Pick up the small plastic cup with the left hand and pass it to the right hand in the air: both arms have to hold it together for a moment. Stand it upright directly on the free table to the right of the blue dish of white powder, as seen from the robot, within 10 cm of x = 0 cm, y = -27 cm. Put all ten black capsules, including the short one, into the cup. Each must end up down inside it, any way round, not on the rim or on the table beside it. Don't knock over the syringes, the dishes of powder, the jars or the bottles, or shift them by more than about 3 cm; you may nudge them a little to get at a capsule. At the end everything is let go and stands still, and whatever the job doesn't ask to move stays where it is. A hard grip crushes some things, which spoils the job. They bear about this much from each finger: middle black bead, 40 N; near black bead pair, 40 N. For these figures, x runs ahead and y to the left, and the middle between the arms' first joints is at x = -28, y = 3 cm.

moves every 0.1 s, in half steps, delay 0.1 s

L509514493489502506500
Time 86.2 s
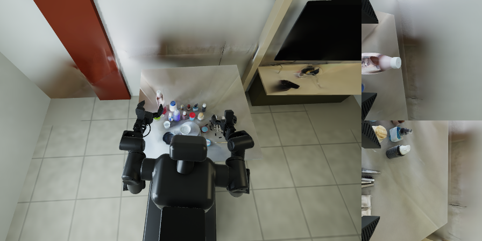C562 R570793415494556583600500507107e579789294 L455764423522526594597500477108e431794298

L518526486475504509500
L528520482471508512500
L528518482479510511500
L507508491481502509500e393456576
L499520490471498512488e377436597
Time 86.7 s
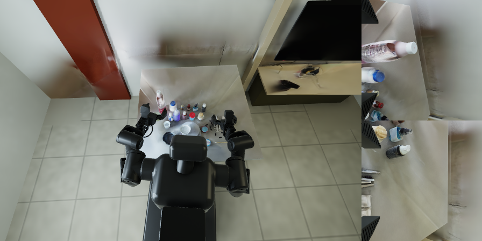C562 R570793415494556583600500507107e579789294 L462771419526544586595503470108e425792310

L506524483460500515488e361412611
L507530473452502518490e339382614
L505542463442504522495e332356617
L495560460433502527500e347342615
L485576462429500531500e381342610
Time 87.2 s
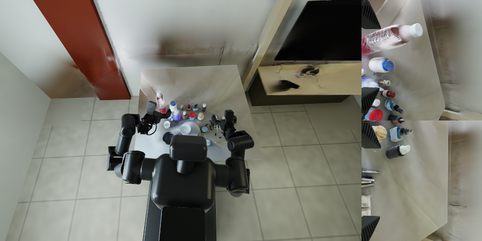C562 R570793415494556583600500507107e579789294 L470774416528558577593503463096e407780325

L478582469432498533488e422360599
L481570480445498529488e468394581
L501550492462504521490
L513542490468508514500
L511542493468506514483
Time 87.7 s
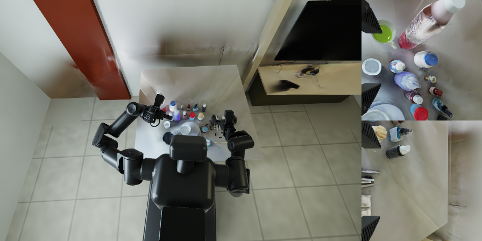C562 R570793415494556583600500507107e579789294 L471789409515590540591504459084e394755345

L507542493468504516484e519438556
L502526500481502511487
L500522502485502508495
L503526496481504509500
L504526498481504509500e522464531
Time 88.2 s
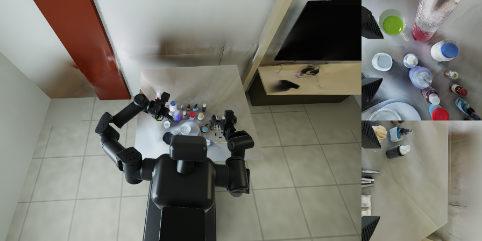C562 R570793415494556583600500507107e579789294 L473798407507598518589502454068e399745356

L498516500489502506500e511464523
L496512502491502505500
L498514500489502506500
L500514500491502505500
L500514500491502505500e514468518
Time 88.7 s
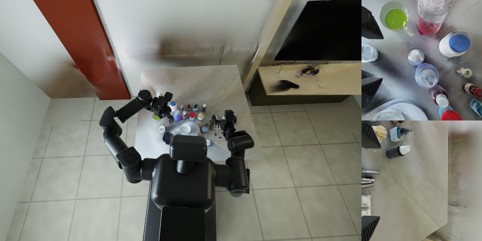C562 R570793415494556583600500507107e579789294 L473802406503600506588501452068e404739362

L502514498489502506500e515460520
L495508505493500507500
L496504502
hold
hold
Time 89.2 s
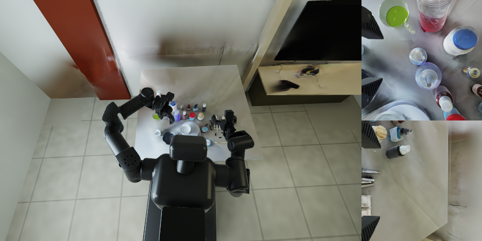C562 R570793415494556583600500507107e579789294 L473805406499600500587500451068e407735365

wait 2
L484500482
L467500466
L458502455
L462500455e445472467
L467500460e454466470
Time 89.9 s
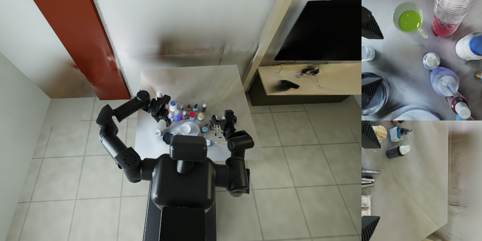C562 R570793415494556583600500507107e579789294 L467805399499600499587500451068e400734360

L468498472
L477500477
L483500480
L486502484e482480486
L488502487e484476488
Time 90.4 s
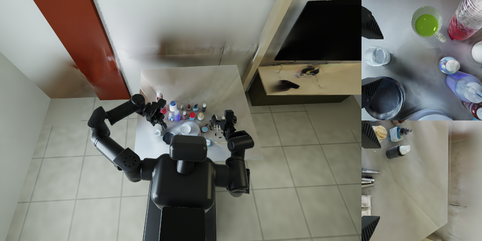C562 R570793415494556583600500507107e579789294 L460805392499600499587500451068e392730354

L487498492
L489500489
L491500489
L491500489
L493500495
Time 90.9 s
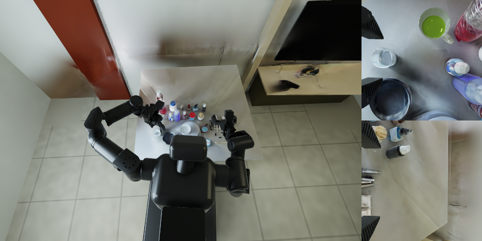C562 R570793415494556583600500507107e579789294 L457805389499600500587500451068e389727352

Le496488497
Le498488498
hold
hold
hold
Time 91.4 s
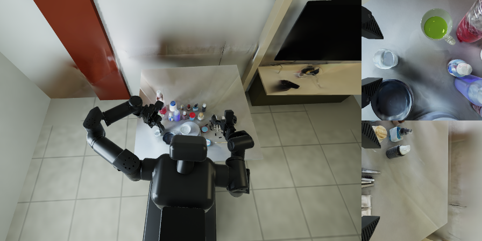C562 R570793415494556583600500507107e579789294 L457805389499600499587501451068e388726351

L500514498
L499526496
L499540492
L499548492
L499548492
L499544496
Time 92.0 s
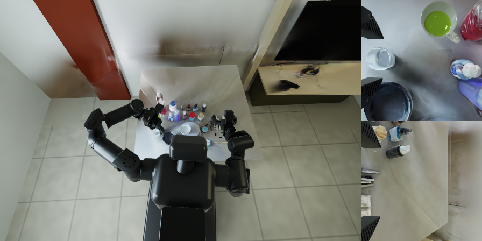C562 R570793415494556583600500507107e579789294 L456813388499600500587501451068e388729351

L500538500
L500534498
L502518498500500498471
L502506498500500498471
L500500502500500500478
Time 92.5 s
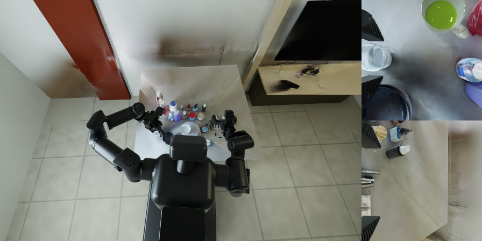C562 R570793415494556583600500507107e579789294 L456821388500600500587500451053e389732351

L500500500500500500492
L500500500500500500495
L500500500500500500495
L500500500500500500495
L500486500500500500505
L500472500
L498452502
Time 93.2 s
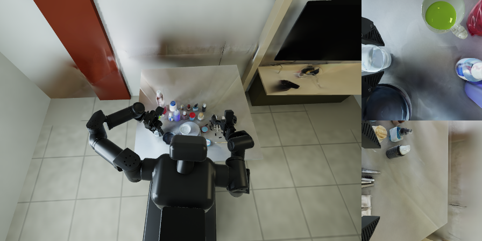C562 R570793415494556583600500507107e579789294 L457819388500600500587500451044e389731351

L498438502
L499446504
L500460502
L500480500
L498494500
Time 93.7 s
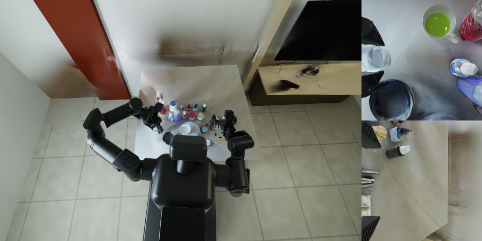C562 R570793415494556583600500507107e579789293 L457808388500600500587500451044e388727351

hold
hold
R488496487500490500500 L516486500
R474494473500480500500 L534474498
R478494469502478500500 L552464499502504500500
R478494469502478500500e560476464 L556462499
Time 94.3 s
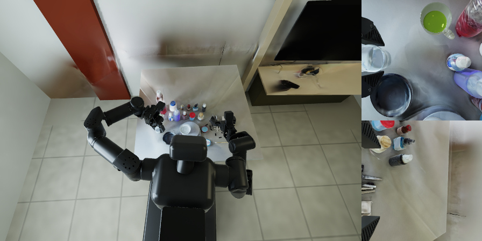C562 R566792412485556582599501517107e584788291 L461804387500600500587500451044e390725353

R480496468500480498500e562474468 L559460500
R482496468500480498485 L561466500500502500500e539458535
R478496469500480498485 L566472499e545452538
R478496469500480498487 L563474500502504502500
R488496481500488500494e538476483 L536486499
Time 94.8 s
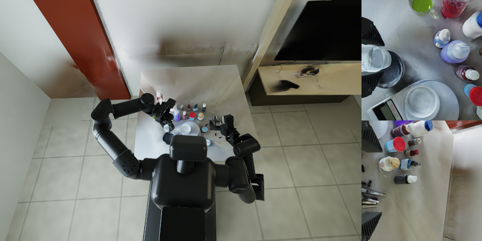C562 R559791405470555578593501536096e596782283 L478795387500600500586500449044e399718361

R489498481500488500500e540472481 L540492501
R483498474500482498500 L559492500e550466528
R478498469500478498500 L572490499500504500500e563458532
R486498482500488500500 L537492505
R489500481500488498489 L540498501
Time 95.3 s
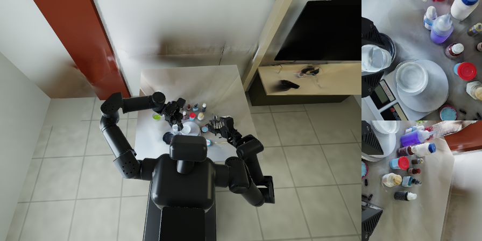C562 R554789399458554573587501550092e605775278 L491793386500600500584500447044e411712368

R479494475502482500489 L559500500
R478494471502480500491 L572500497500502500500
R487500479500488498500 L542500501e542482513
R488500481500488498483 L544500498e544482510
R477494475500482500484 L557498503500502502500
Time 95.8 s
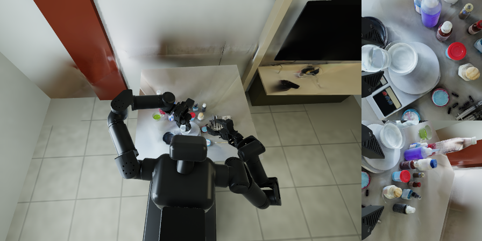C562 R549788393448554567579500561080e610770275 L504793386500600500584500446044e422710372

R476494469500478500488e533464492 L572500497
R488496481500488500495e526470495 L543500503
R490502483500490498500 L540500501
R483498480500484500500 L548498500
R483498478500484500500 L552498495500502500500
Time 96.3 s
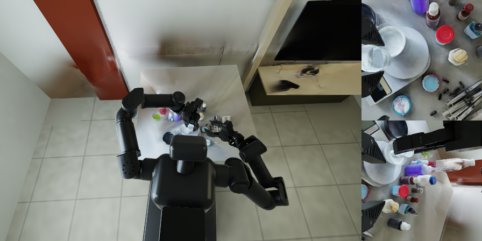C562 R543786387439553559569501572066e615765273 L518793386499600500583501445044e434709375

R490500485500490498500 L540500501
R490500487500492498500 L532500500
R495498493 L516500500e510516503
R493496491500494500500 L514498500e508518503
R488496487502492500500 L520500497
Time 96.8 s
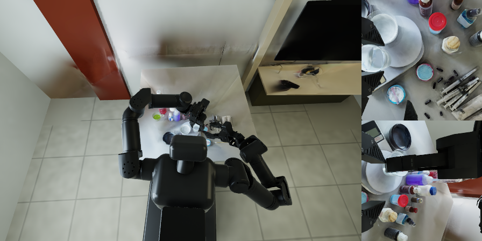C562 R541786384435554553563500577066e618762273 L525793385499600500583501444044e443711376

R486494488502492502500 L522500497500502498500
R484492488500490502500e514482502 L520500495
R491498491500492500500e517480504 L516500500
R495500493500494500500 L516500500
R495500491500494500500 L514500498
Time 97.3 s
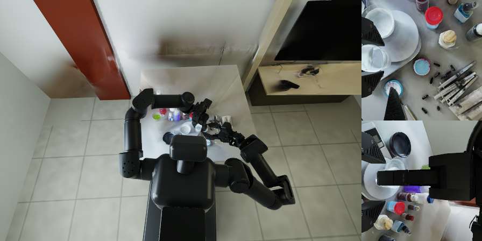C562 R538785382431553549558500582066e620759274 L529793385499600500583501444044e446712376

R499500496 L508498499
L504498499
hold
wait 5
R493506505
R485512508
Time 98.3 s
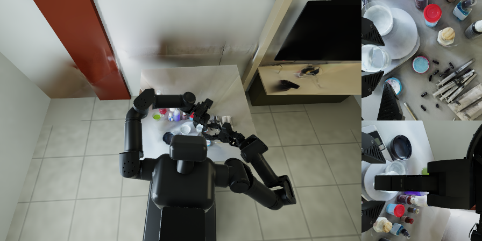C562 R537785381430553548556500583066e621758274 L531793385500600500583500444044e447712376

R476518513
R474520517
R481512511
R483508510
R483510512
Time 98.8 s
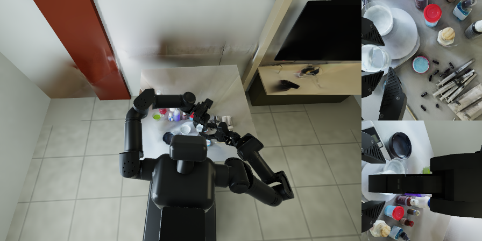C562 R533789384430553548556500583066e620760279 L531793385500600500583500444044e447712376

R485510510
R487510508
R491506505
R491504505
R489506507
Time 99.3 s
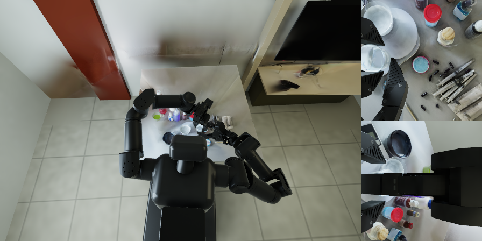C562 R530792386430553547556500583066e620762282 L531793385500600500583500444044e447712376

R489508507
R491506505
R494502503500502500472
R496498502500502500472
R496496501500500502479e505496505
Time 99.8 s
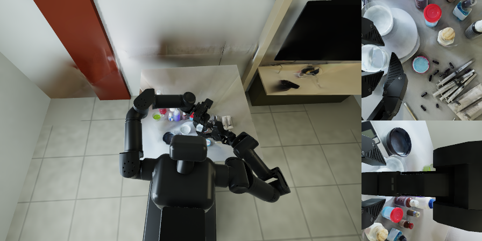C562 R529793387430553548557500582052e619763284 L531793385500600500583501444044e447712376

R496498501500500502492e504494503
R498498498500500500493
R498498498500500500493
hold
hold
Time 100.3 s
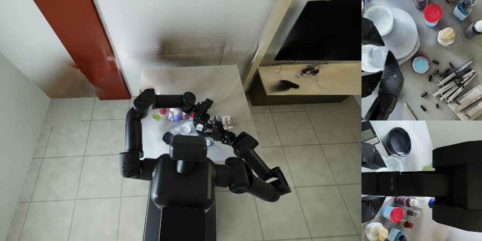C562 R529793387431553548557500582045e620762284 L531793385499600500583501444044e447712376

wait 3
L500500500500500500519
L500500500500500500519
L500500502500500500514
R502502502 L500500502500500500505
R502502502
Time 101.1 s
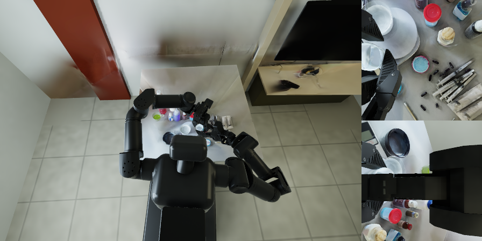C562 R528793387430553548557500582045e620762284 L531792385500600500583500444061e447712376

R502502502
hold
L500478500
L500456500
R513512494 L479446509507500495500
R524522487 L453450514515498492500
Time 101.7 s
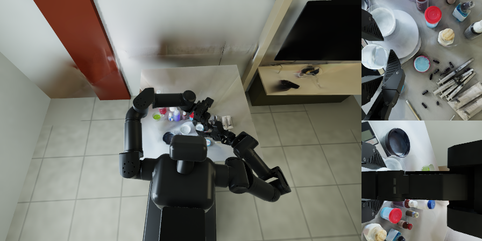C562 R528793387430553548557500582045e620762283 L530787385500600500583500444061e445710375

R524524485 L457462510513498492500
R537520475 L454476506513500490500
R554516467 L439486512517498490500
R565522459 L431490511519496489500
R543518472 L458492501511498493500
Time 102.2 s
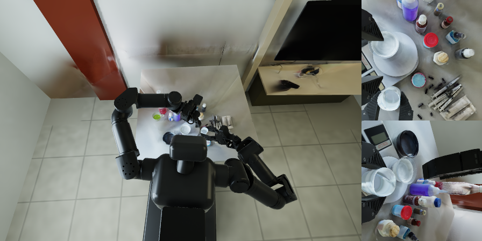C562 R538797381430552548556499583045e621756272 L516781389508599515584501446061e425706372

R543516474 L458492501511498493500
R552514467 L443490511517498488500
R566520461 L431490511519498488500
R545516474 L456492504511498493500e441500467
R545516476 L460492503511498493500
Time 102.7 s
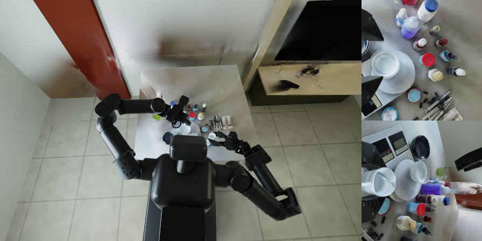C562 R550800374430553548556499583045e619751259 L502779391516595527585501448061e405709364

R552514467 L441490514517498490500
R566520461 L431494511517496488500
R545514474 L456496504511498493500
R540526479 L467498498507498495500
R543538474 L464496505509498495500
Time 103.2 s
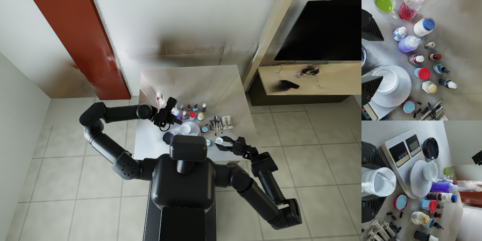C562 R561804367430553548556499583045e615748250 L490777394522589539587500450061e390712353

R543542474 L466496504509498495500
R526542481 L486498500
R515540488
R509536493
R507526495
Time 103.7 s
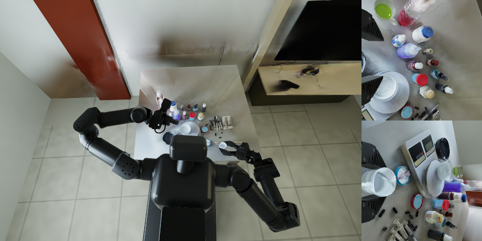C562 R569814362430553548557500582045e613748248 L485777395524587544587500451061e384714347

R504522498
R500518500
R498514500
R500514500
R500514500
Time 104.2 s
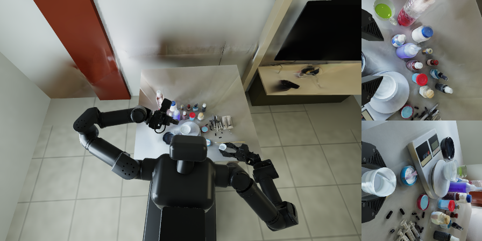C562 R569819362430553548556500583045e613751249 L485776395524587544587500451061e384714347

R500514500
R500510500
R500504502
hold
hold
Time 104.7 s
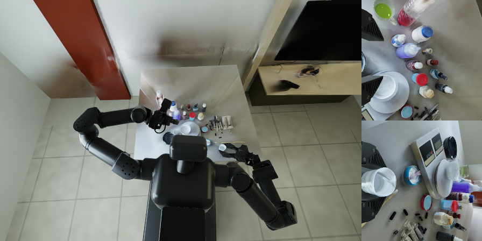C562 R570822362430553548556500583045e612752250 L485776395524587544587500451061e384714347

hold
hold
R500500500500500500518
R500500500500500500518
R500500500500500500515
R500500500500500500506
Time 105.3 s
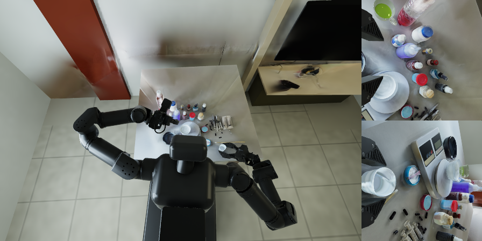C562 R570822362430553548557500582059e612752250 L485776395524587544587500451061e384714347

hold
hold
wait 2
R500486500491508495500
R502470500483516490500
R498456496478518489500
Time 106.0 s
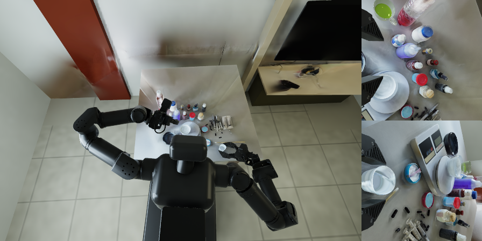C562 R570820362434557549561502579062e613750249 L485776395524587544587500451061e384714347

R498456496476520487500
R498456498478520487500
R496454501478518487500
R495460511478518485500
R495464523482518484500
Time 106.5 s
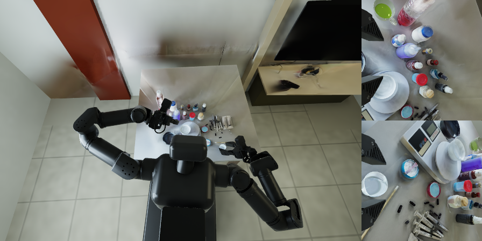C562 R570812361451575545576513563062e615748251 L485776395524587544587500451061e384714347

R492472535482518484500
R490478546482518486500
R487476558484516486484e536522665
R490484560480520486484e580420649
R497494551471526482488e598356651
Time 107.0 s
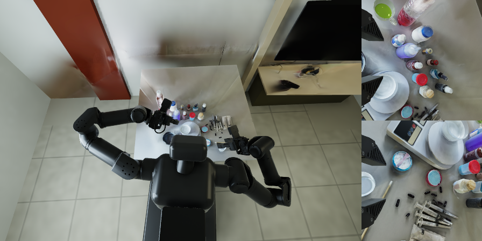C562 R567808368465586538587513548055e619761279 L485776395524587544587500451061e384714347

R510504545465532478495e574360650
R525514541462532475484e526418642
R520510544465530476484e485484631
R506506550469528478488e463512622
R489502552476524485500
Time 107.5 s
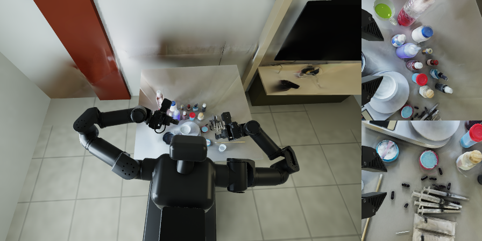C562 R567809378486597520597509524034e627745309 L485776395524587544587500451061e384714347

R485506542478520487481
R488512534476520487482
R487520528483516492486e473486560
R495520525491510493495
R498518516493506495500
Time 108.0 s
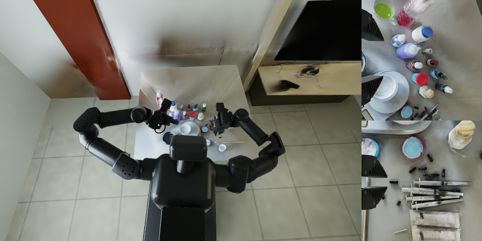C562 R564812387499600502600501505015e618747329 L485776395524586544587500451061e384714347

R495518509
R499516504e505478509
R500516502e509472509
R509512505
R504514503
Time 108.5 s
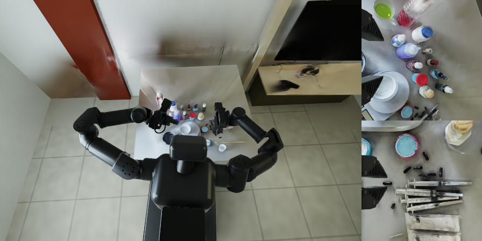C562 R563816389500600500600500504014e617745333 L485776395524586544587500451061e384714347

R500514502
R500512500e505478507
R500508498e507476505
R510500503
hold
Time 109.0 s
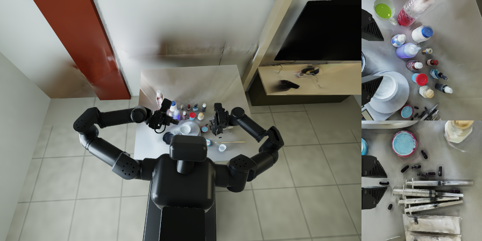C562 R563819389500600500600500503014e617743334 L485776395524586544587500451061e384714347

hold
hold
hold
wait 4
R500512498
R499526496500496500500
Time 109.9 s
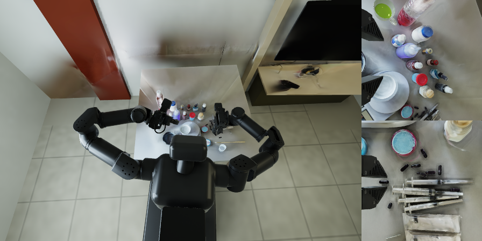C562 R564819390500600500600500503014e617743334 L485776395524586544587500451061e384714347

R499534494
R497534494
R496520497498500500495e499494504
R496508497498500500495e501490506
R500498500500500500492
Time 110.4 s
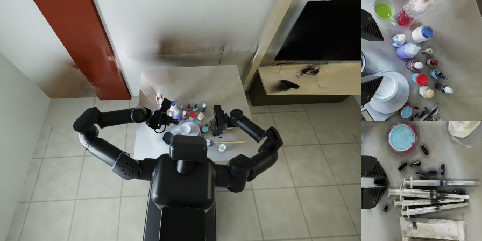C562 R563825389500600500600500505012e616744334 L485776395524586544587500451061e384714347

R502500500500500500494
R500500500500500500495
R500500500500500500495
R500500500500500500495
R500500500500500500495
R500486500500500500504
R500474500
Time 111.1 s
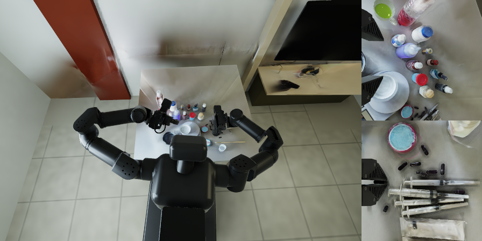C562 R564825389500600500600500504006e617742334 L485776395524586544587500451061e384714347

R500458502
R501444504
R501450506e511464505
R501462506e511464505
R504480501
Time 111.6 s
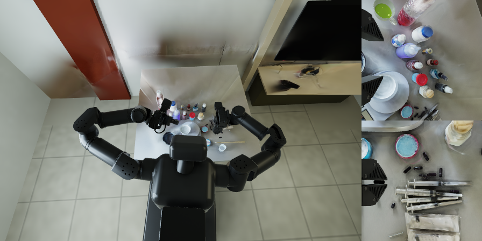C562 R563815389499600499600501504006e618738335 L485776395524586544587500451061e384714347

R502494502
hold
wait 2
R506498481500506500500
R511496464500512500500
R517496443500516500500
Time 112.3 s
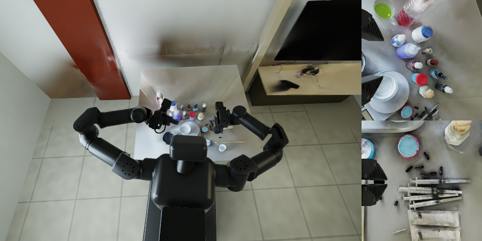C562 R564813387500600500600500501006e621735333 L485776395524586544587500451061e384714347

R517494431500520500500
R517496429498518500500
R517496431498518500500e533470441
R517494429500520500500e532466437
R520492433500518500500
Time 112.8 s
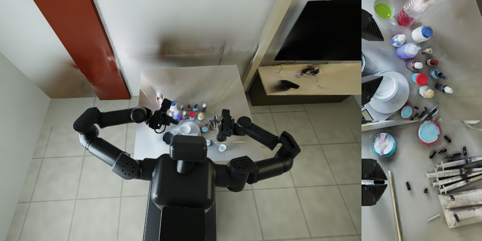C562 R568811371500600500599500483006e629731319 L485776395524586544587500451061e384714347

R515502446500514500500
R510512454500512500500
R504522471498506500500
R502528488
R499520496498500500514
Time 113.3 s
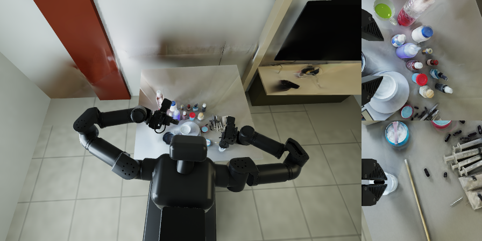C562 R571813361500600501596500473006e633727309 L485776395524586544587500451061e384714347

R498508496498500500505
hold
hold
hold
hold
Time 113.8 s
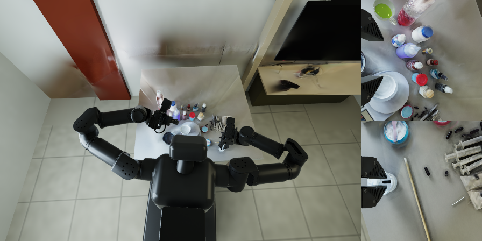C562 R571815360500600500596500473011e633727309 L485776395524586544587500451061e384714347

R496482502500506500500
R497464506500512500500
R485470536502516500506
R478486561504520499506
R470494562502518502500
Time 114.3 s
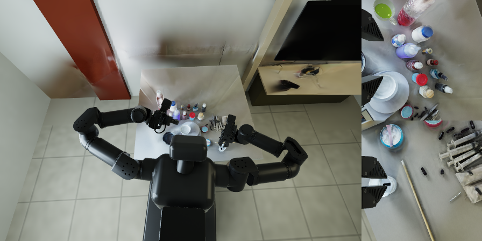C562 R570811364500600499593499463014e632728312 L485776395524586544587500451061e384714347

R470498562502518502500
R469498569502518500500
R468498567500518500500
R469498569502518502500
R469498569502518500500
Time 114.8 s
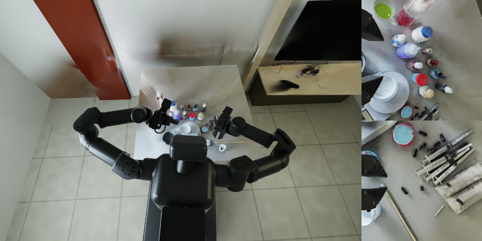C562 R562811380500600499585500448016e625734326 L485776395524586544587500451061e384714347

R470498566502518500500e465498557
R469498569502518502500e463494555
R473498570502520500500
R470498566500518500500
R473506556500516500500
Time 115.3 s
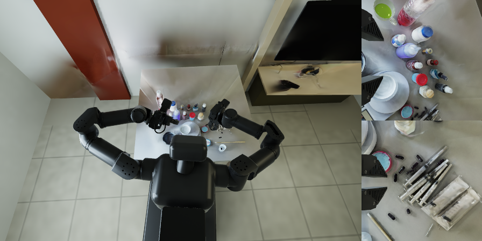C562 R555811397500600500575500434016e615736339 L485776395524586544587500451061e384714347

R478510549502516500500
R481510541502514500500e470492532
R484510532500510500500e475488527
R491504527500508498500
R494502517
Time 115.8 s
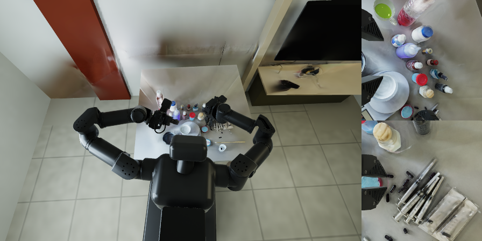C562 R550814407500600500566500425016e607736347 L485776395524586544587500451061e384714347

R497506508
R499512506
R497514506
R497514504
R497514504e497494504
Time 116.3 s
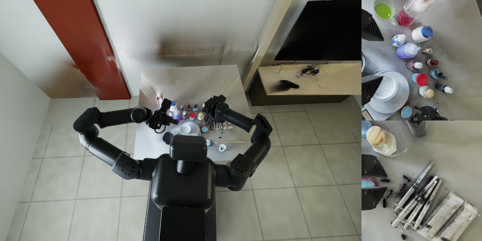C562 R549816409500600500565500424016e605737349 L485776395524586544587500451061e384714347

R496516502e497494504
R501506504
hold
R499498504
hold
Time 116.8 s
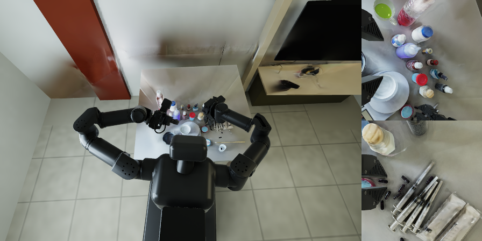C562 R549819410500600499565499424016e604737350 L485776395524586544587500451061e384714347

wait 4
R500508498500496500500
R498516498
R500522498
R499526496
R501526496
R501524496
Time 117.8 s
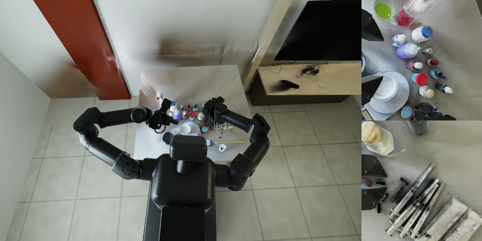C562 R548823410500600500566500425016e603738350 L485776395524586544587500451061e384714347

R502516498500498500494
R500508498500498500494
R502502498500500500491
R502502498500500500493
R502502498500500500494
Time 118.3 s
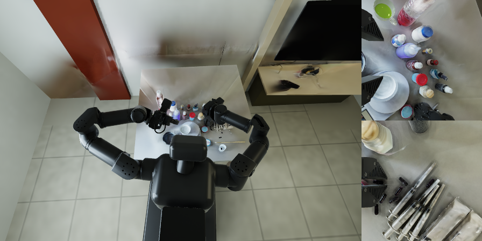C562 R548825410500600500567500426008e603739350 L485776395524586544587500451061e384714347

R502502498500502500495
R502502498500502500495
R502502498500500500495
R502490500500500500504
R502478500
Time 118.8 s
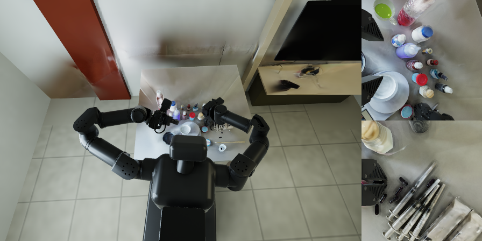C562 R548825409500600500567500425006e603738350 L485776395524586544587500451061e384714347

R500456502
R499438506
R497444508
R497456506
R499476504
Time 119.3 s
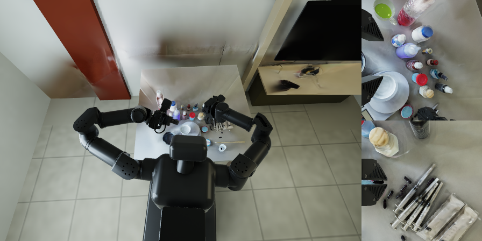C562 R549815409500600500567500426006e605735349 L485776395524586544587500451061e384714347

R501488504
R500496502
R500496502
R499496504
R499496504
R498496502
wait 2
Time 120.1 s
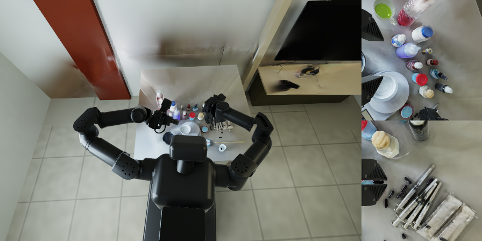C562 R549813409500600500567500425006e606734349 L485776395524586544587500451061e384714347

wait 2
R508498483500490500500
R515498464500482500500
R530498448500474500500
R532500437500468500500
R527500456500478498500
R524500454500478498500
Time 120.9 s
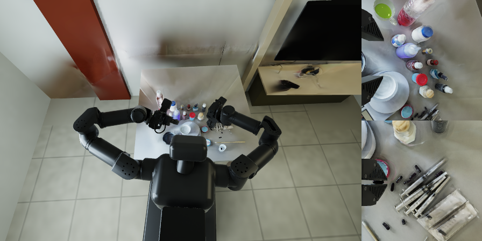C562 R553812399499600500580501440006e614732342 L485776395524586544587500451061e384714347

R529498442500470500500
R526500454500480500500
R527498456500480500500
R527498442500470500500
R526500454500478498500
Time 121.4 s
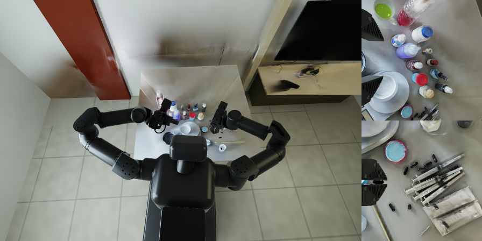C562 R559812386499600500592501460006e621729334 L485776395524586544587500451061e384714347

R524500453500478500500
R529498442500470500500e527478458
R526500454498480498500e520480467
R525498456500478498500
R527496442500470500500
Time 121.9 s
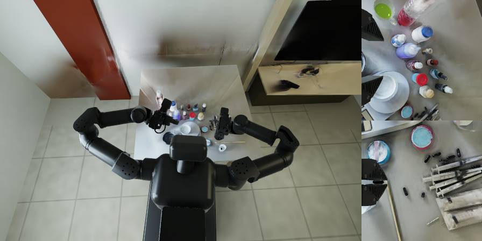C562 R565811374500600500598500481006e628726324 L485776395524586544587500451061e384714347

R524498453500480500500
R523500457500480500500
R525502444500470500500
R521514459498482500500
R510524481
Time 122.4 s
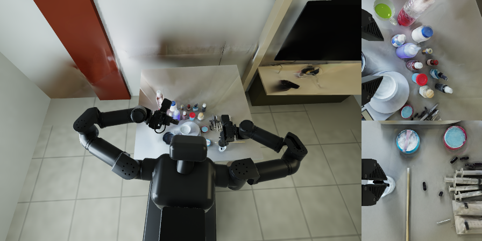C562 R570811362500600501600500504006e632723315 L485776395524586544587500451061e384714347

R505520491498498500514
R503510494498498500508
R503504496500500500505
R501502496
R501502496
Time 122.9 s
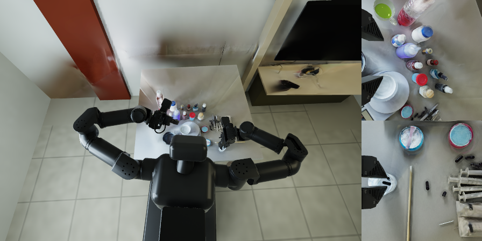C562 R571813361500600501600500506013e632724314 L485776395524586544587500451061e384714347

R501504496
R498488502498492500500
R497472508500482500500
R486476544502474500500
R477492568502470500500
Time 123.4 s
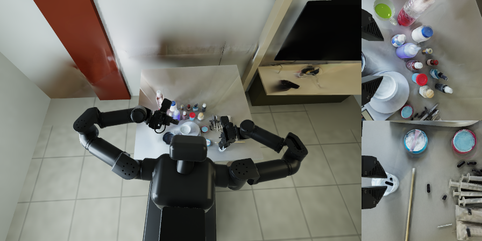C562 R571811362500600499599501514013e631723316 L485776395524586544587500451061e384714347

R480498551502480500500
R482498549502482500500
R477500559502474500500
R480498551502480500500
R480496551502480500500
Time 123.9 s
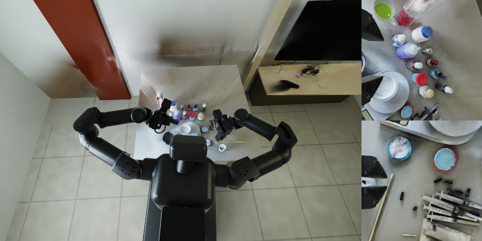C562 R566811375500600499594500535013e624724331 L485776395524586544587500451061e384714347

R476498564502472500500
R478496551502480500500
R480498549502482500500
R479502557500476500500
R476500549500480500500
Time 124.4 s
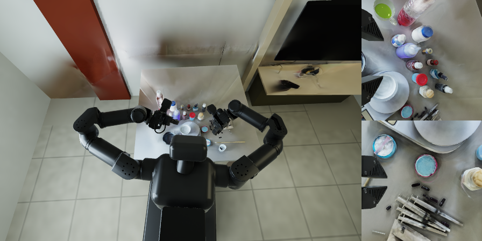C562 R561812387500600499585500553013e615725342 L485776395524586544587500451061e384714347

R481508539502484500500
R486516530500484502500
R485514524500484502500
R487510522500488500500e480490517
R489512511500494500500e488480514
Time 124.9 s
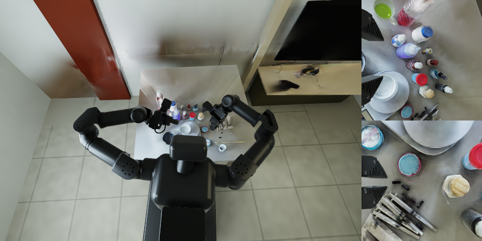C562 R558814396500600500576500565013e607727350 L485776395524586544587500451061e384714347

R500510512
R499512506
R495512505
R494514503e495484507
R495514505e495478507
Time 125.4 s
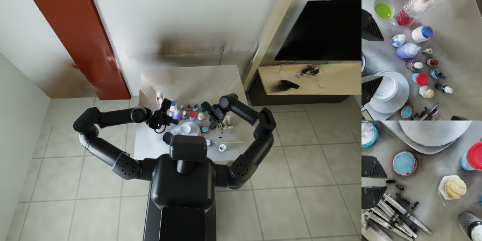C562 R557818398500600500575500566013e605726351 L485776395524586544587500451061e384714347

R503504506
hold
hold
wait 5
R498508500500498500500
R498518500500496500500
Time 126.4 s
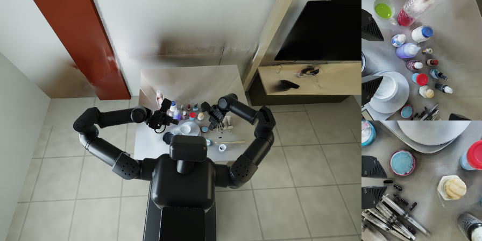C562 R557819398500600500575500567013e605723352 L485776395524586544587500451061e384714347

R498524496
R498526496
R499524496e497492504
R499524496e497490504
R506510501500500498495
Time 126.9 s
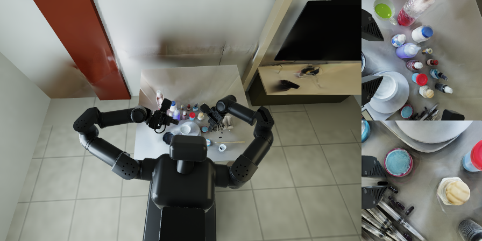C562 R556825398500600500574500568013e604724353 L485776395524586544587500451061e384714347

R502502500500500500495
R502500500500500500493
R500500500500500500494
R502500500500500500495
R502500500500500500495
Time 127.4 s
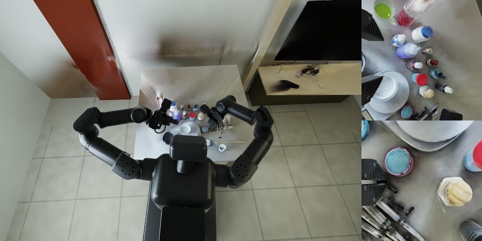C562 R557825398500600500573500568006e604723353 L485776395524586544587500451061e384714347

R502500500500500500495
R502500500500500500495
R502488500500500500504
R500476500
R500456502
R501444504
R501450506
R499462504e500462502
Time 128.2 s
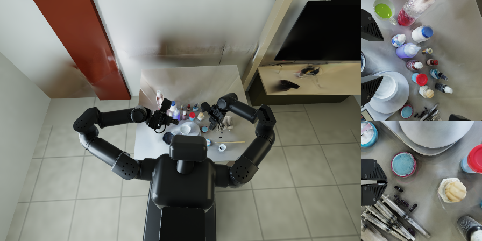C562 R557817398500600500573500568006e605719353 L485776395524586544587500451061e384714347

R500480502e498472502
R502492504
hold
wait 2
R504498481500496500500
R512498466500492500500
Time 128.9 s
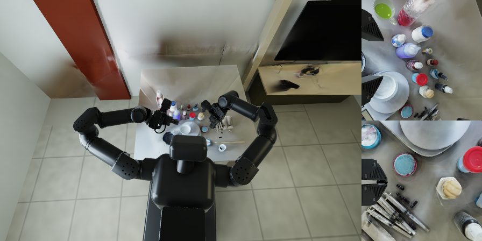C562 R557813398500600500573500568006e606715352 L485776395524586544587500451061e384714347

R524496449500490500500
R526494436500488500500
R524494438500488500500
R525494440500488500500e539486461
R526492436500488500500e539484457
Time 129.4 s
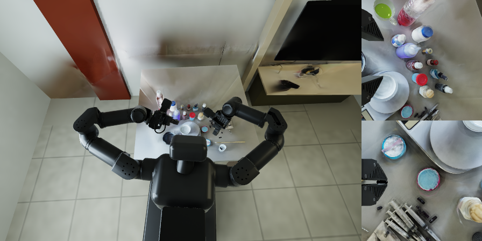C562 R562813384500600500566500575006e615715344 L485776395524586544587500451061e384714347

R530492434500486500500
R519496459500492500500
R517496458500492500500
R523494443500488500500
R524496438500488500500
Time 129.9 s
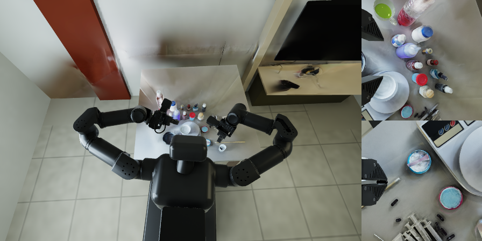C562 R567811370500600500558500582006e622714334 L485776395524586544587500451061e384714347

R518502455500492500500
R515508464500494500500e518496467
R509520477e510496483
R505526491
R502518498500500500514
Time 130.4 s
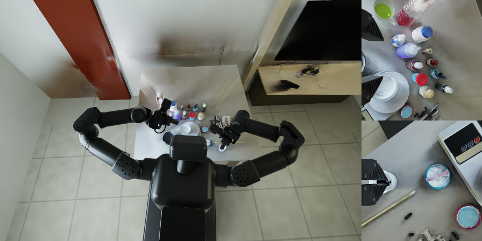C562 R571814361500600500553500585006e627714327 L485776395524586544587500451061e384714347

R499508496498500500505
hold
hold
hold
hold
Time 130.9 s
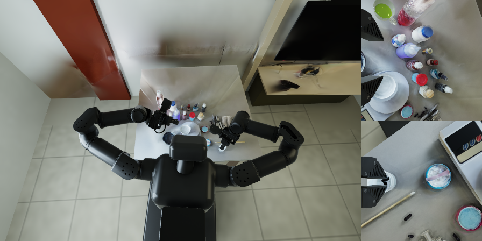C562 R571815361500600500553500585011e627714327 L485776395524586544587500451061e384714347

R502482502500496500500
R502462504500492500500
R505470540502490500506
R511488569504490499506
R511496567502490500500
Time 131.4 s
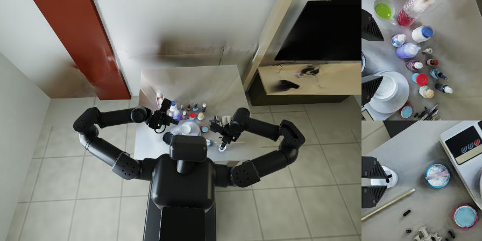C562 R572811365500600499547501588013e626712328 L485776395524586544587500451061e384714347

R512500561500490500500
R513502567500490500500e486480520
R513500567502490500500e484476520
R516506560502490500500
R512514549500492500500
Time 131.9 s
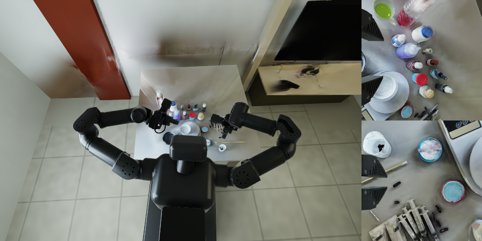C562 R575811382500600500538500592016e623709333 L485776395524586544587500451061e384714347

R511516539500494498500
R506512533500494498500
R505510526500494500500
R504504514
R503508506
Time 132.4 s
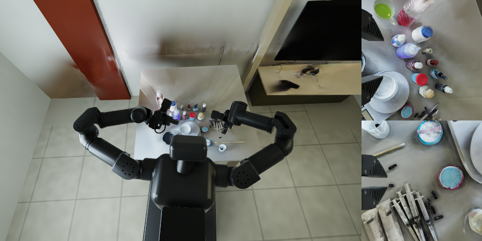C562 R577815390500600500533500594016e621709336 L485776395524586544587500451061e384714347

R501510506
R501516504
R501516504
R501516504
R503514506
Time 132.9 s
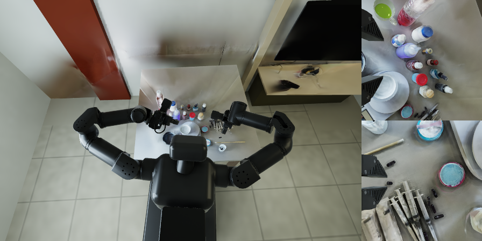C562 R577817392500600500533500594016e620710337 L485776395524586544587500451061e384714347

R500510502
R500504500
hold
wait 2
R498508500500504500500
R498516500500508500500
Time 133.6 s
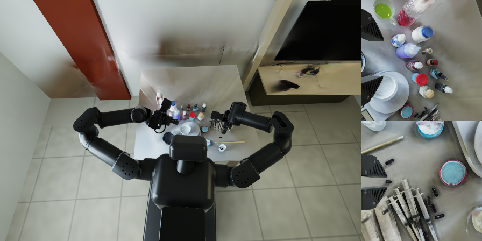C562 R577819392500600500533500594016e619711338 L485776395524586544587500451061e384714347

R500522500
R500524500
R500522500
R500522498
R500514498500500500494
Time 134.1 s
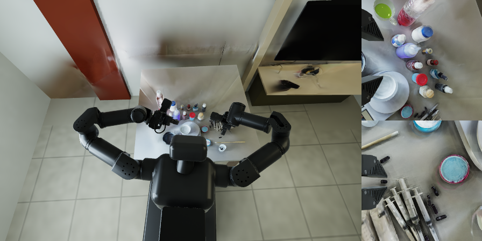C562 R577824392500600500536500593016e619713339 L485776395524586544587500451061e384714347

R500506498500500500494
R500500500500500500492
R500500500500500500493
R502500500500500500494
R502500502500500500495
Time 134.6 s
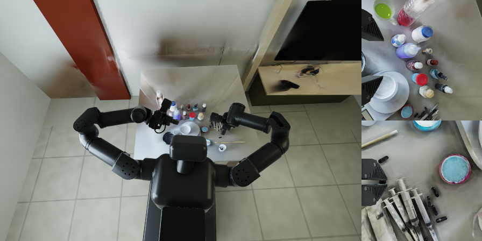C562 R577826392500600500536500593006e618714340 L485776395524586544587500451061e384714347

R500500500500500500495
R500500500500500500495
R502488500500500500504
R502476500
R500456502
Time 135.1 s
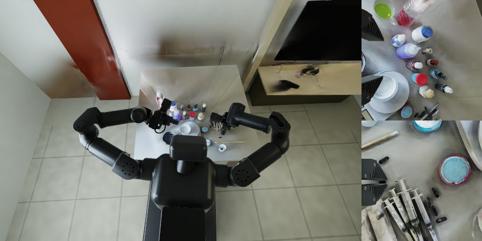C562 R577824392500600499536501593006e619713339 L485776395524586544587500451061e384714347

R501442504
R499446506
R499458506
R498478502
R500490502
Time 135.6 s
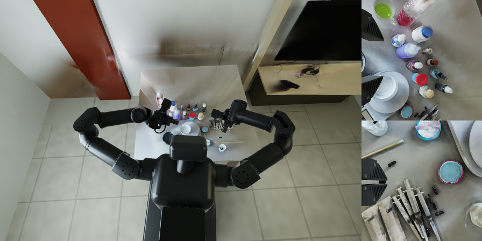C562 R577814392500600500536500593006e620709337 L485776395524586544587500451061e384714347

hold
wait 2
R496496486500498500500
R494496471500492500500
R490494451500486500500
R488494435500482500500
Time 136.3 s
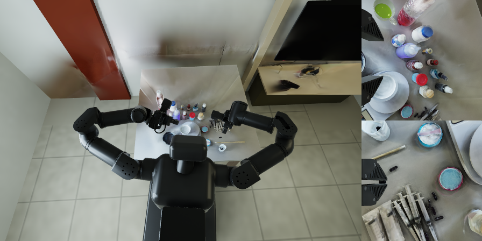C562 R576813388500600500532500595006e621708335 L485776395524586544587500451061e384714347

R491496449500486500500
R491494449500486500500
R490492437500482500500
R488494435500482500500
R488494435500484500500
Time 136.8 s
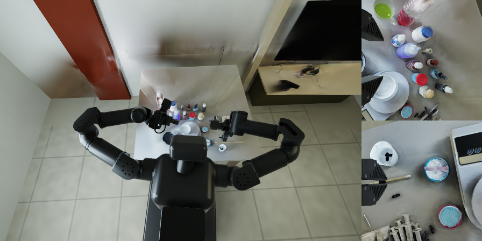C562 R573812373500600500517500598006e626708327 L485776395524586544587500451061e384714347

R487494431500482500500
R492496455500488500500
R495506474500494500500
R498514482500494500500
R498522482
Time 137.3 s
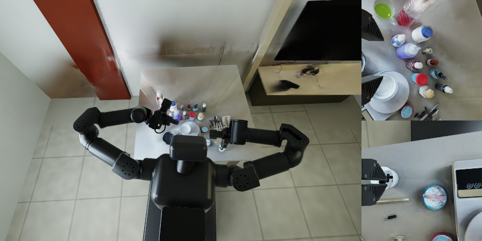C562 R571812361501600501506499600006e629709322 L485776395524586544587500451061e384714347

R498526488
R499518496498500500514
R500508498498500500505
hold
hold
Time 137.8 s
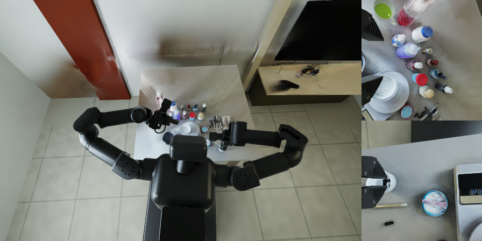C562 R571815360500600500506500600012e629710322 L485776395524586544587500451061e384714347

hold
hold
R498482502500494500500
R499462506500488500500
R499472540502486502505
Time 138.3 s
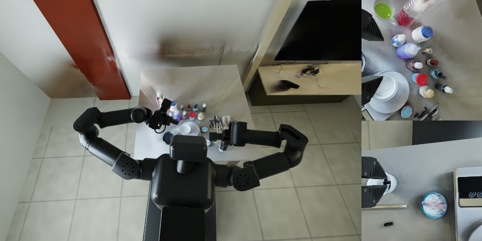C562 R571813360500600499502501600011e629709322 L485776395524586544587500451061e384714347

R503492566502486502505
R507500570502486498500
R506508562502486498500
R503514554502488500500e489504524
R503516542500490500500e490510519
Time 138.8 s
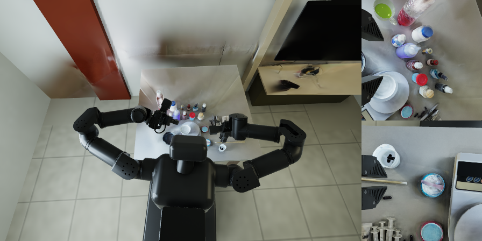C562 R571812375500600500489500599015e627705326 L485776395524586544587500451061e384714347

R500514532498492500500
R502510528500494500500
R500506516
R501510506
R499514506
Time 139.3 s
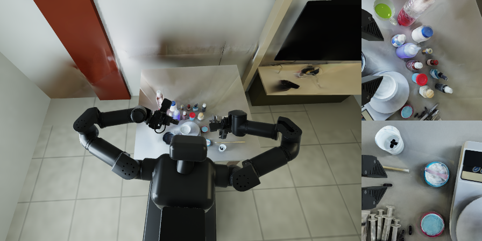C562 R571815381500600500483500599015e625706330 L485776395524586544587500451061e384714347

R499514506
R499514506
R499514504
R499512504
R499508504
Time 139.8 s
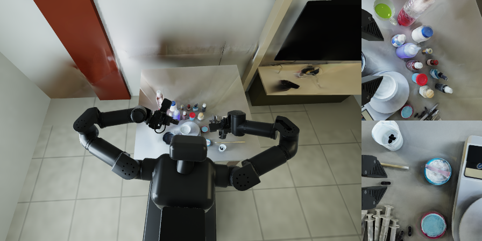C562 R572818382500600500483500599015e624707331 L485776395524586544587500451061e384714347

R498502502
hold
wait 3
R498508502
R498516502
R500524498
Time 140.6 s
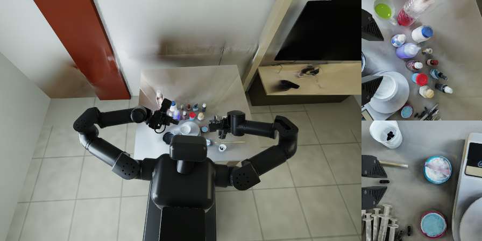C562 R571820383500600500483500599015e623708332 L485776395524586544587500451061e384714347

R500524498
R500524498
R500522498
R500512498500500500494
R500504500500500500494
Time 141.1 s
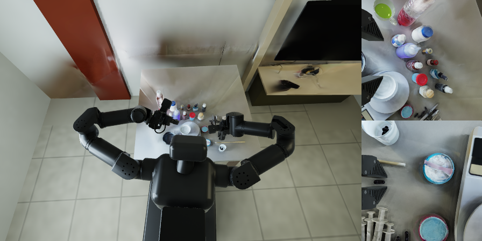C562 R571825383500600500483500599015e622710334 L485776395524586544587500451061e384714347

R500502500500500500492
R500502500500500500493
R502502500500500500495
R502502500500500498495
R502500500500500498495
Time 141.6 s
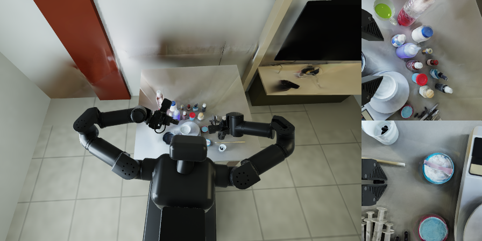C562 R571826383500600500483500599006e622710334 L485776395524586544587500451061e384714347

R502500500498500500495
R502488498498500500504
R502476500
R500456502
R501442504
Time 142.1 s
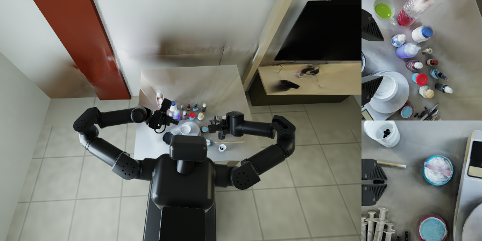C562 R571823382500600499483501599006e623709334 L485776395524586544587500451061e384714347

R499448506
R501460506
R501478504
R501490504
R500496502
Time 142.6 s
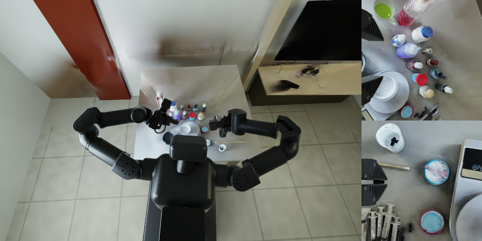C562 R571814383500600499483501599006e624706331 L485776395524586544587500451062e384714347

R500496502
R500496502
R500496502
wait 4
R500498486
R500496470
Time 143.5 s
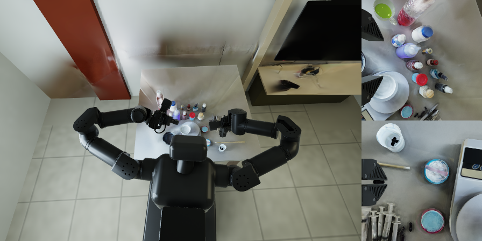C562 R571813382500600500483500599006e625706330 L485776395524586544587500451062e384714347

R499494448
R499492434
R497494448
R497494448
R500494437
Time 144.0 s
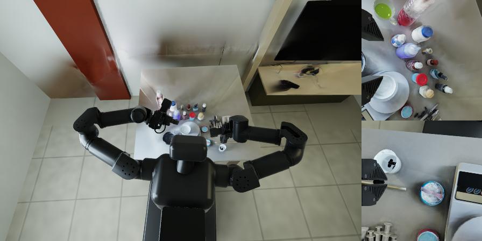C562 R571812370500600500483500599006e629707322 L485776395524586544587500451062e384714347

R498496452
R498506472e509516479
R499514480e506518485
R497524478
R499526492
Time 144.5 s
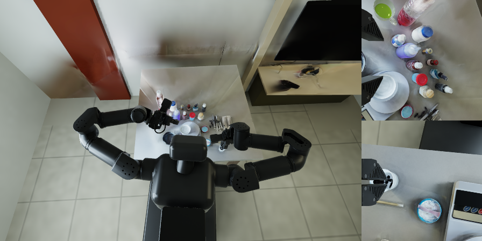C562 R571813361500600500483500599006e631710316 L485776395524586544587500451062e384714347

R502518498500498500514
R499508496500498500505
R499504496
hold
hold
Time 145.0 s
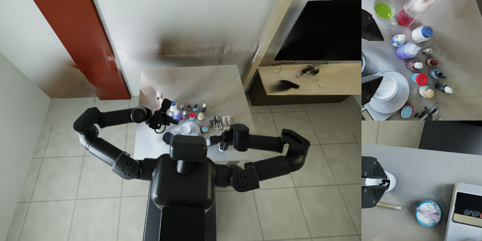C562 R571815360500600500483500598011e631711317 L485776395524586544587500451062e384714347

hold
R499482504
R497462508
R485468542
R476488566
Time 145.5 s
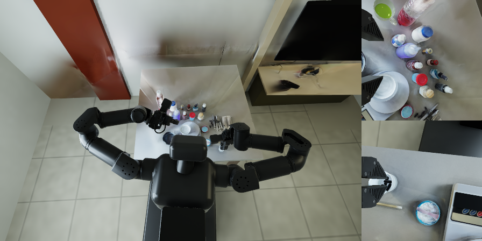C562 R570812361500600499483501599011e631710317 L485776395524586544587500451062e384714347

R473498574
R481500543
R481500543500498500517
R475502556500498500517
R471500572502498500513
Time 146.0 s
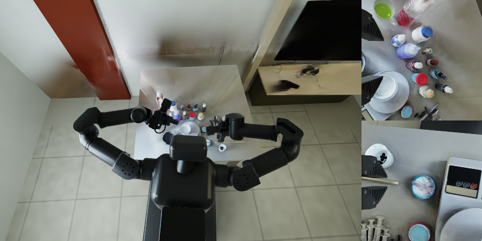C562 R565811375500600500483500599019e625706330 L485776395524586544587500451062e384714347

R480502545500498500505
R482502545
R475502556
R471500568
R481502543
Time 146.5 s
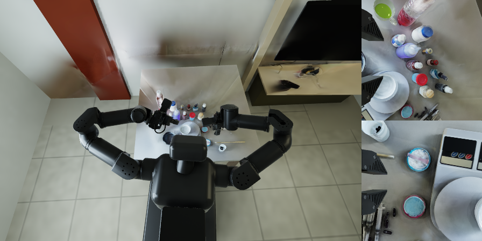C562 R560811390500600500482500598027e617706340 L485776395524586544587500451062e384714347

R483508539
R479512543
R477512543e472520530
R482512535e479520523
R483510526
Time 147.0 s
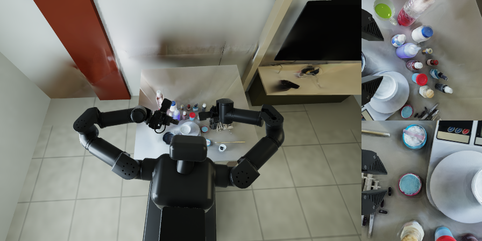C562 R556813401500600500482500598027e610708348 L485776395524586544587500451062e384714347

R490504515
R493508509
R495514507
R493516505
R495514505
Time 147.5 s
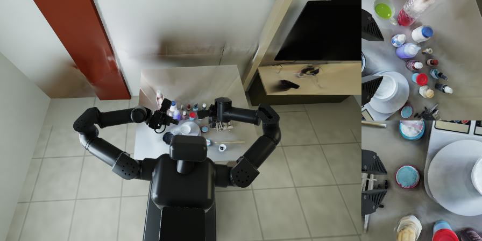C562 R554816404500600500482500598027e608710350 L485776395524586544587500451062e384714347

R495514505
R495514507
R495512505
R494506503
R496502501
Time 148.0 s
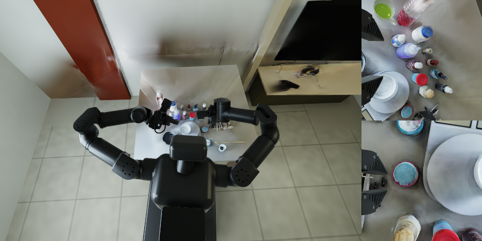C562 R554819405500600500482500598027e606712351 L485776395524586544587500451062e384714347

hold
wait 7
R500508500
R502516500
R502522500
R502526498
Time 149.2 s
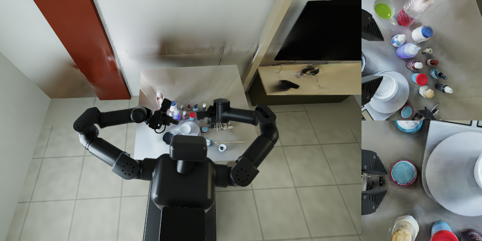C562 R553821405500600500482500598027e606713352 L485776395524586544587500451062e384714347

R502524498
R504522498
R504514498500500498494
R504506498500500498494
R502502500500500500488
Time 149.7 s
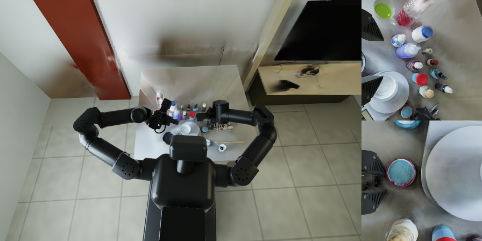C562 R553825405500600500482500598025e605715352 L485776395524586544587500451062e384714347

R502500500500500500490
R504500499500500500493
R504500499500500500495
R504502499500500500495
R502502500500500500495
R502488500500500500505
R502476500
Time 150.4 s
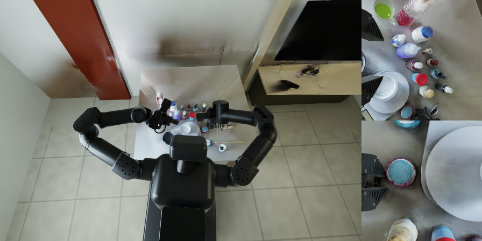C562 R553825405500600500481500598019e605715352 L485776395524586544587500451062e384714347

R500454502
R498442502
R495446507
R495458507
R497476504
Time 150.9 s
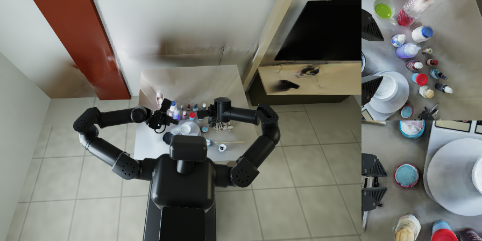C562 R554816404500600500481500598019e607710351 L485776395524586544587500451062e384714347

R499490504
R498496502
R496496502
R496496502
R496496501
R498496500
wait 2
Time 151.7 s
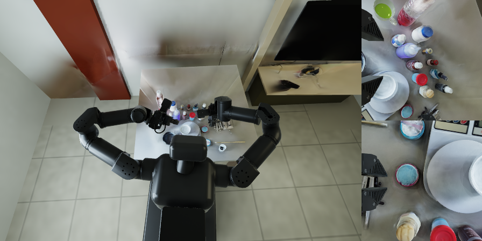C562 R553814405500600500481500598019e608709350 L485776395524586544587500451062e384714347

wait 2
R506500483500504500500
R513498464500506500500
R519496445500508500500
R524496436500512500500
R524496434498512500500
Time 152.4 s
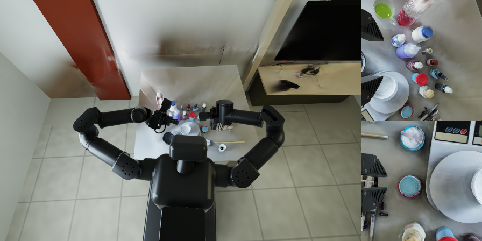C562 R557813397500600500487500599019e612709346 L485776395524586544587500451062e384714347

R524496434500510500500
R524494434502510500500
R523496430500510500500
R514496456500506500500
R514496456500508502500
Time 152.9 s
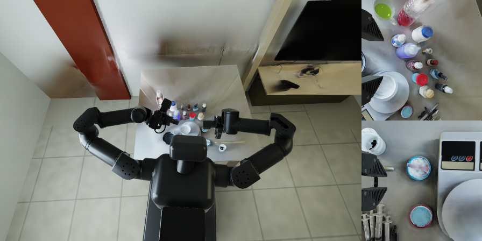C562 R563812380501600500497500600019e621710336 L485776395524586544587500451062e384714347

R521494445500510502500e531520456
R523496432500512500500
R514500452500508500500
R514500452498506500500
R521500443500510500500
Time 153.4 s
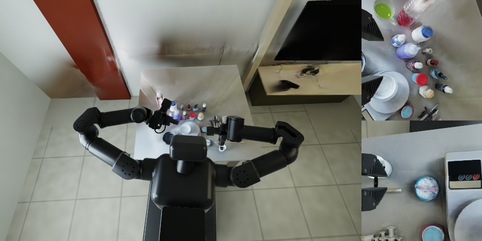C562 R568811367500600500505500600019e627713327 L485776395524586544587500451062e384714347

R513502458500508500500
R504514483
R501524494
R501520492498500500514
R501510494498500500506
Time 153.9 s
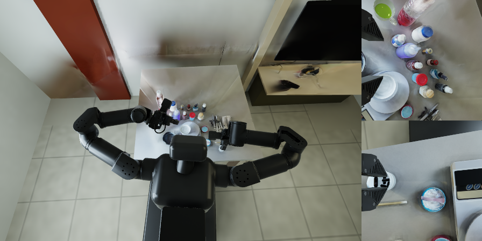C562 R570813361500600500509499600020e629715322 L485776395524586544587500451062e384714347

hold
hold
hold
hold
R497486508500504500494
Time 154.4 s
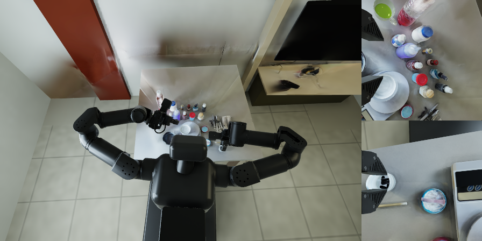C562 R570814360500600500509500600025e629715322 L485776395524586544587500451062e384714347

R494470519500508500494
R487478552502508500495
R481492571502510500500
R479500573502510500500e465486559
R479500573502510500500e465486555
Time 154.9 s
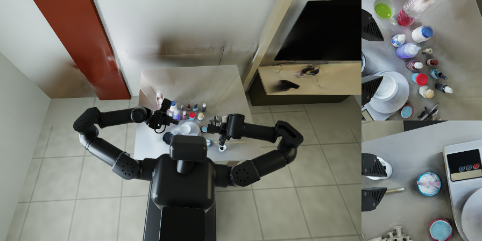C562 R568811369500600499517501599019e625714329 L485776395524586544587500451062e384714347

R482498575502510500500
R478500576500510500500
R484502544500506500500
R484500544500506500500
R481502557500510500500
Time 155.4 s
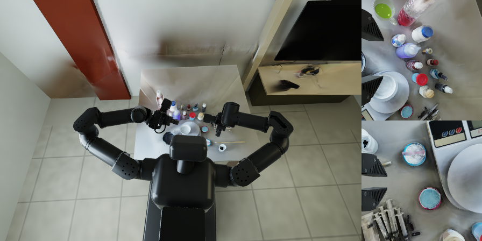C562 R564811385500600500525500597019e617713341 L485776395524586544587500451062e384714347

R475500572502510500500
R484500544e469486528
R484500544500506500500e467486528
R486500562500510500500
R477500574502510500500
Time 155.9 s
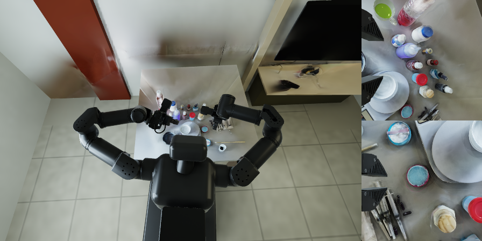C562 R560811399500600499533501594019e609712349 L485776395524586544587500451062e384714347

R486500544502506500500
R485506538500506500500
R486512544498508500500
R482514545500506500500
R487512536500506500500
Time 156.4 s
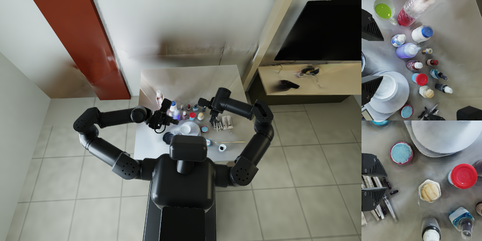C562 R556813412500600500540500592019e600713356 L485776395524586544587500451062e384714347

R489510528500506500500
R494506515
R493510507
R493514507e489498506
R493516507e487498506
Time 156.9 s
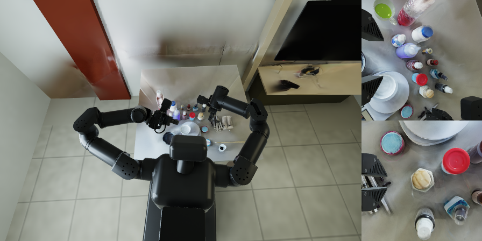C562 R555815417500600500543500590019e595715359 L485776395524586544587500451062e384714347

R499512508
R497510508
R497514504
R496514502
R496506501
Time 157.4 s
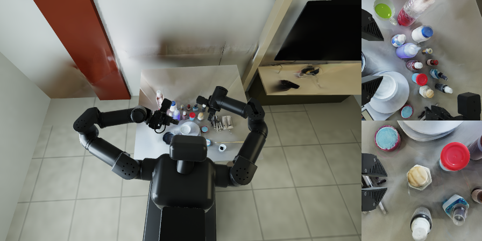C562 R554819418500600500543500590019e593715360 L485776395524586544587500451062e384714347

R496502501
hold
hold
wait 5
R500508500
R500516498500504500500
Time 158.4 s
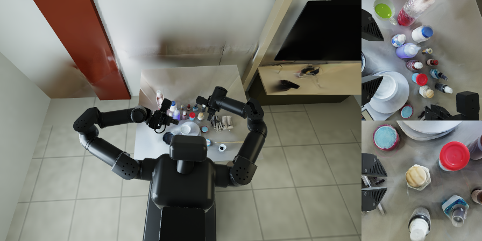C562 R554819419500600500543500590019e593716360 L485776395524586544587500451062e384714347

R500522498
R498524498
R498522500
R500520500
R500510500500500500494
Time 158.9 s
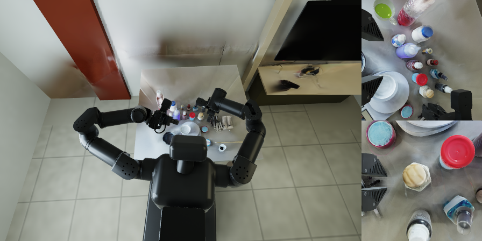C562 R554825418500600500544500590019e592719360 L485776395524586544587500451062e384714347

R500504500500500500494
R500500500500500500490
R500500500500500500491
R500500500500500500493
R500500500500500500495
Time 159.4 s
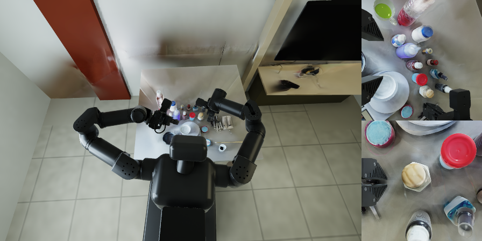C562 R554826418500600500544500590007e592720360 L485776395524586544587500451062e384714347

R500500500500500500495
R500500502500500500495
R500500500500500500495
R502488500500500500504
R502476500
R502454502
R502440504
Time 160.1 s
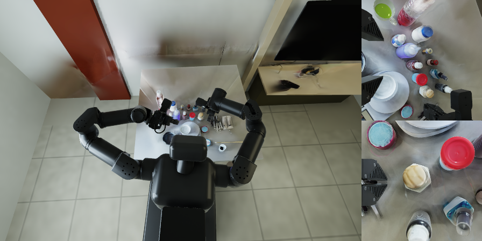C562 R554823418500600499544501590005e592718360 L485776395524586544587500451062e384714347

R501446506
R501458506
R500476500
R500488502
R502496502
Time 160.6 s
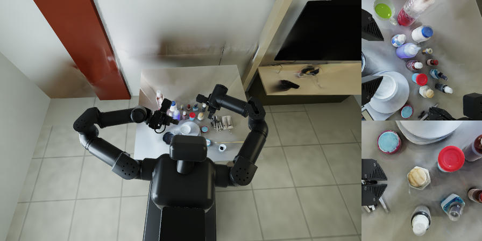C562 R554814418500600500544500590006e593713359 L485776395524586544587500451062e384714347

R502496502
R502496502
R502496502
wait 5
R504498481500504500500
R509498462500510500500
R513500444500514500500
R515500431500516500500
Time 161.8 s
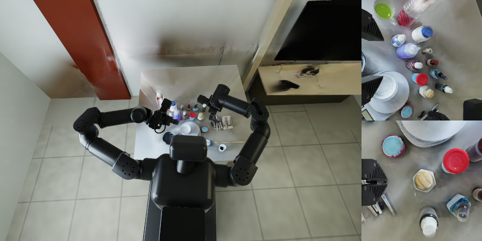C562 R556813414500600500549499587005e597713357 L485776395524586544587500451062e384714347

R513500432498516502500
R514500434498516502500e539502473
R515500431498518500500e541492471
R523498432500518500500
R515500458500510500500
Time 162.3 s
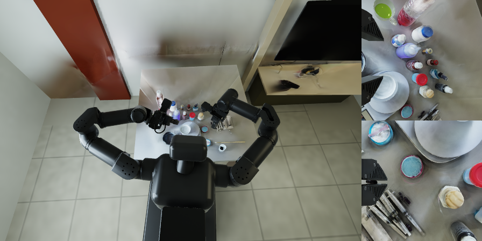C562 R560812396500600500562500578005e608716350 L485776395524586544587500451062e384714347

R514502454500512500500
R514500438500516500500e536486465
R523500428498518500500e543484456
R517498458500510498500
R516500456500512500500
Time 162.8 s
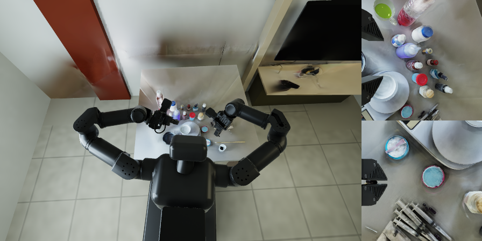C562 R564811382500600500572500569005e617714341 L485776395524586544587500451062e384714347

R516498439500516500500
R521500427498518500500
R510500454500512500500
R512502456500512500500
R515502444500516500500
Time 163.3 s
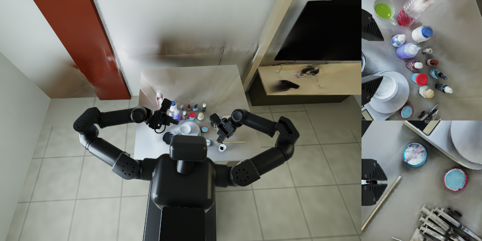C562 R568811369500600500580500560005e624715332 L485776395524586544587500451062e384714347

R512514454498510500500
R503524479
R501520492500500500514
R501510492498502500509
R499504494498502500506
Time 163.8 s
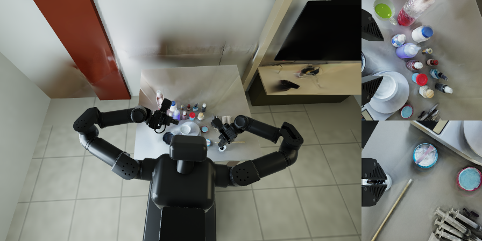C562 R569814363500600501583500555010e628716326 L485776395524586544587500451062e384714347

R499502496
hold
hold
R499488506500504500500
R496472513500510500500
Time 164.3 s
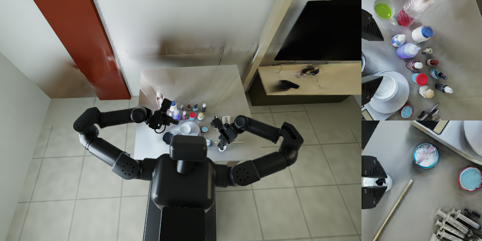C562 R569813362500600500584500554014e627716326 L485776395524586544587500451062e384714347

R490478546502516500500
R485492569502516500500
R486500566500514500500
R486500564500514500500
R483500569502516500500e471508542
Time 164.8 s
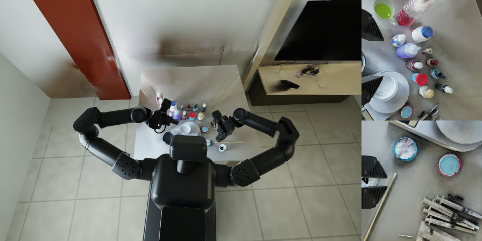C562 R567811374500600499591501542014e623715333 L485776395524586544587500451062e384714347

R482500567502516500500e471512540
R482502565500516500500
R483502571500516500500
R482502567500516500500
R482502567500516500500
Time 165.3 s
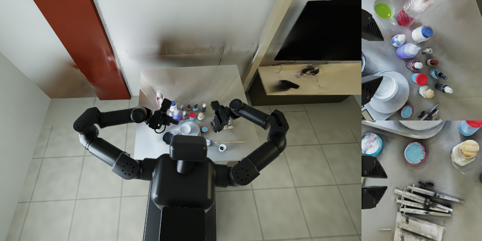C562 R563811391500600500596500528014e615716343 L485776395524586544587500451062e384714347

R481502569500516500500
R482502567500516500500
R485510558500514500500
R488516548500514500500
R489516536500512500500
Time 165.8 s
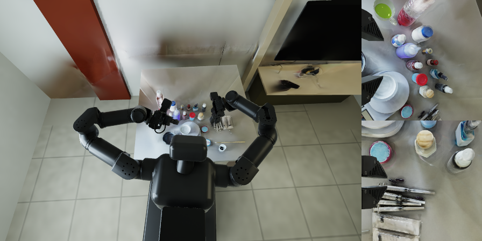C562 R559812408500600500599500514014e605716352 L485776395524586544587500451062e384714347

R490514530500508500500e474520517
R491512523500506500500e476518515
R492506513
R495508507
R495512505
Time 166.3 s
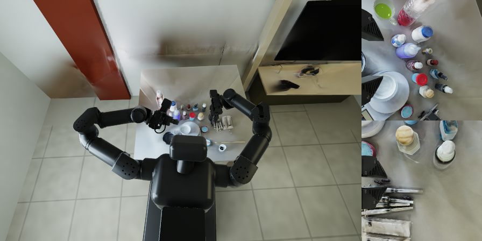C562 R558815414500600501600500508014e600719356 L485776395524586544587500451062e384714347

R495516505
R495514505
R496514502
R496514502
R496508501
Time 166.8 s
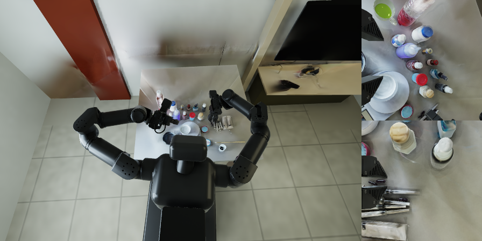C562 R558818415500600501600500508014e598721357 L485776395524586544587500451062e384714347

R498502498
hold
hold
R496508499
R496518497498496500500
R496524497
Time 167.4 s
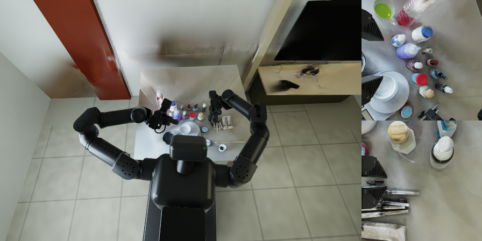C562 R557820415500600500600500509014e597722357 L485776395524586544587500451062e384714347

R498524496
R498522498
R498522500
R498514500500500500495
R498506498500500500495
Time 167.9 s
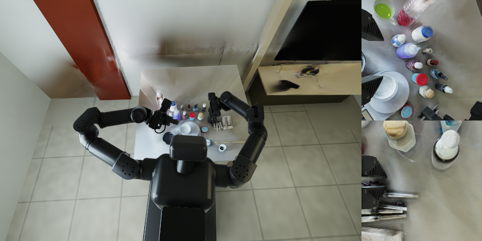C562 R557825415500600500600500510013e596724358 L485776395524586544587500451062e384714347

R498500500500500500493
R498500500500500500494
R498502500500500500495
R498502500500500500495
R498500500500500500495
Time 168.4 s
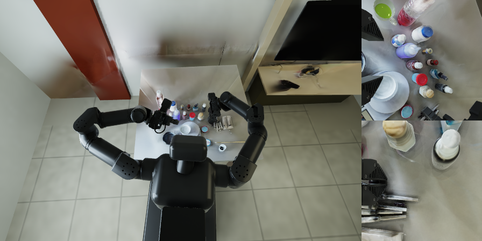C562 R557825415500600500600500510005e596724358 L485776395524586544587500451062e384714347

R498500498500500500495
R498488498500500500504
R500476500
R504454503
R505440505
R501446506
R501458506
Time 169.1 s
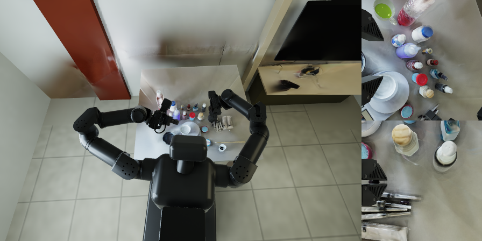C562 R557818414500600499600500510005e597721357 L485776395524586544587500451062e384714347

R502478504
R502488504
R502494502
R502494502
R502496502
R502496504
R502496504
hold
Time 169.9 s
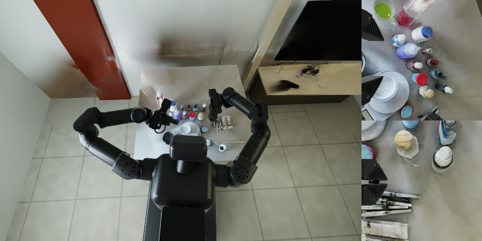C562 R557814414500600500600500510005e598719357 L485776395524586544587500451062e384714347

hold
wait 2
R504498481500492500500
R510498464500486500500
R513498444500480500500
R514496434500476500500
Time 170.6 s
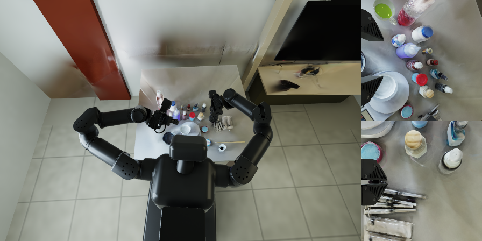C562 R558813410500600500599500517005e602718354 L485776395524586544587500451062e384714347

R512496436500478500500
R512496438500478500500
R513496432500476502500
R513496432500476502500
R515496431500476500500
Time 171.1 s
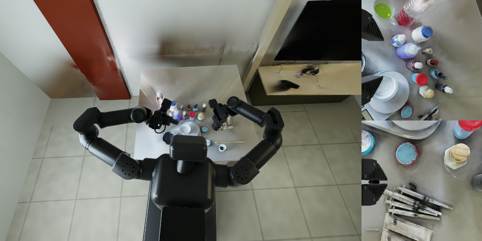C562 R562813393500600500593500537005e613717345 L485776395524586544587500451062e384714347

R513494430498476500500
R513494432498476500500e533514459
R513496432500476500500e533516455
R513500426500476502500
R513500428498476502500
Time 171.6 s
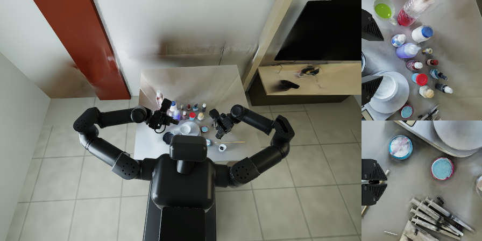C562 R567811376500600500583499556005e622719335 L485776395524586544587500451062e384714347

R513500432498476500500
R513502432500476500500
R508512455500486500500
R503524479
R499518492498500500514
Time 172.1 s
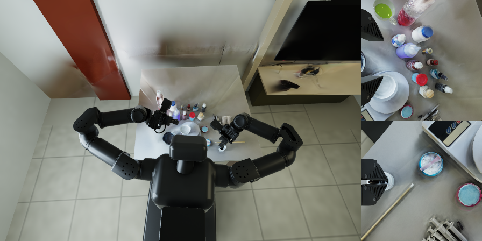C562 R570812362500600501572499570005e627720326 L485776395524586544587500451062e384714347

R497508492498500500505
R498502496
R498502496
R498502496
R498502496
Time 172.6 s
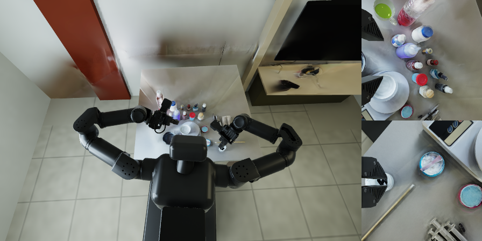C562 R570814362500600500572500570011e627721326 L485776395524586544587500451062e384714347

R495488507500490500500
R492472519500482500500
R489476552502480502500
R483490573502478502500
R480498575502476500500e463490555
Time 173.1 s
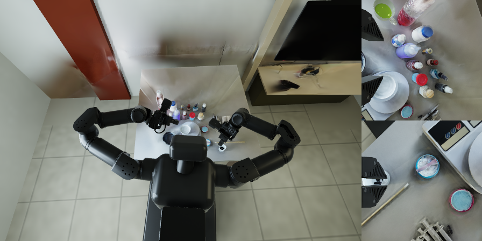C562 R568811368500600500562501578011e625719331 L485776395524586544587500451062e384714347

R486500544500486500500e476482535
R492496543502486498518
R488500562502480498518
R477498574502478500513
R485500542500486500505e477476525
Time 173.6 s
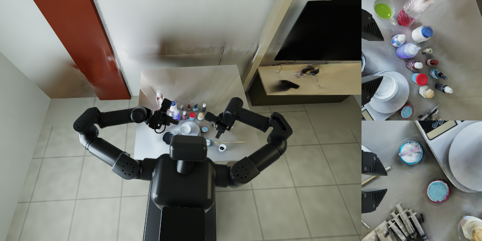C562 R564811383500600500548500588025e617717341 L485776395524586544587500451062e384714347

R487500542500486500500e477466523
R490498562500480498500
R483498573502478498500
R492500543502486498500
R495506539502486500500
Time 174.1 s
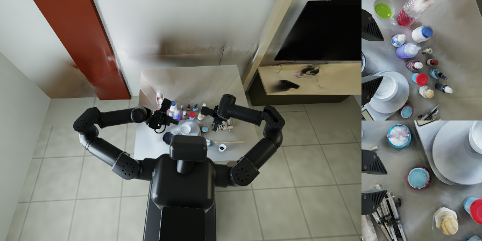C562 R560811396500600499533501594027e610712348 L485776395524586544587500451062e384714347

R492512543500484500500
R492512543500486498500
R492510535500488498500
R495506527502490500500
R498510516
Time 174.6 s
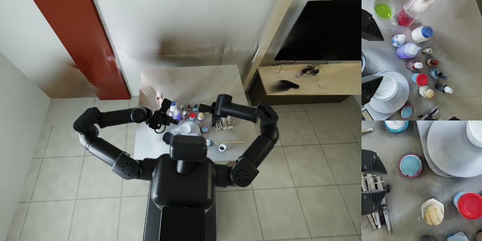C562 R558814405500600500521500598027e605710352 L485776395524586544587500451062e384714347

R501512510
R499516506
R499516504
R499514504
R499514506
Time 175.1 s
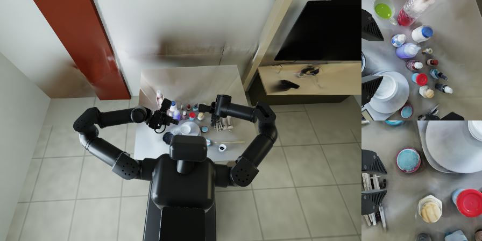C562 R558817408500600500520500598027e604712353 L485776395524586544587500451062e384714347

R499512506
R500508502
hold
hold
hold
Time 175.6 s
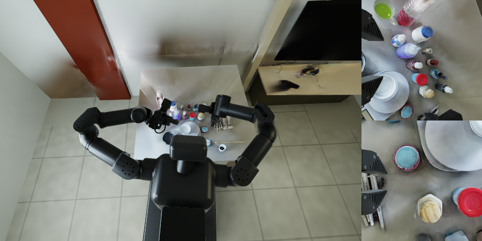C562 R557819408500600500520500598027e603713354 L485776395524586544587500451062e384714347

R496508501
R494516501
R494522499
R498524500
R498522500
R500520500
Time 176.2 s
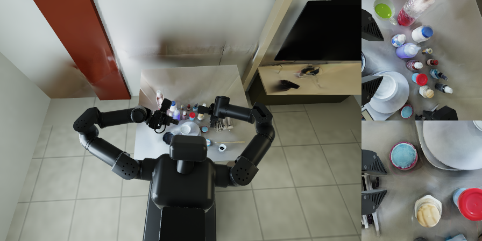C562 R557824409500600500520500598027e602715354 L485776395524586544587500451062e384714347

R500512500500502500494
R500506500500502500494
R498500498498500500488
R500500500500500500489
R500500500500500500492
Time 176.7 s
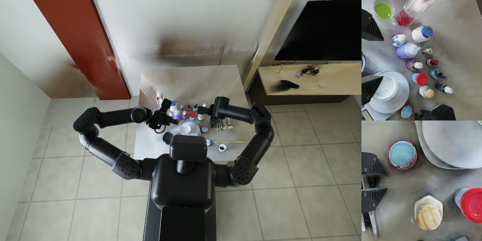C562 R557826409500600500520500598020e602717355 L485776395524586544587500451062e384714347

R500500498500500500495
R500500498500500500495
R500500500500500500495
R500488500500500500505
R500476500
R502454502
R502440504
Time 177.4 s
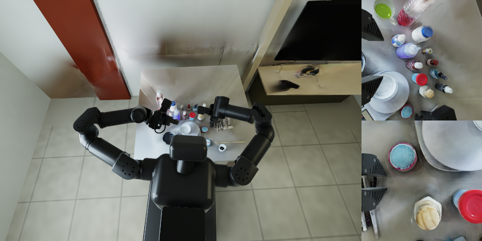C562 R557823408500600499520501598019e602715354 L485776395524586544587500451062e384714347

R499446508
R499458508
R501478504
R503488506
R502496504
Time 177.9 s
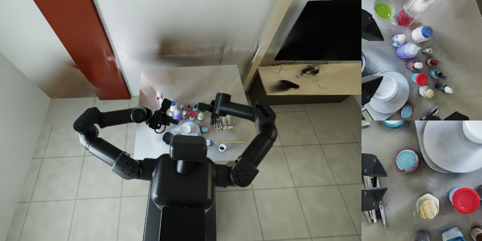C562 R556814408500600500520500598019e603710353 L485776395524586544587500451062e384714347

R502496504
R501496504
R502496504
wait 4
R506500481500508500500
R511498460500514500500
R512498440498518500500
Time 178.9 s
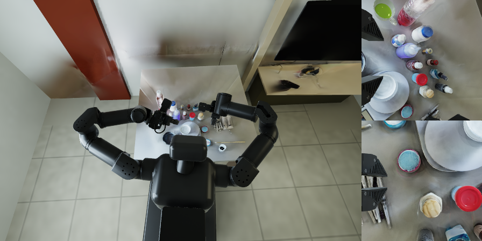C562 R558813406500600501524499597019e605710352 L485776395524586544587500451062e384714347

R513498432498520500500
R513498430498522502500
R506500457498512502500
R508500457500512502500
R512498440500520500500
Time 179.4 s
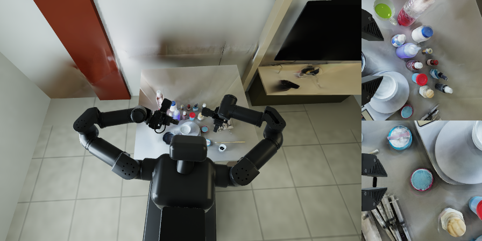C562 R562812392500600500540500592019e613714346 L485776395524586544587500451062e384714347

R517498427498524500500e530500468
R510498452500516502500e519484477
R516496456500516500500
R519496441500520500500
R521498431498522500500
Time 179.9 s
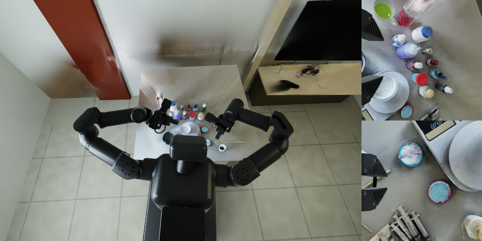C562 R565811377500600500556500583019e619714339 L485776395524586544587500451062e384714347

R514500452498516500500
R512500452500516500500
R516498439500522500500
R514502454498514500500
R506514481
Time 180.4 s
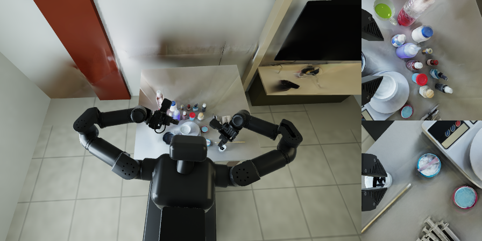C562 R569811363500600500569500572019e626715328 L485776395524586544587500451062e384714347

R501524492502502500500
R500518488498502500514
R499508492498500500505
hold
hold
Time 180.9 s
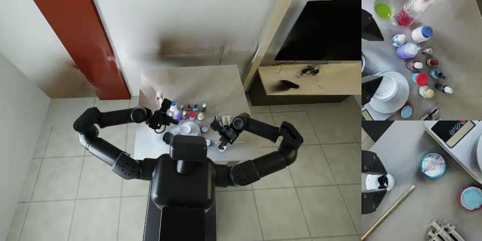C562 R570814361500600500570500571025e627716326 L485776395524586544587500451062e384714347

hold
hold
R497486506500508500500
R496470519500516500500
R496478549502520500494
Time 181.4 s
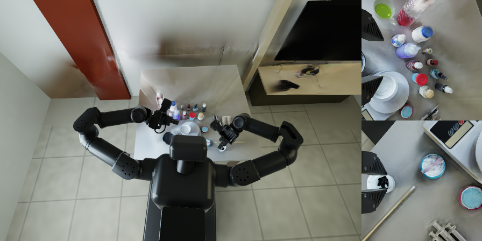C562 R569812362500600499573501569024e627716327 L485776395524586544587500451062e384714347

R495494571502522500494
R495502573500522500489
R495502573500522498492
R495500573500522498494
R496500575502522500500
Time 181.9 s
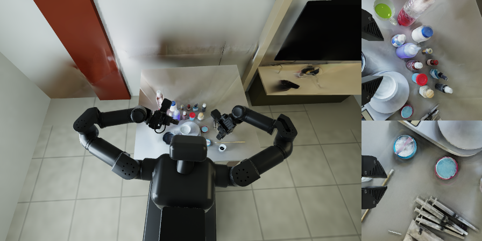C562 R568811378500600499585501553013e621714336 L485776395524586544587500451062e384714347

R498500545502512500500
R497502543500512498500
R494502559498518500500
R493502573500522500500
R493504571500524498500
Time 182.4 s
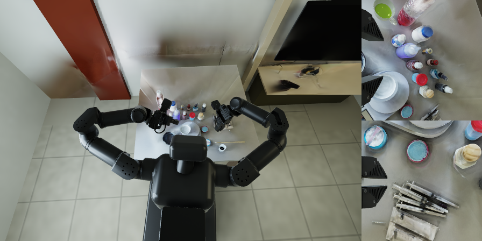C562 R566811393499600500592501539012e614713344 L485776395524586544587500451062e384714347

R495504571500522498500
R495504573500522498500
R497502543500514500500
R497504543500512500500e473514522
R496504559500518500500
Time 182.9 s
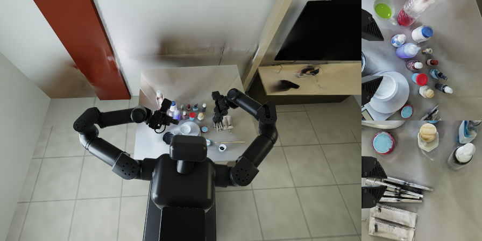C562 R565811409500600500597500522012e604713353 L485776395524586544587500451062e384714347

R489502572500522500500
R495502541500514498500
R498510534500512498500
R499516540500516500500
R495516541500516500500
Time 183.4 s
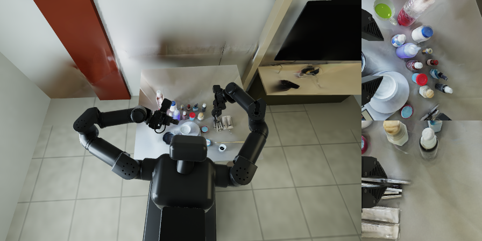C562 R564812422500600500600500507012e593716360 L485776395524586544587500451062e384714347

R498514531500512498500
R497510523498508498500
R498514512
R499516508
R502518504
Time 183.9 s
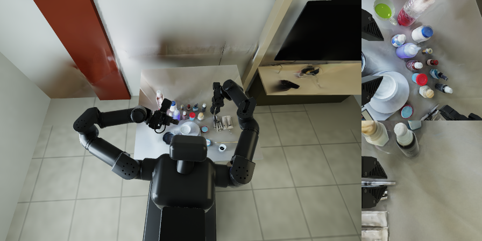C562 R562815429500600500600500499012e582720364 L485776395524586544587500451062e384714347

R501516504
R500516502e492514501
R500516502e492514501
R496512502
R496504501
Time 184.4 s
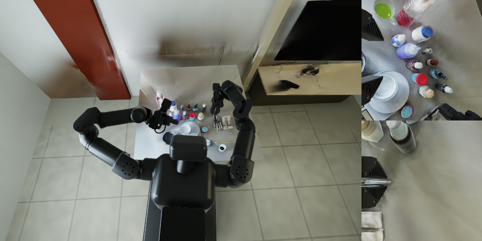C562 R563819430500600500600500499012e578723365 L485776395524586544587500451062e384714347

Re508498499
hold
hold
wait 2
R503506506
R506514511
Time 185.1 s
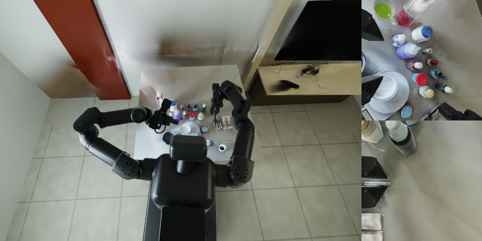C562 R563819431500600500600500499012e577723365 L485776395524586544587500451062e384714347

R503522506e472514504
R500526500e486514500
R502524498e496514499
R502524498e500514498
R502514498500500500495e506510497
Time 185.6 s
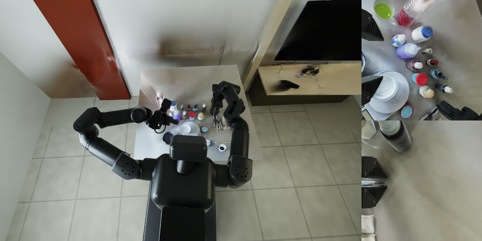C562 R563824432500600500600500499012e569726366 L485776395524586544587500451062e384714347

R502506498500500500495e512504498
R498502500500500500494
R500502498500500500495
R498502496e510502499
hold
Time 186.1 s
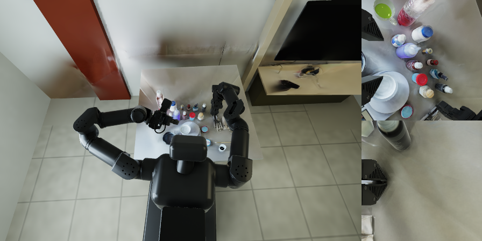C562 R563825432500600500600500500004e569727366 L485776395524586544587500451062e384714347

R496502499
R490500499500500500504
R480500499
R474500501
R480500503
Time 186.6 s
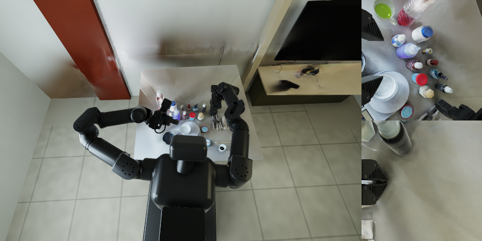C562 R561825432500600500600500499004e570727366 L485776395524586544587500451062e384714347

R484500500
R490500499
R496500501500500500514
R500500502500500500513
R500500500500500500510
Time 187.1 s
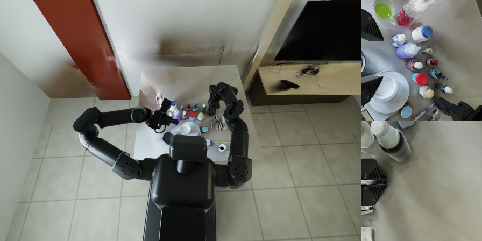C562 R558825432499600500600501499010e568727366 L485776395524586544587500451062e384714347

hold
hold
hold
hold
R502490502500496500512
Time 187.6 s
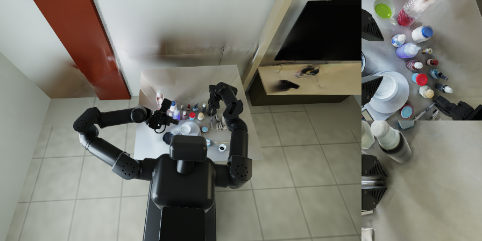C562 R558825432500600500600500500016e568727366 L485776395524586544587500451062e384714347

R502480502500494500512
R499476504502480498509e502478504
R498482502502468500500e501472504
R498484500500464500500
R506484501500464498500
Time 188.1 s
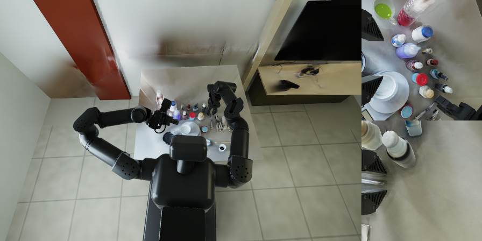C562 R557823432499600500599501516027e569723366 L485776395524586544587500451062e384714347

R502484502500464498500
R498486500502464498500
R504488499502464498500
R506490497500464500500
R508490497500466500500
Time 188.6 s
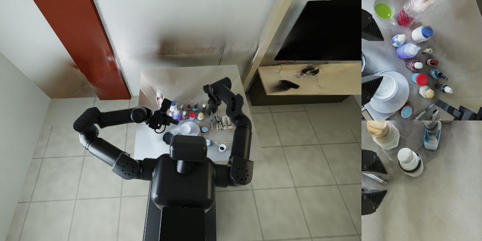C562 R558820431499600500588501548028e572716366 L485776395524586544587500451062e384714347

R507492495500466498500
R509494495502464498500
R507496493502464500500e539488491
R511496491500466500500e539492489
R501498490498466502500
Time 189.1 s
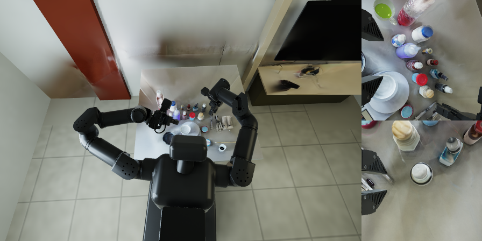C562 R560819430501600500568499573028e579711365 L485776395524586544587500451062e384714347

R503498492500464500500
R511496493502464500500
R511496493500466500500
R511496493500466500500
R509498493500466500500
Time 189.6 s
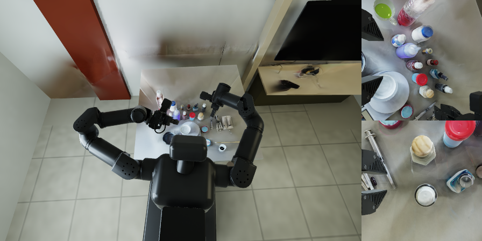C562 R561819428500600500541500591028e586708362 L485776395524586544587500451062e384714347

R511498491500466498500
R511496493500464498500
R509496493500464500500e526496486
R511498494500466500500e528498486
R507498491500468502500
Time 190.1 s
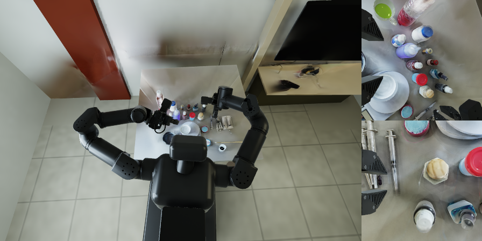C562 R563819426501600500508500600028e591705360 L485776395524586544587500451062e384714347

R505500493500482500500
R504498499
hold
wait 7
R496508499500502500500
R492516499500504500500
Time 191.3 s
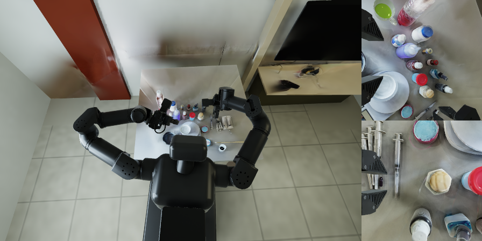C562 R564819425500600500498500600028e593705359 L485776395524586544587500451062e384714347

R494524497
R496528497
R498526496
R498526496
R502516498
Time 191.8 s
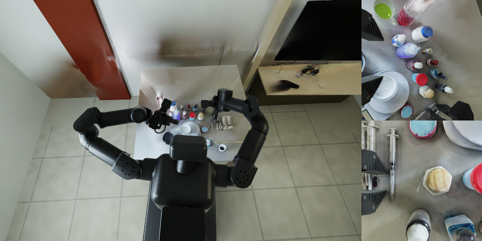C562 R563824425501600500499500600028e592708360 L485776395524586544587500451062e384714347

R508508499
R506502499500502502494
R506504497500502500494
R504504498500502500488
R502502498500500500489
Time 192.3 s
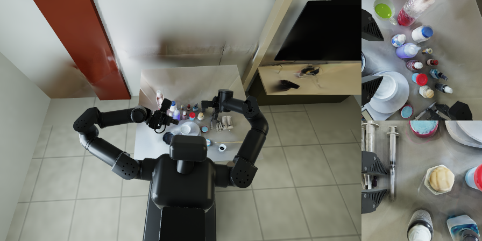C562 R564825426500600500500500600022e592709360 L485776395524586544587500451062e384714347

R499502496500500500492
R499504496498500500495
R502502498498500500495
R502502498500500500495
R500490498500500500505
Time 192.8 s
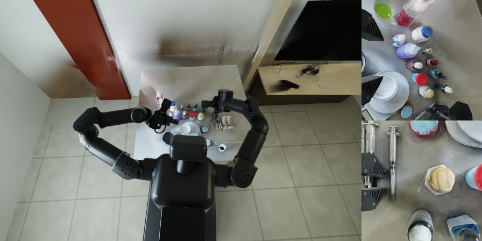C562 R564825425500600500499500600019e592708360 L485776395524586544587500451062e384714347

R500478498
R502456502
R503440506
R503446508
R501458506
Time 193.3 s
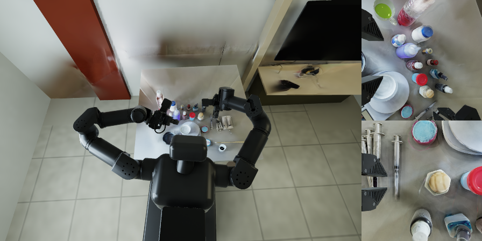C562 R564818425500600499499501600019e594704358 L485776395524586544587500451062e384714347

R502476502
R502488504e509502495
R502496502e508506497
hold
hold
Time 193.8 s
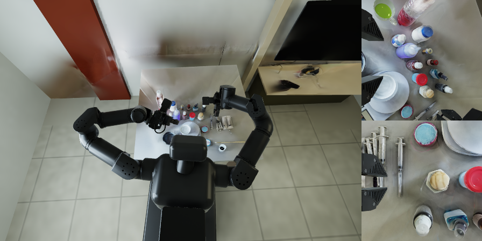C562 R564814425500600500499500600019e595702357 L485776395524586544587500451062e384714347

hold
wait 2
R502498486
R504498467
R505496445
R507496432
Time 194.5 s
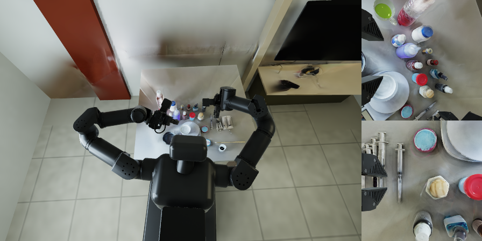C562 R564814420500600500500500600019e598701355 L485776395524586544587500451062e384714347

R506494437
R506494437
R505496433
R507496427e545500462
R507496427e545504462
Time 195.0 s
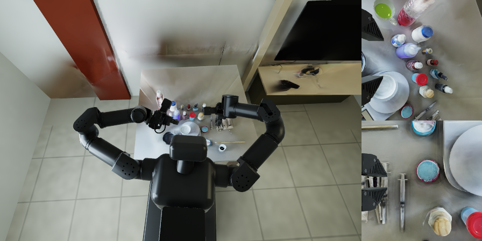C562 R566813403501600500500500600019e607697347 L485776395524586544587500451062e384714347

R501494429
R503494429
R507496429
R507496427
R505496427
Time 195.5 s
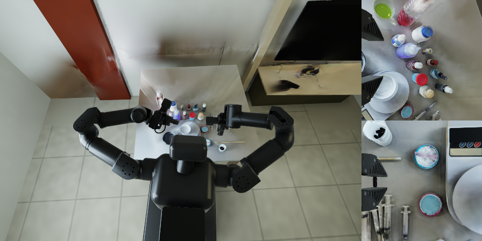C562 R568812383500600500500500600019e617698337 L485776395524586544587500451062e384714347

R505496427
R505496431e535520457
R504496439e531522462
R498498456
R500500466
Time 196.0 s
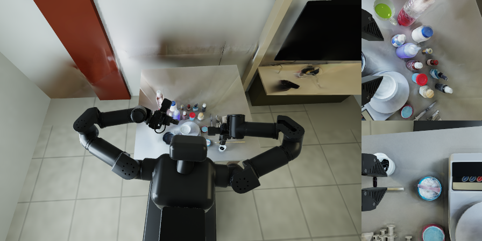C562 R569811368500600500500500600019e624700329 L485776395524586544587500451062e384714347

R502500469
R502500471
R501500478
R502502482
R501502490
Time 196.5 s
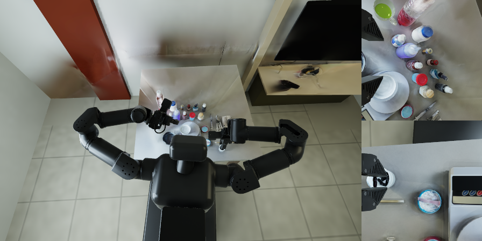C562 R569811361500600500499500600019e626701325 L485776395524586544587500451062e384714347

R501506494
R501510496
R501516494
R499516494
R499510496500500500514
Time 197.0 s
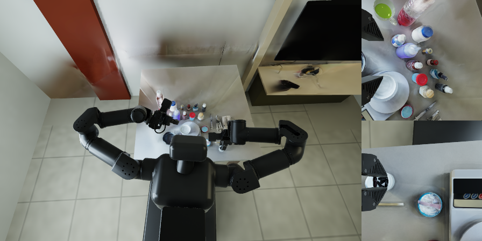C562 R569813360500600500500500600019e627702325 L485776395524586544587500451062e384714347

R499504496500500500505
hold
hold
hold
hold
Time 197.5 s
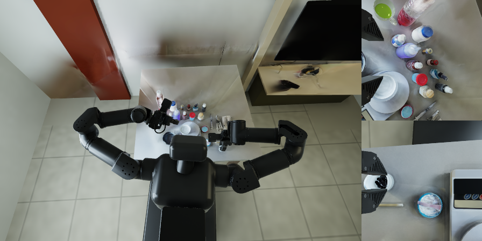C562 R569814360500600501500499600024e627703324 L485776395524586544587500451062e384714347

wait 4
R504476503
R507452507
R524422531502500500532
R540404543502500500532
R534416546506500501538
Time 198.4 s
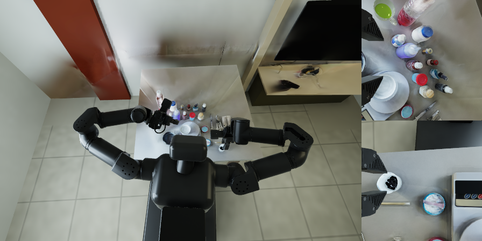C562 R573803361501600497499503600039e629700319 L485776395524586544587500451062e384714347

R525436537506502501523
R514466518502502502513
R506486511504500499505
hold
hold
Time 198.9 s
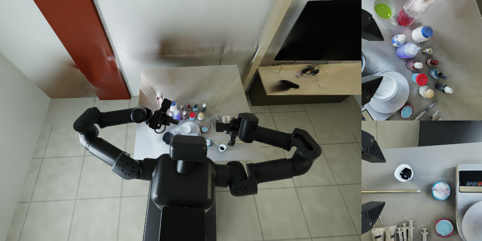C562 R577793366500600500500500600069e631699311 L485776395524586544587500451062e384714347

hold
hold
hold
hold
hold
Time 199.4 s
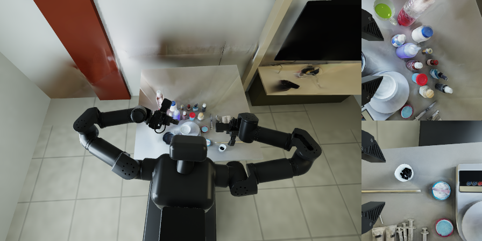C562 R577793367500600500500500600069e631699311 L485776395524586544587500451062e384714347

hold
hold
hold
hold
hold
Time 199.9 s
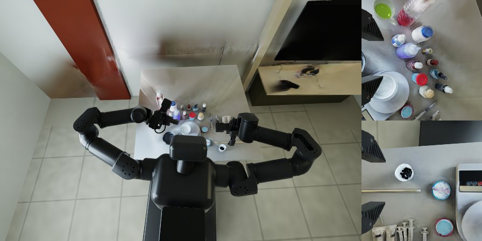C562 R577793367500600500500500600069e631699311 L485776395524586544587500451062e384714347

hold
hold
hold
hold
hold
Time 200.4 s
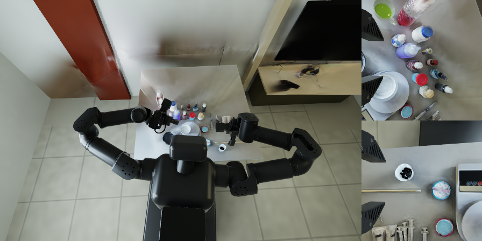C562 R577793367500600500500500600069e631699311 L485776395524586544587500451062e384714347

done
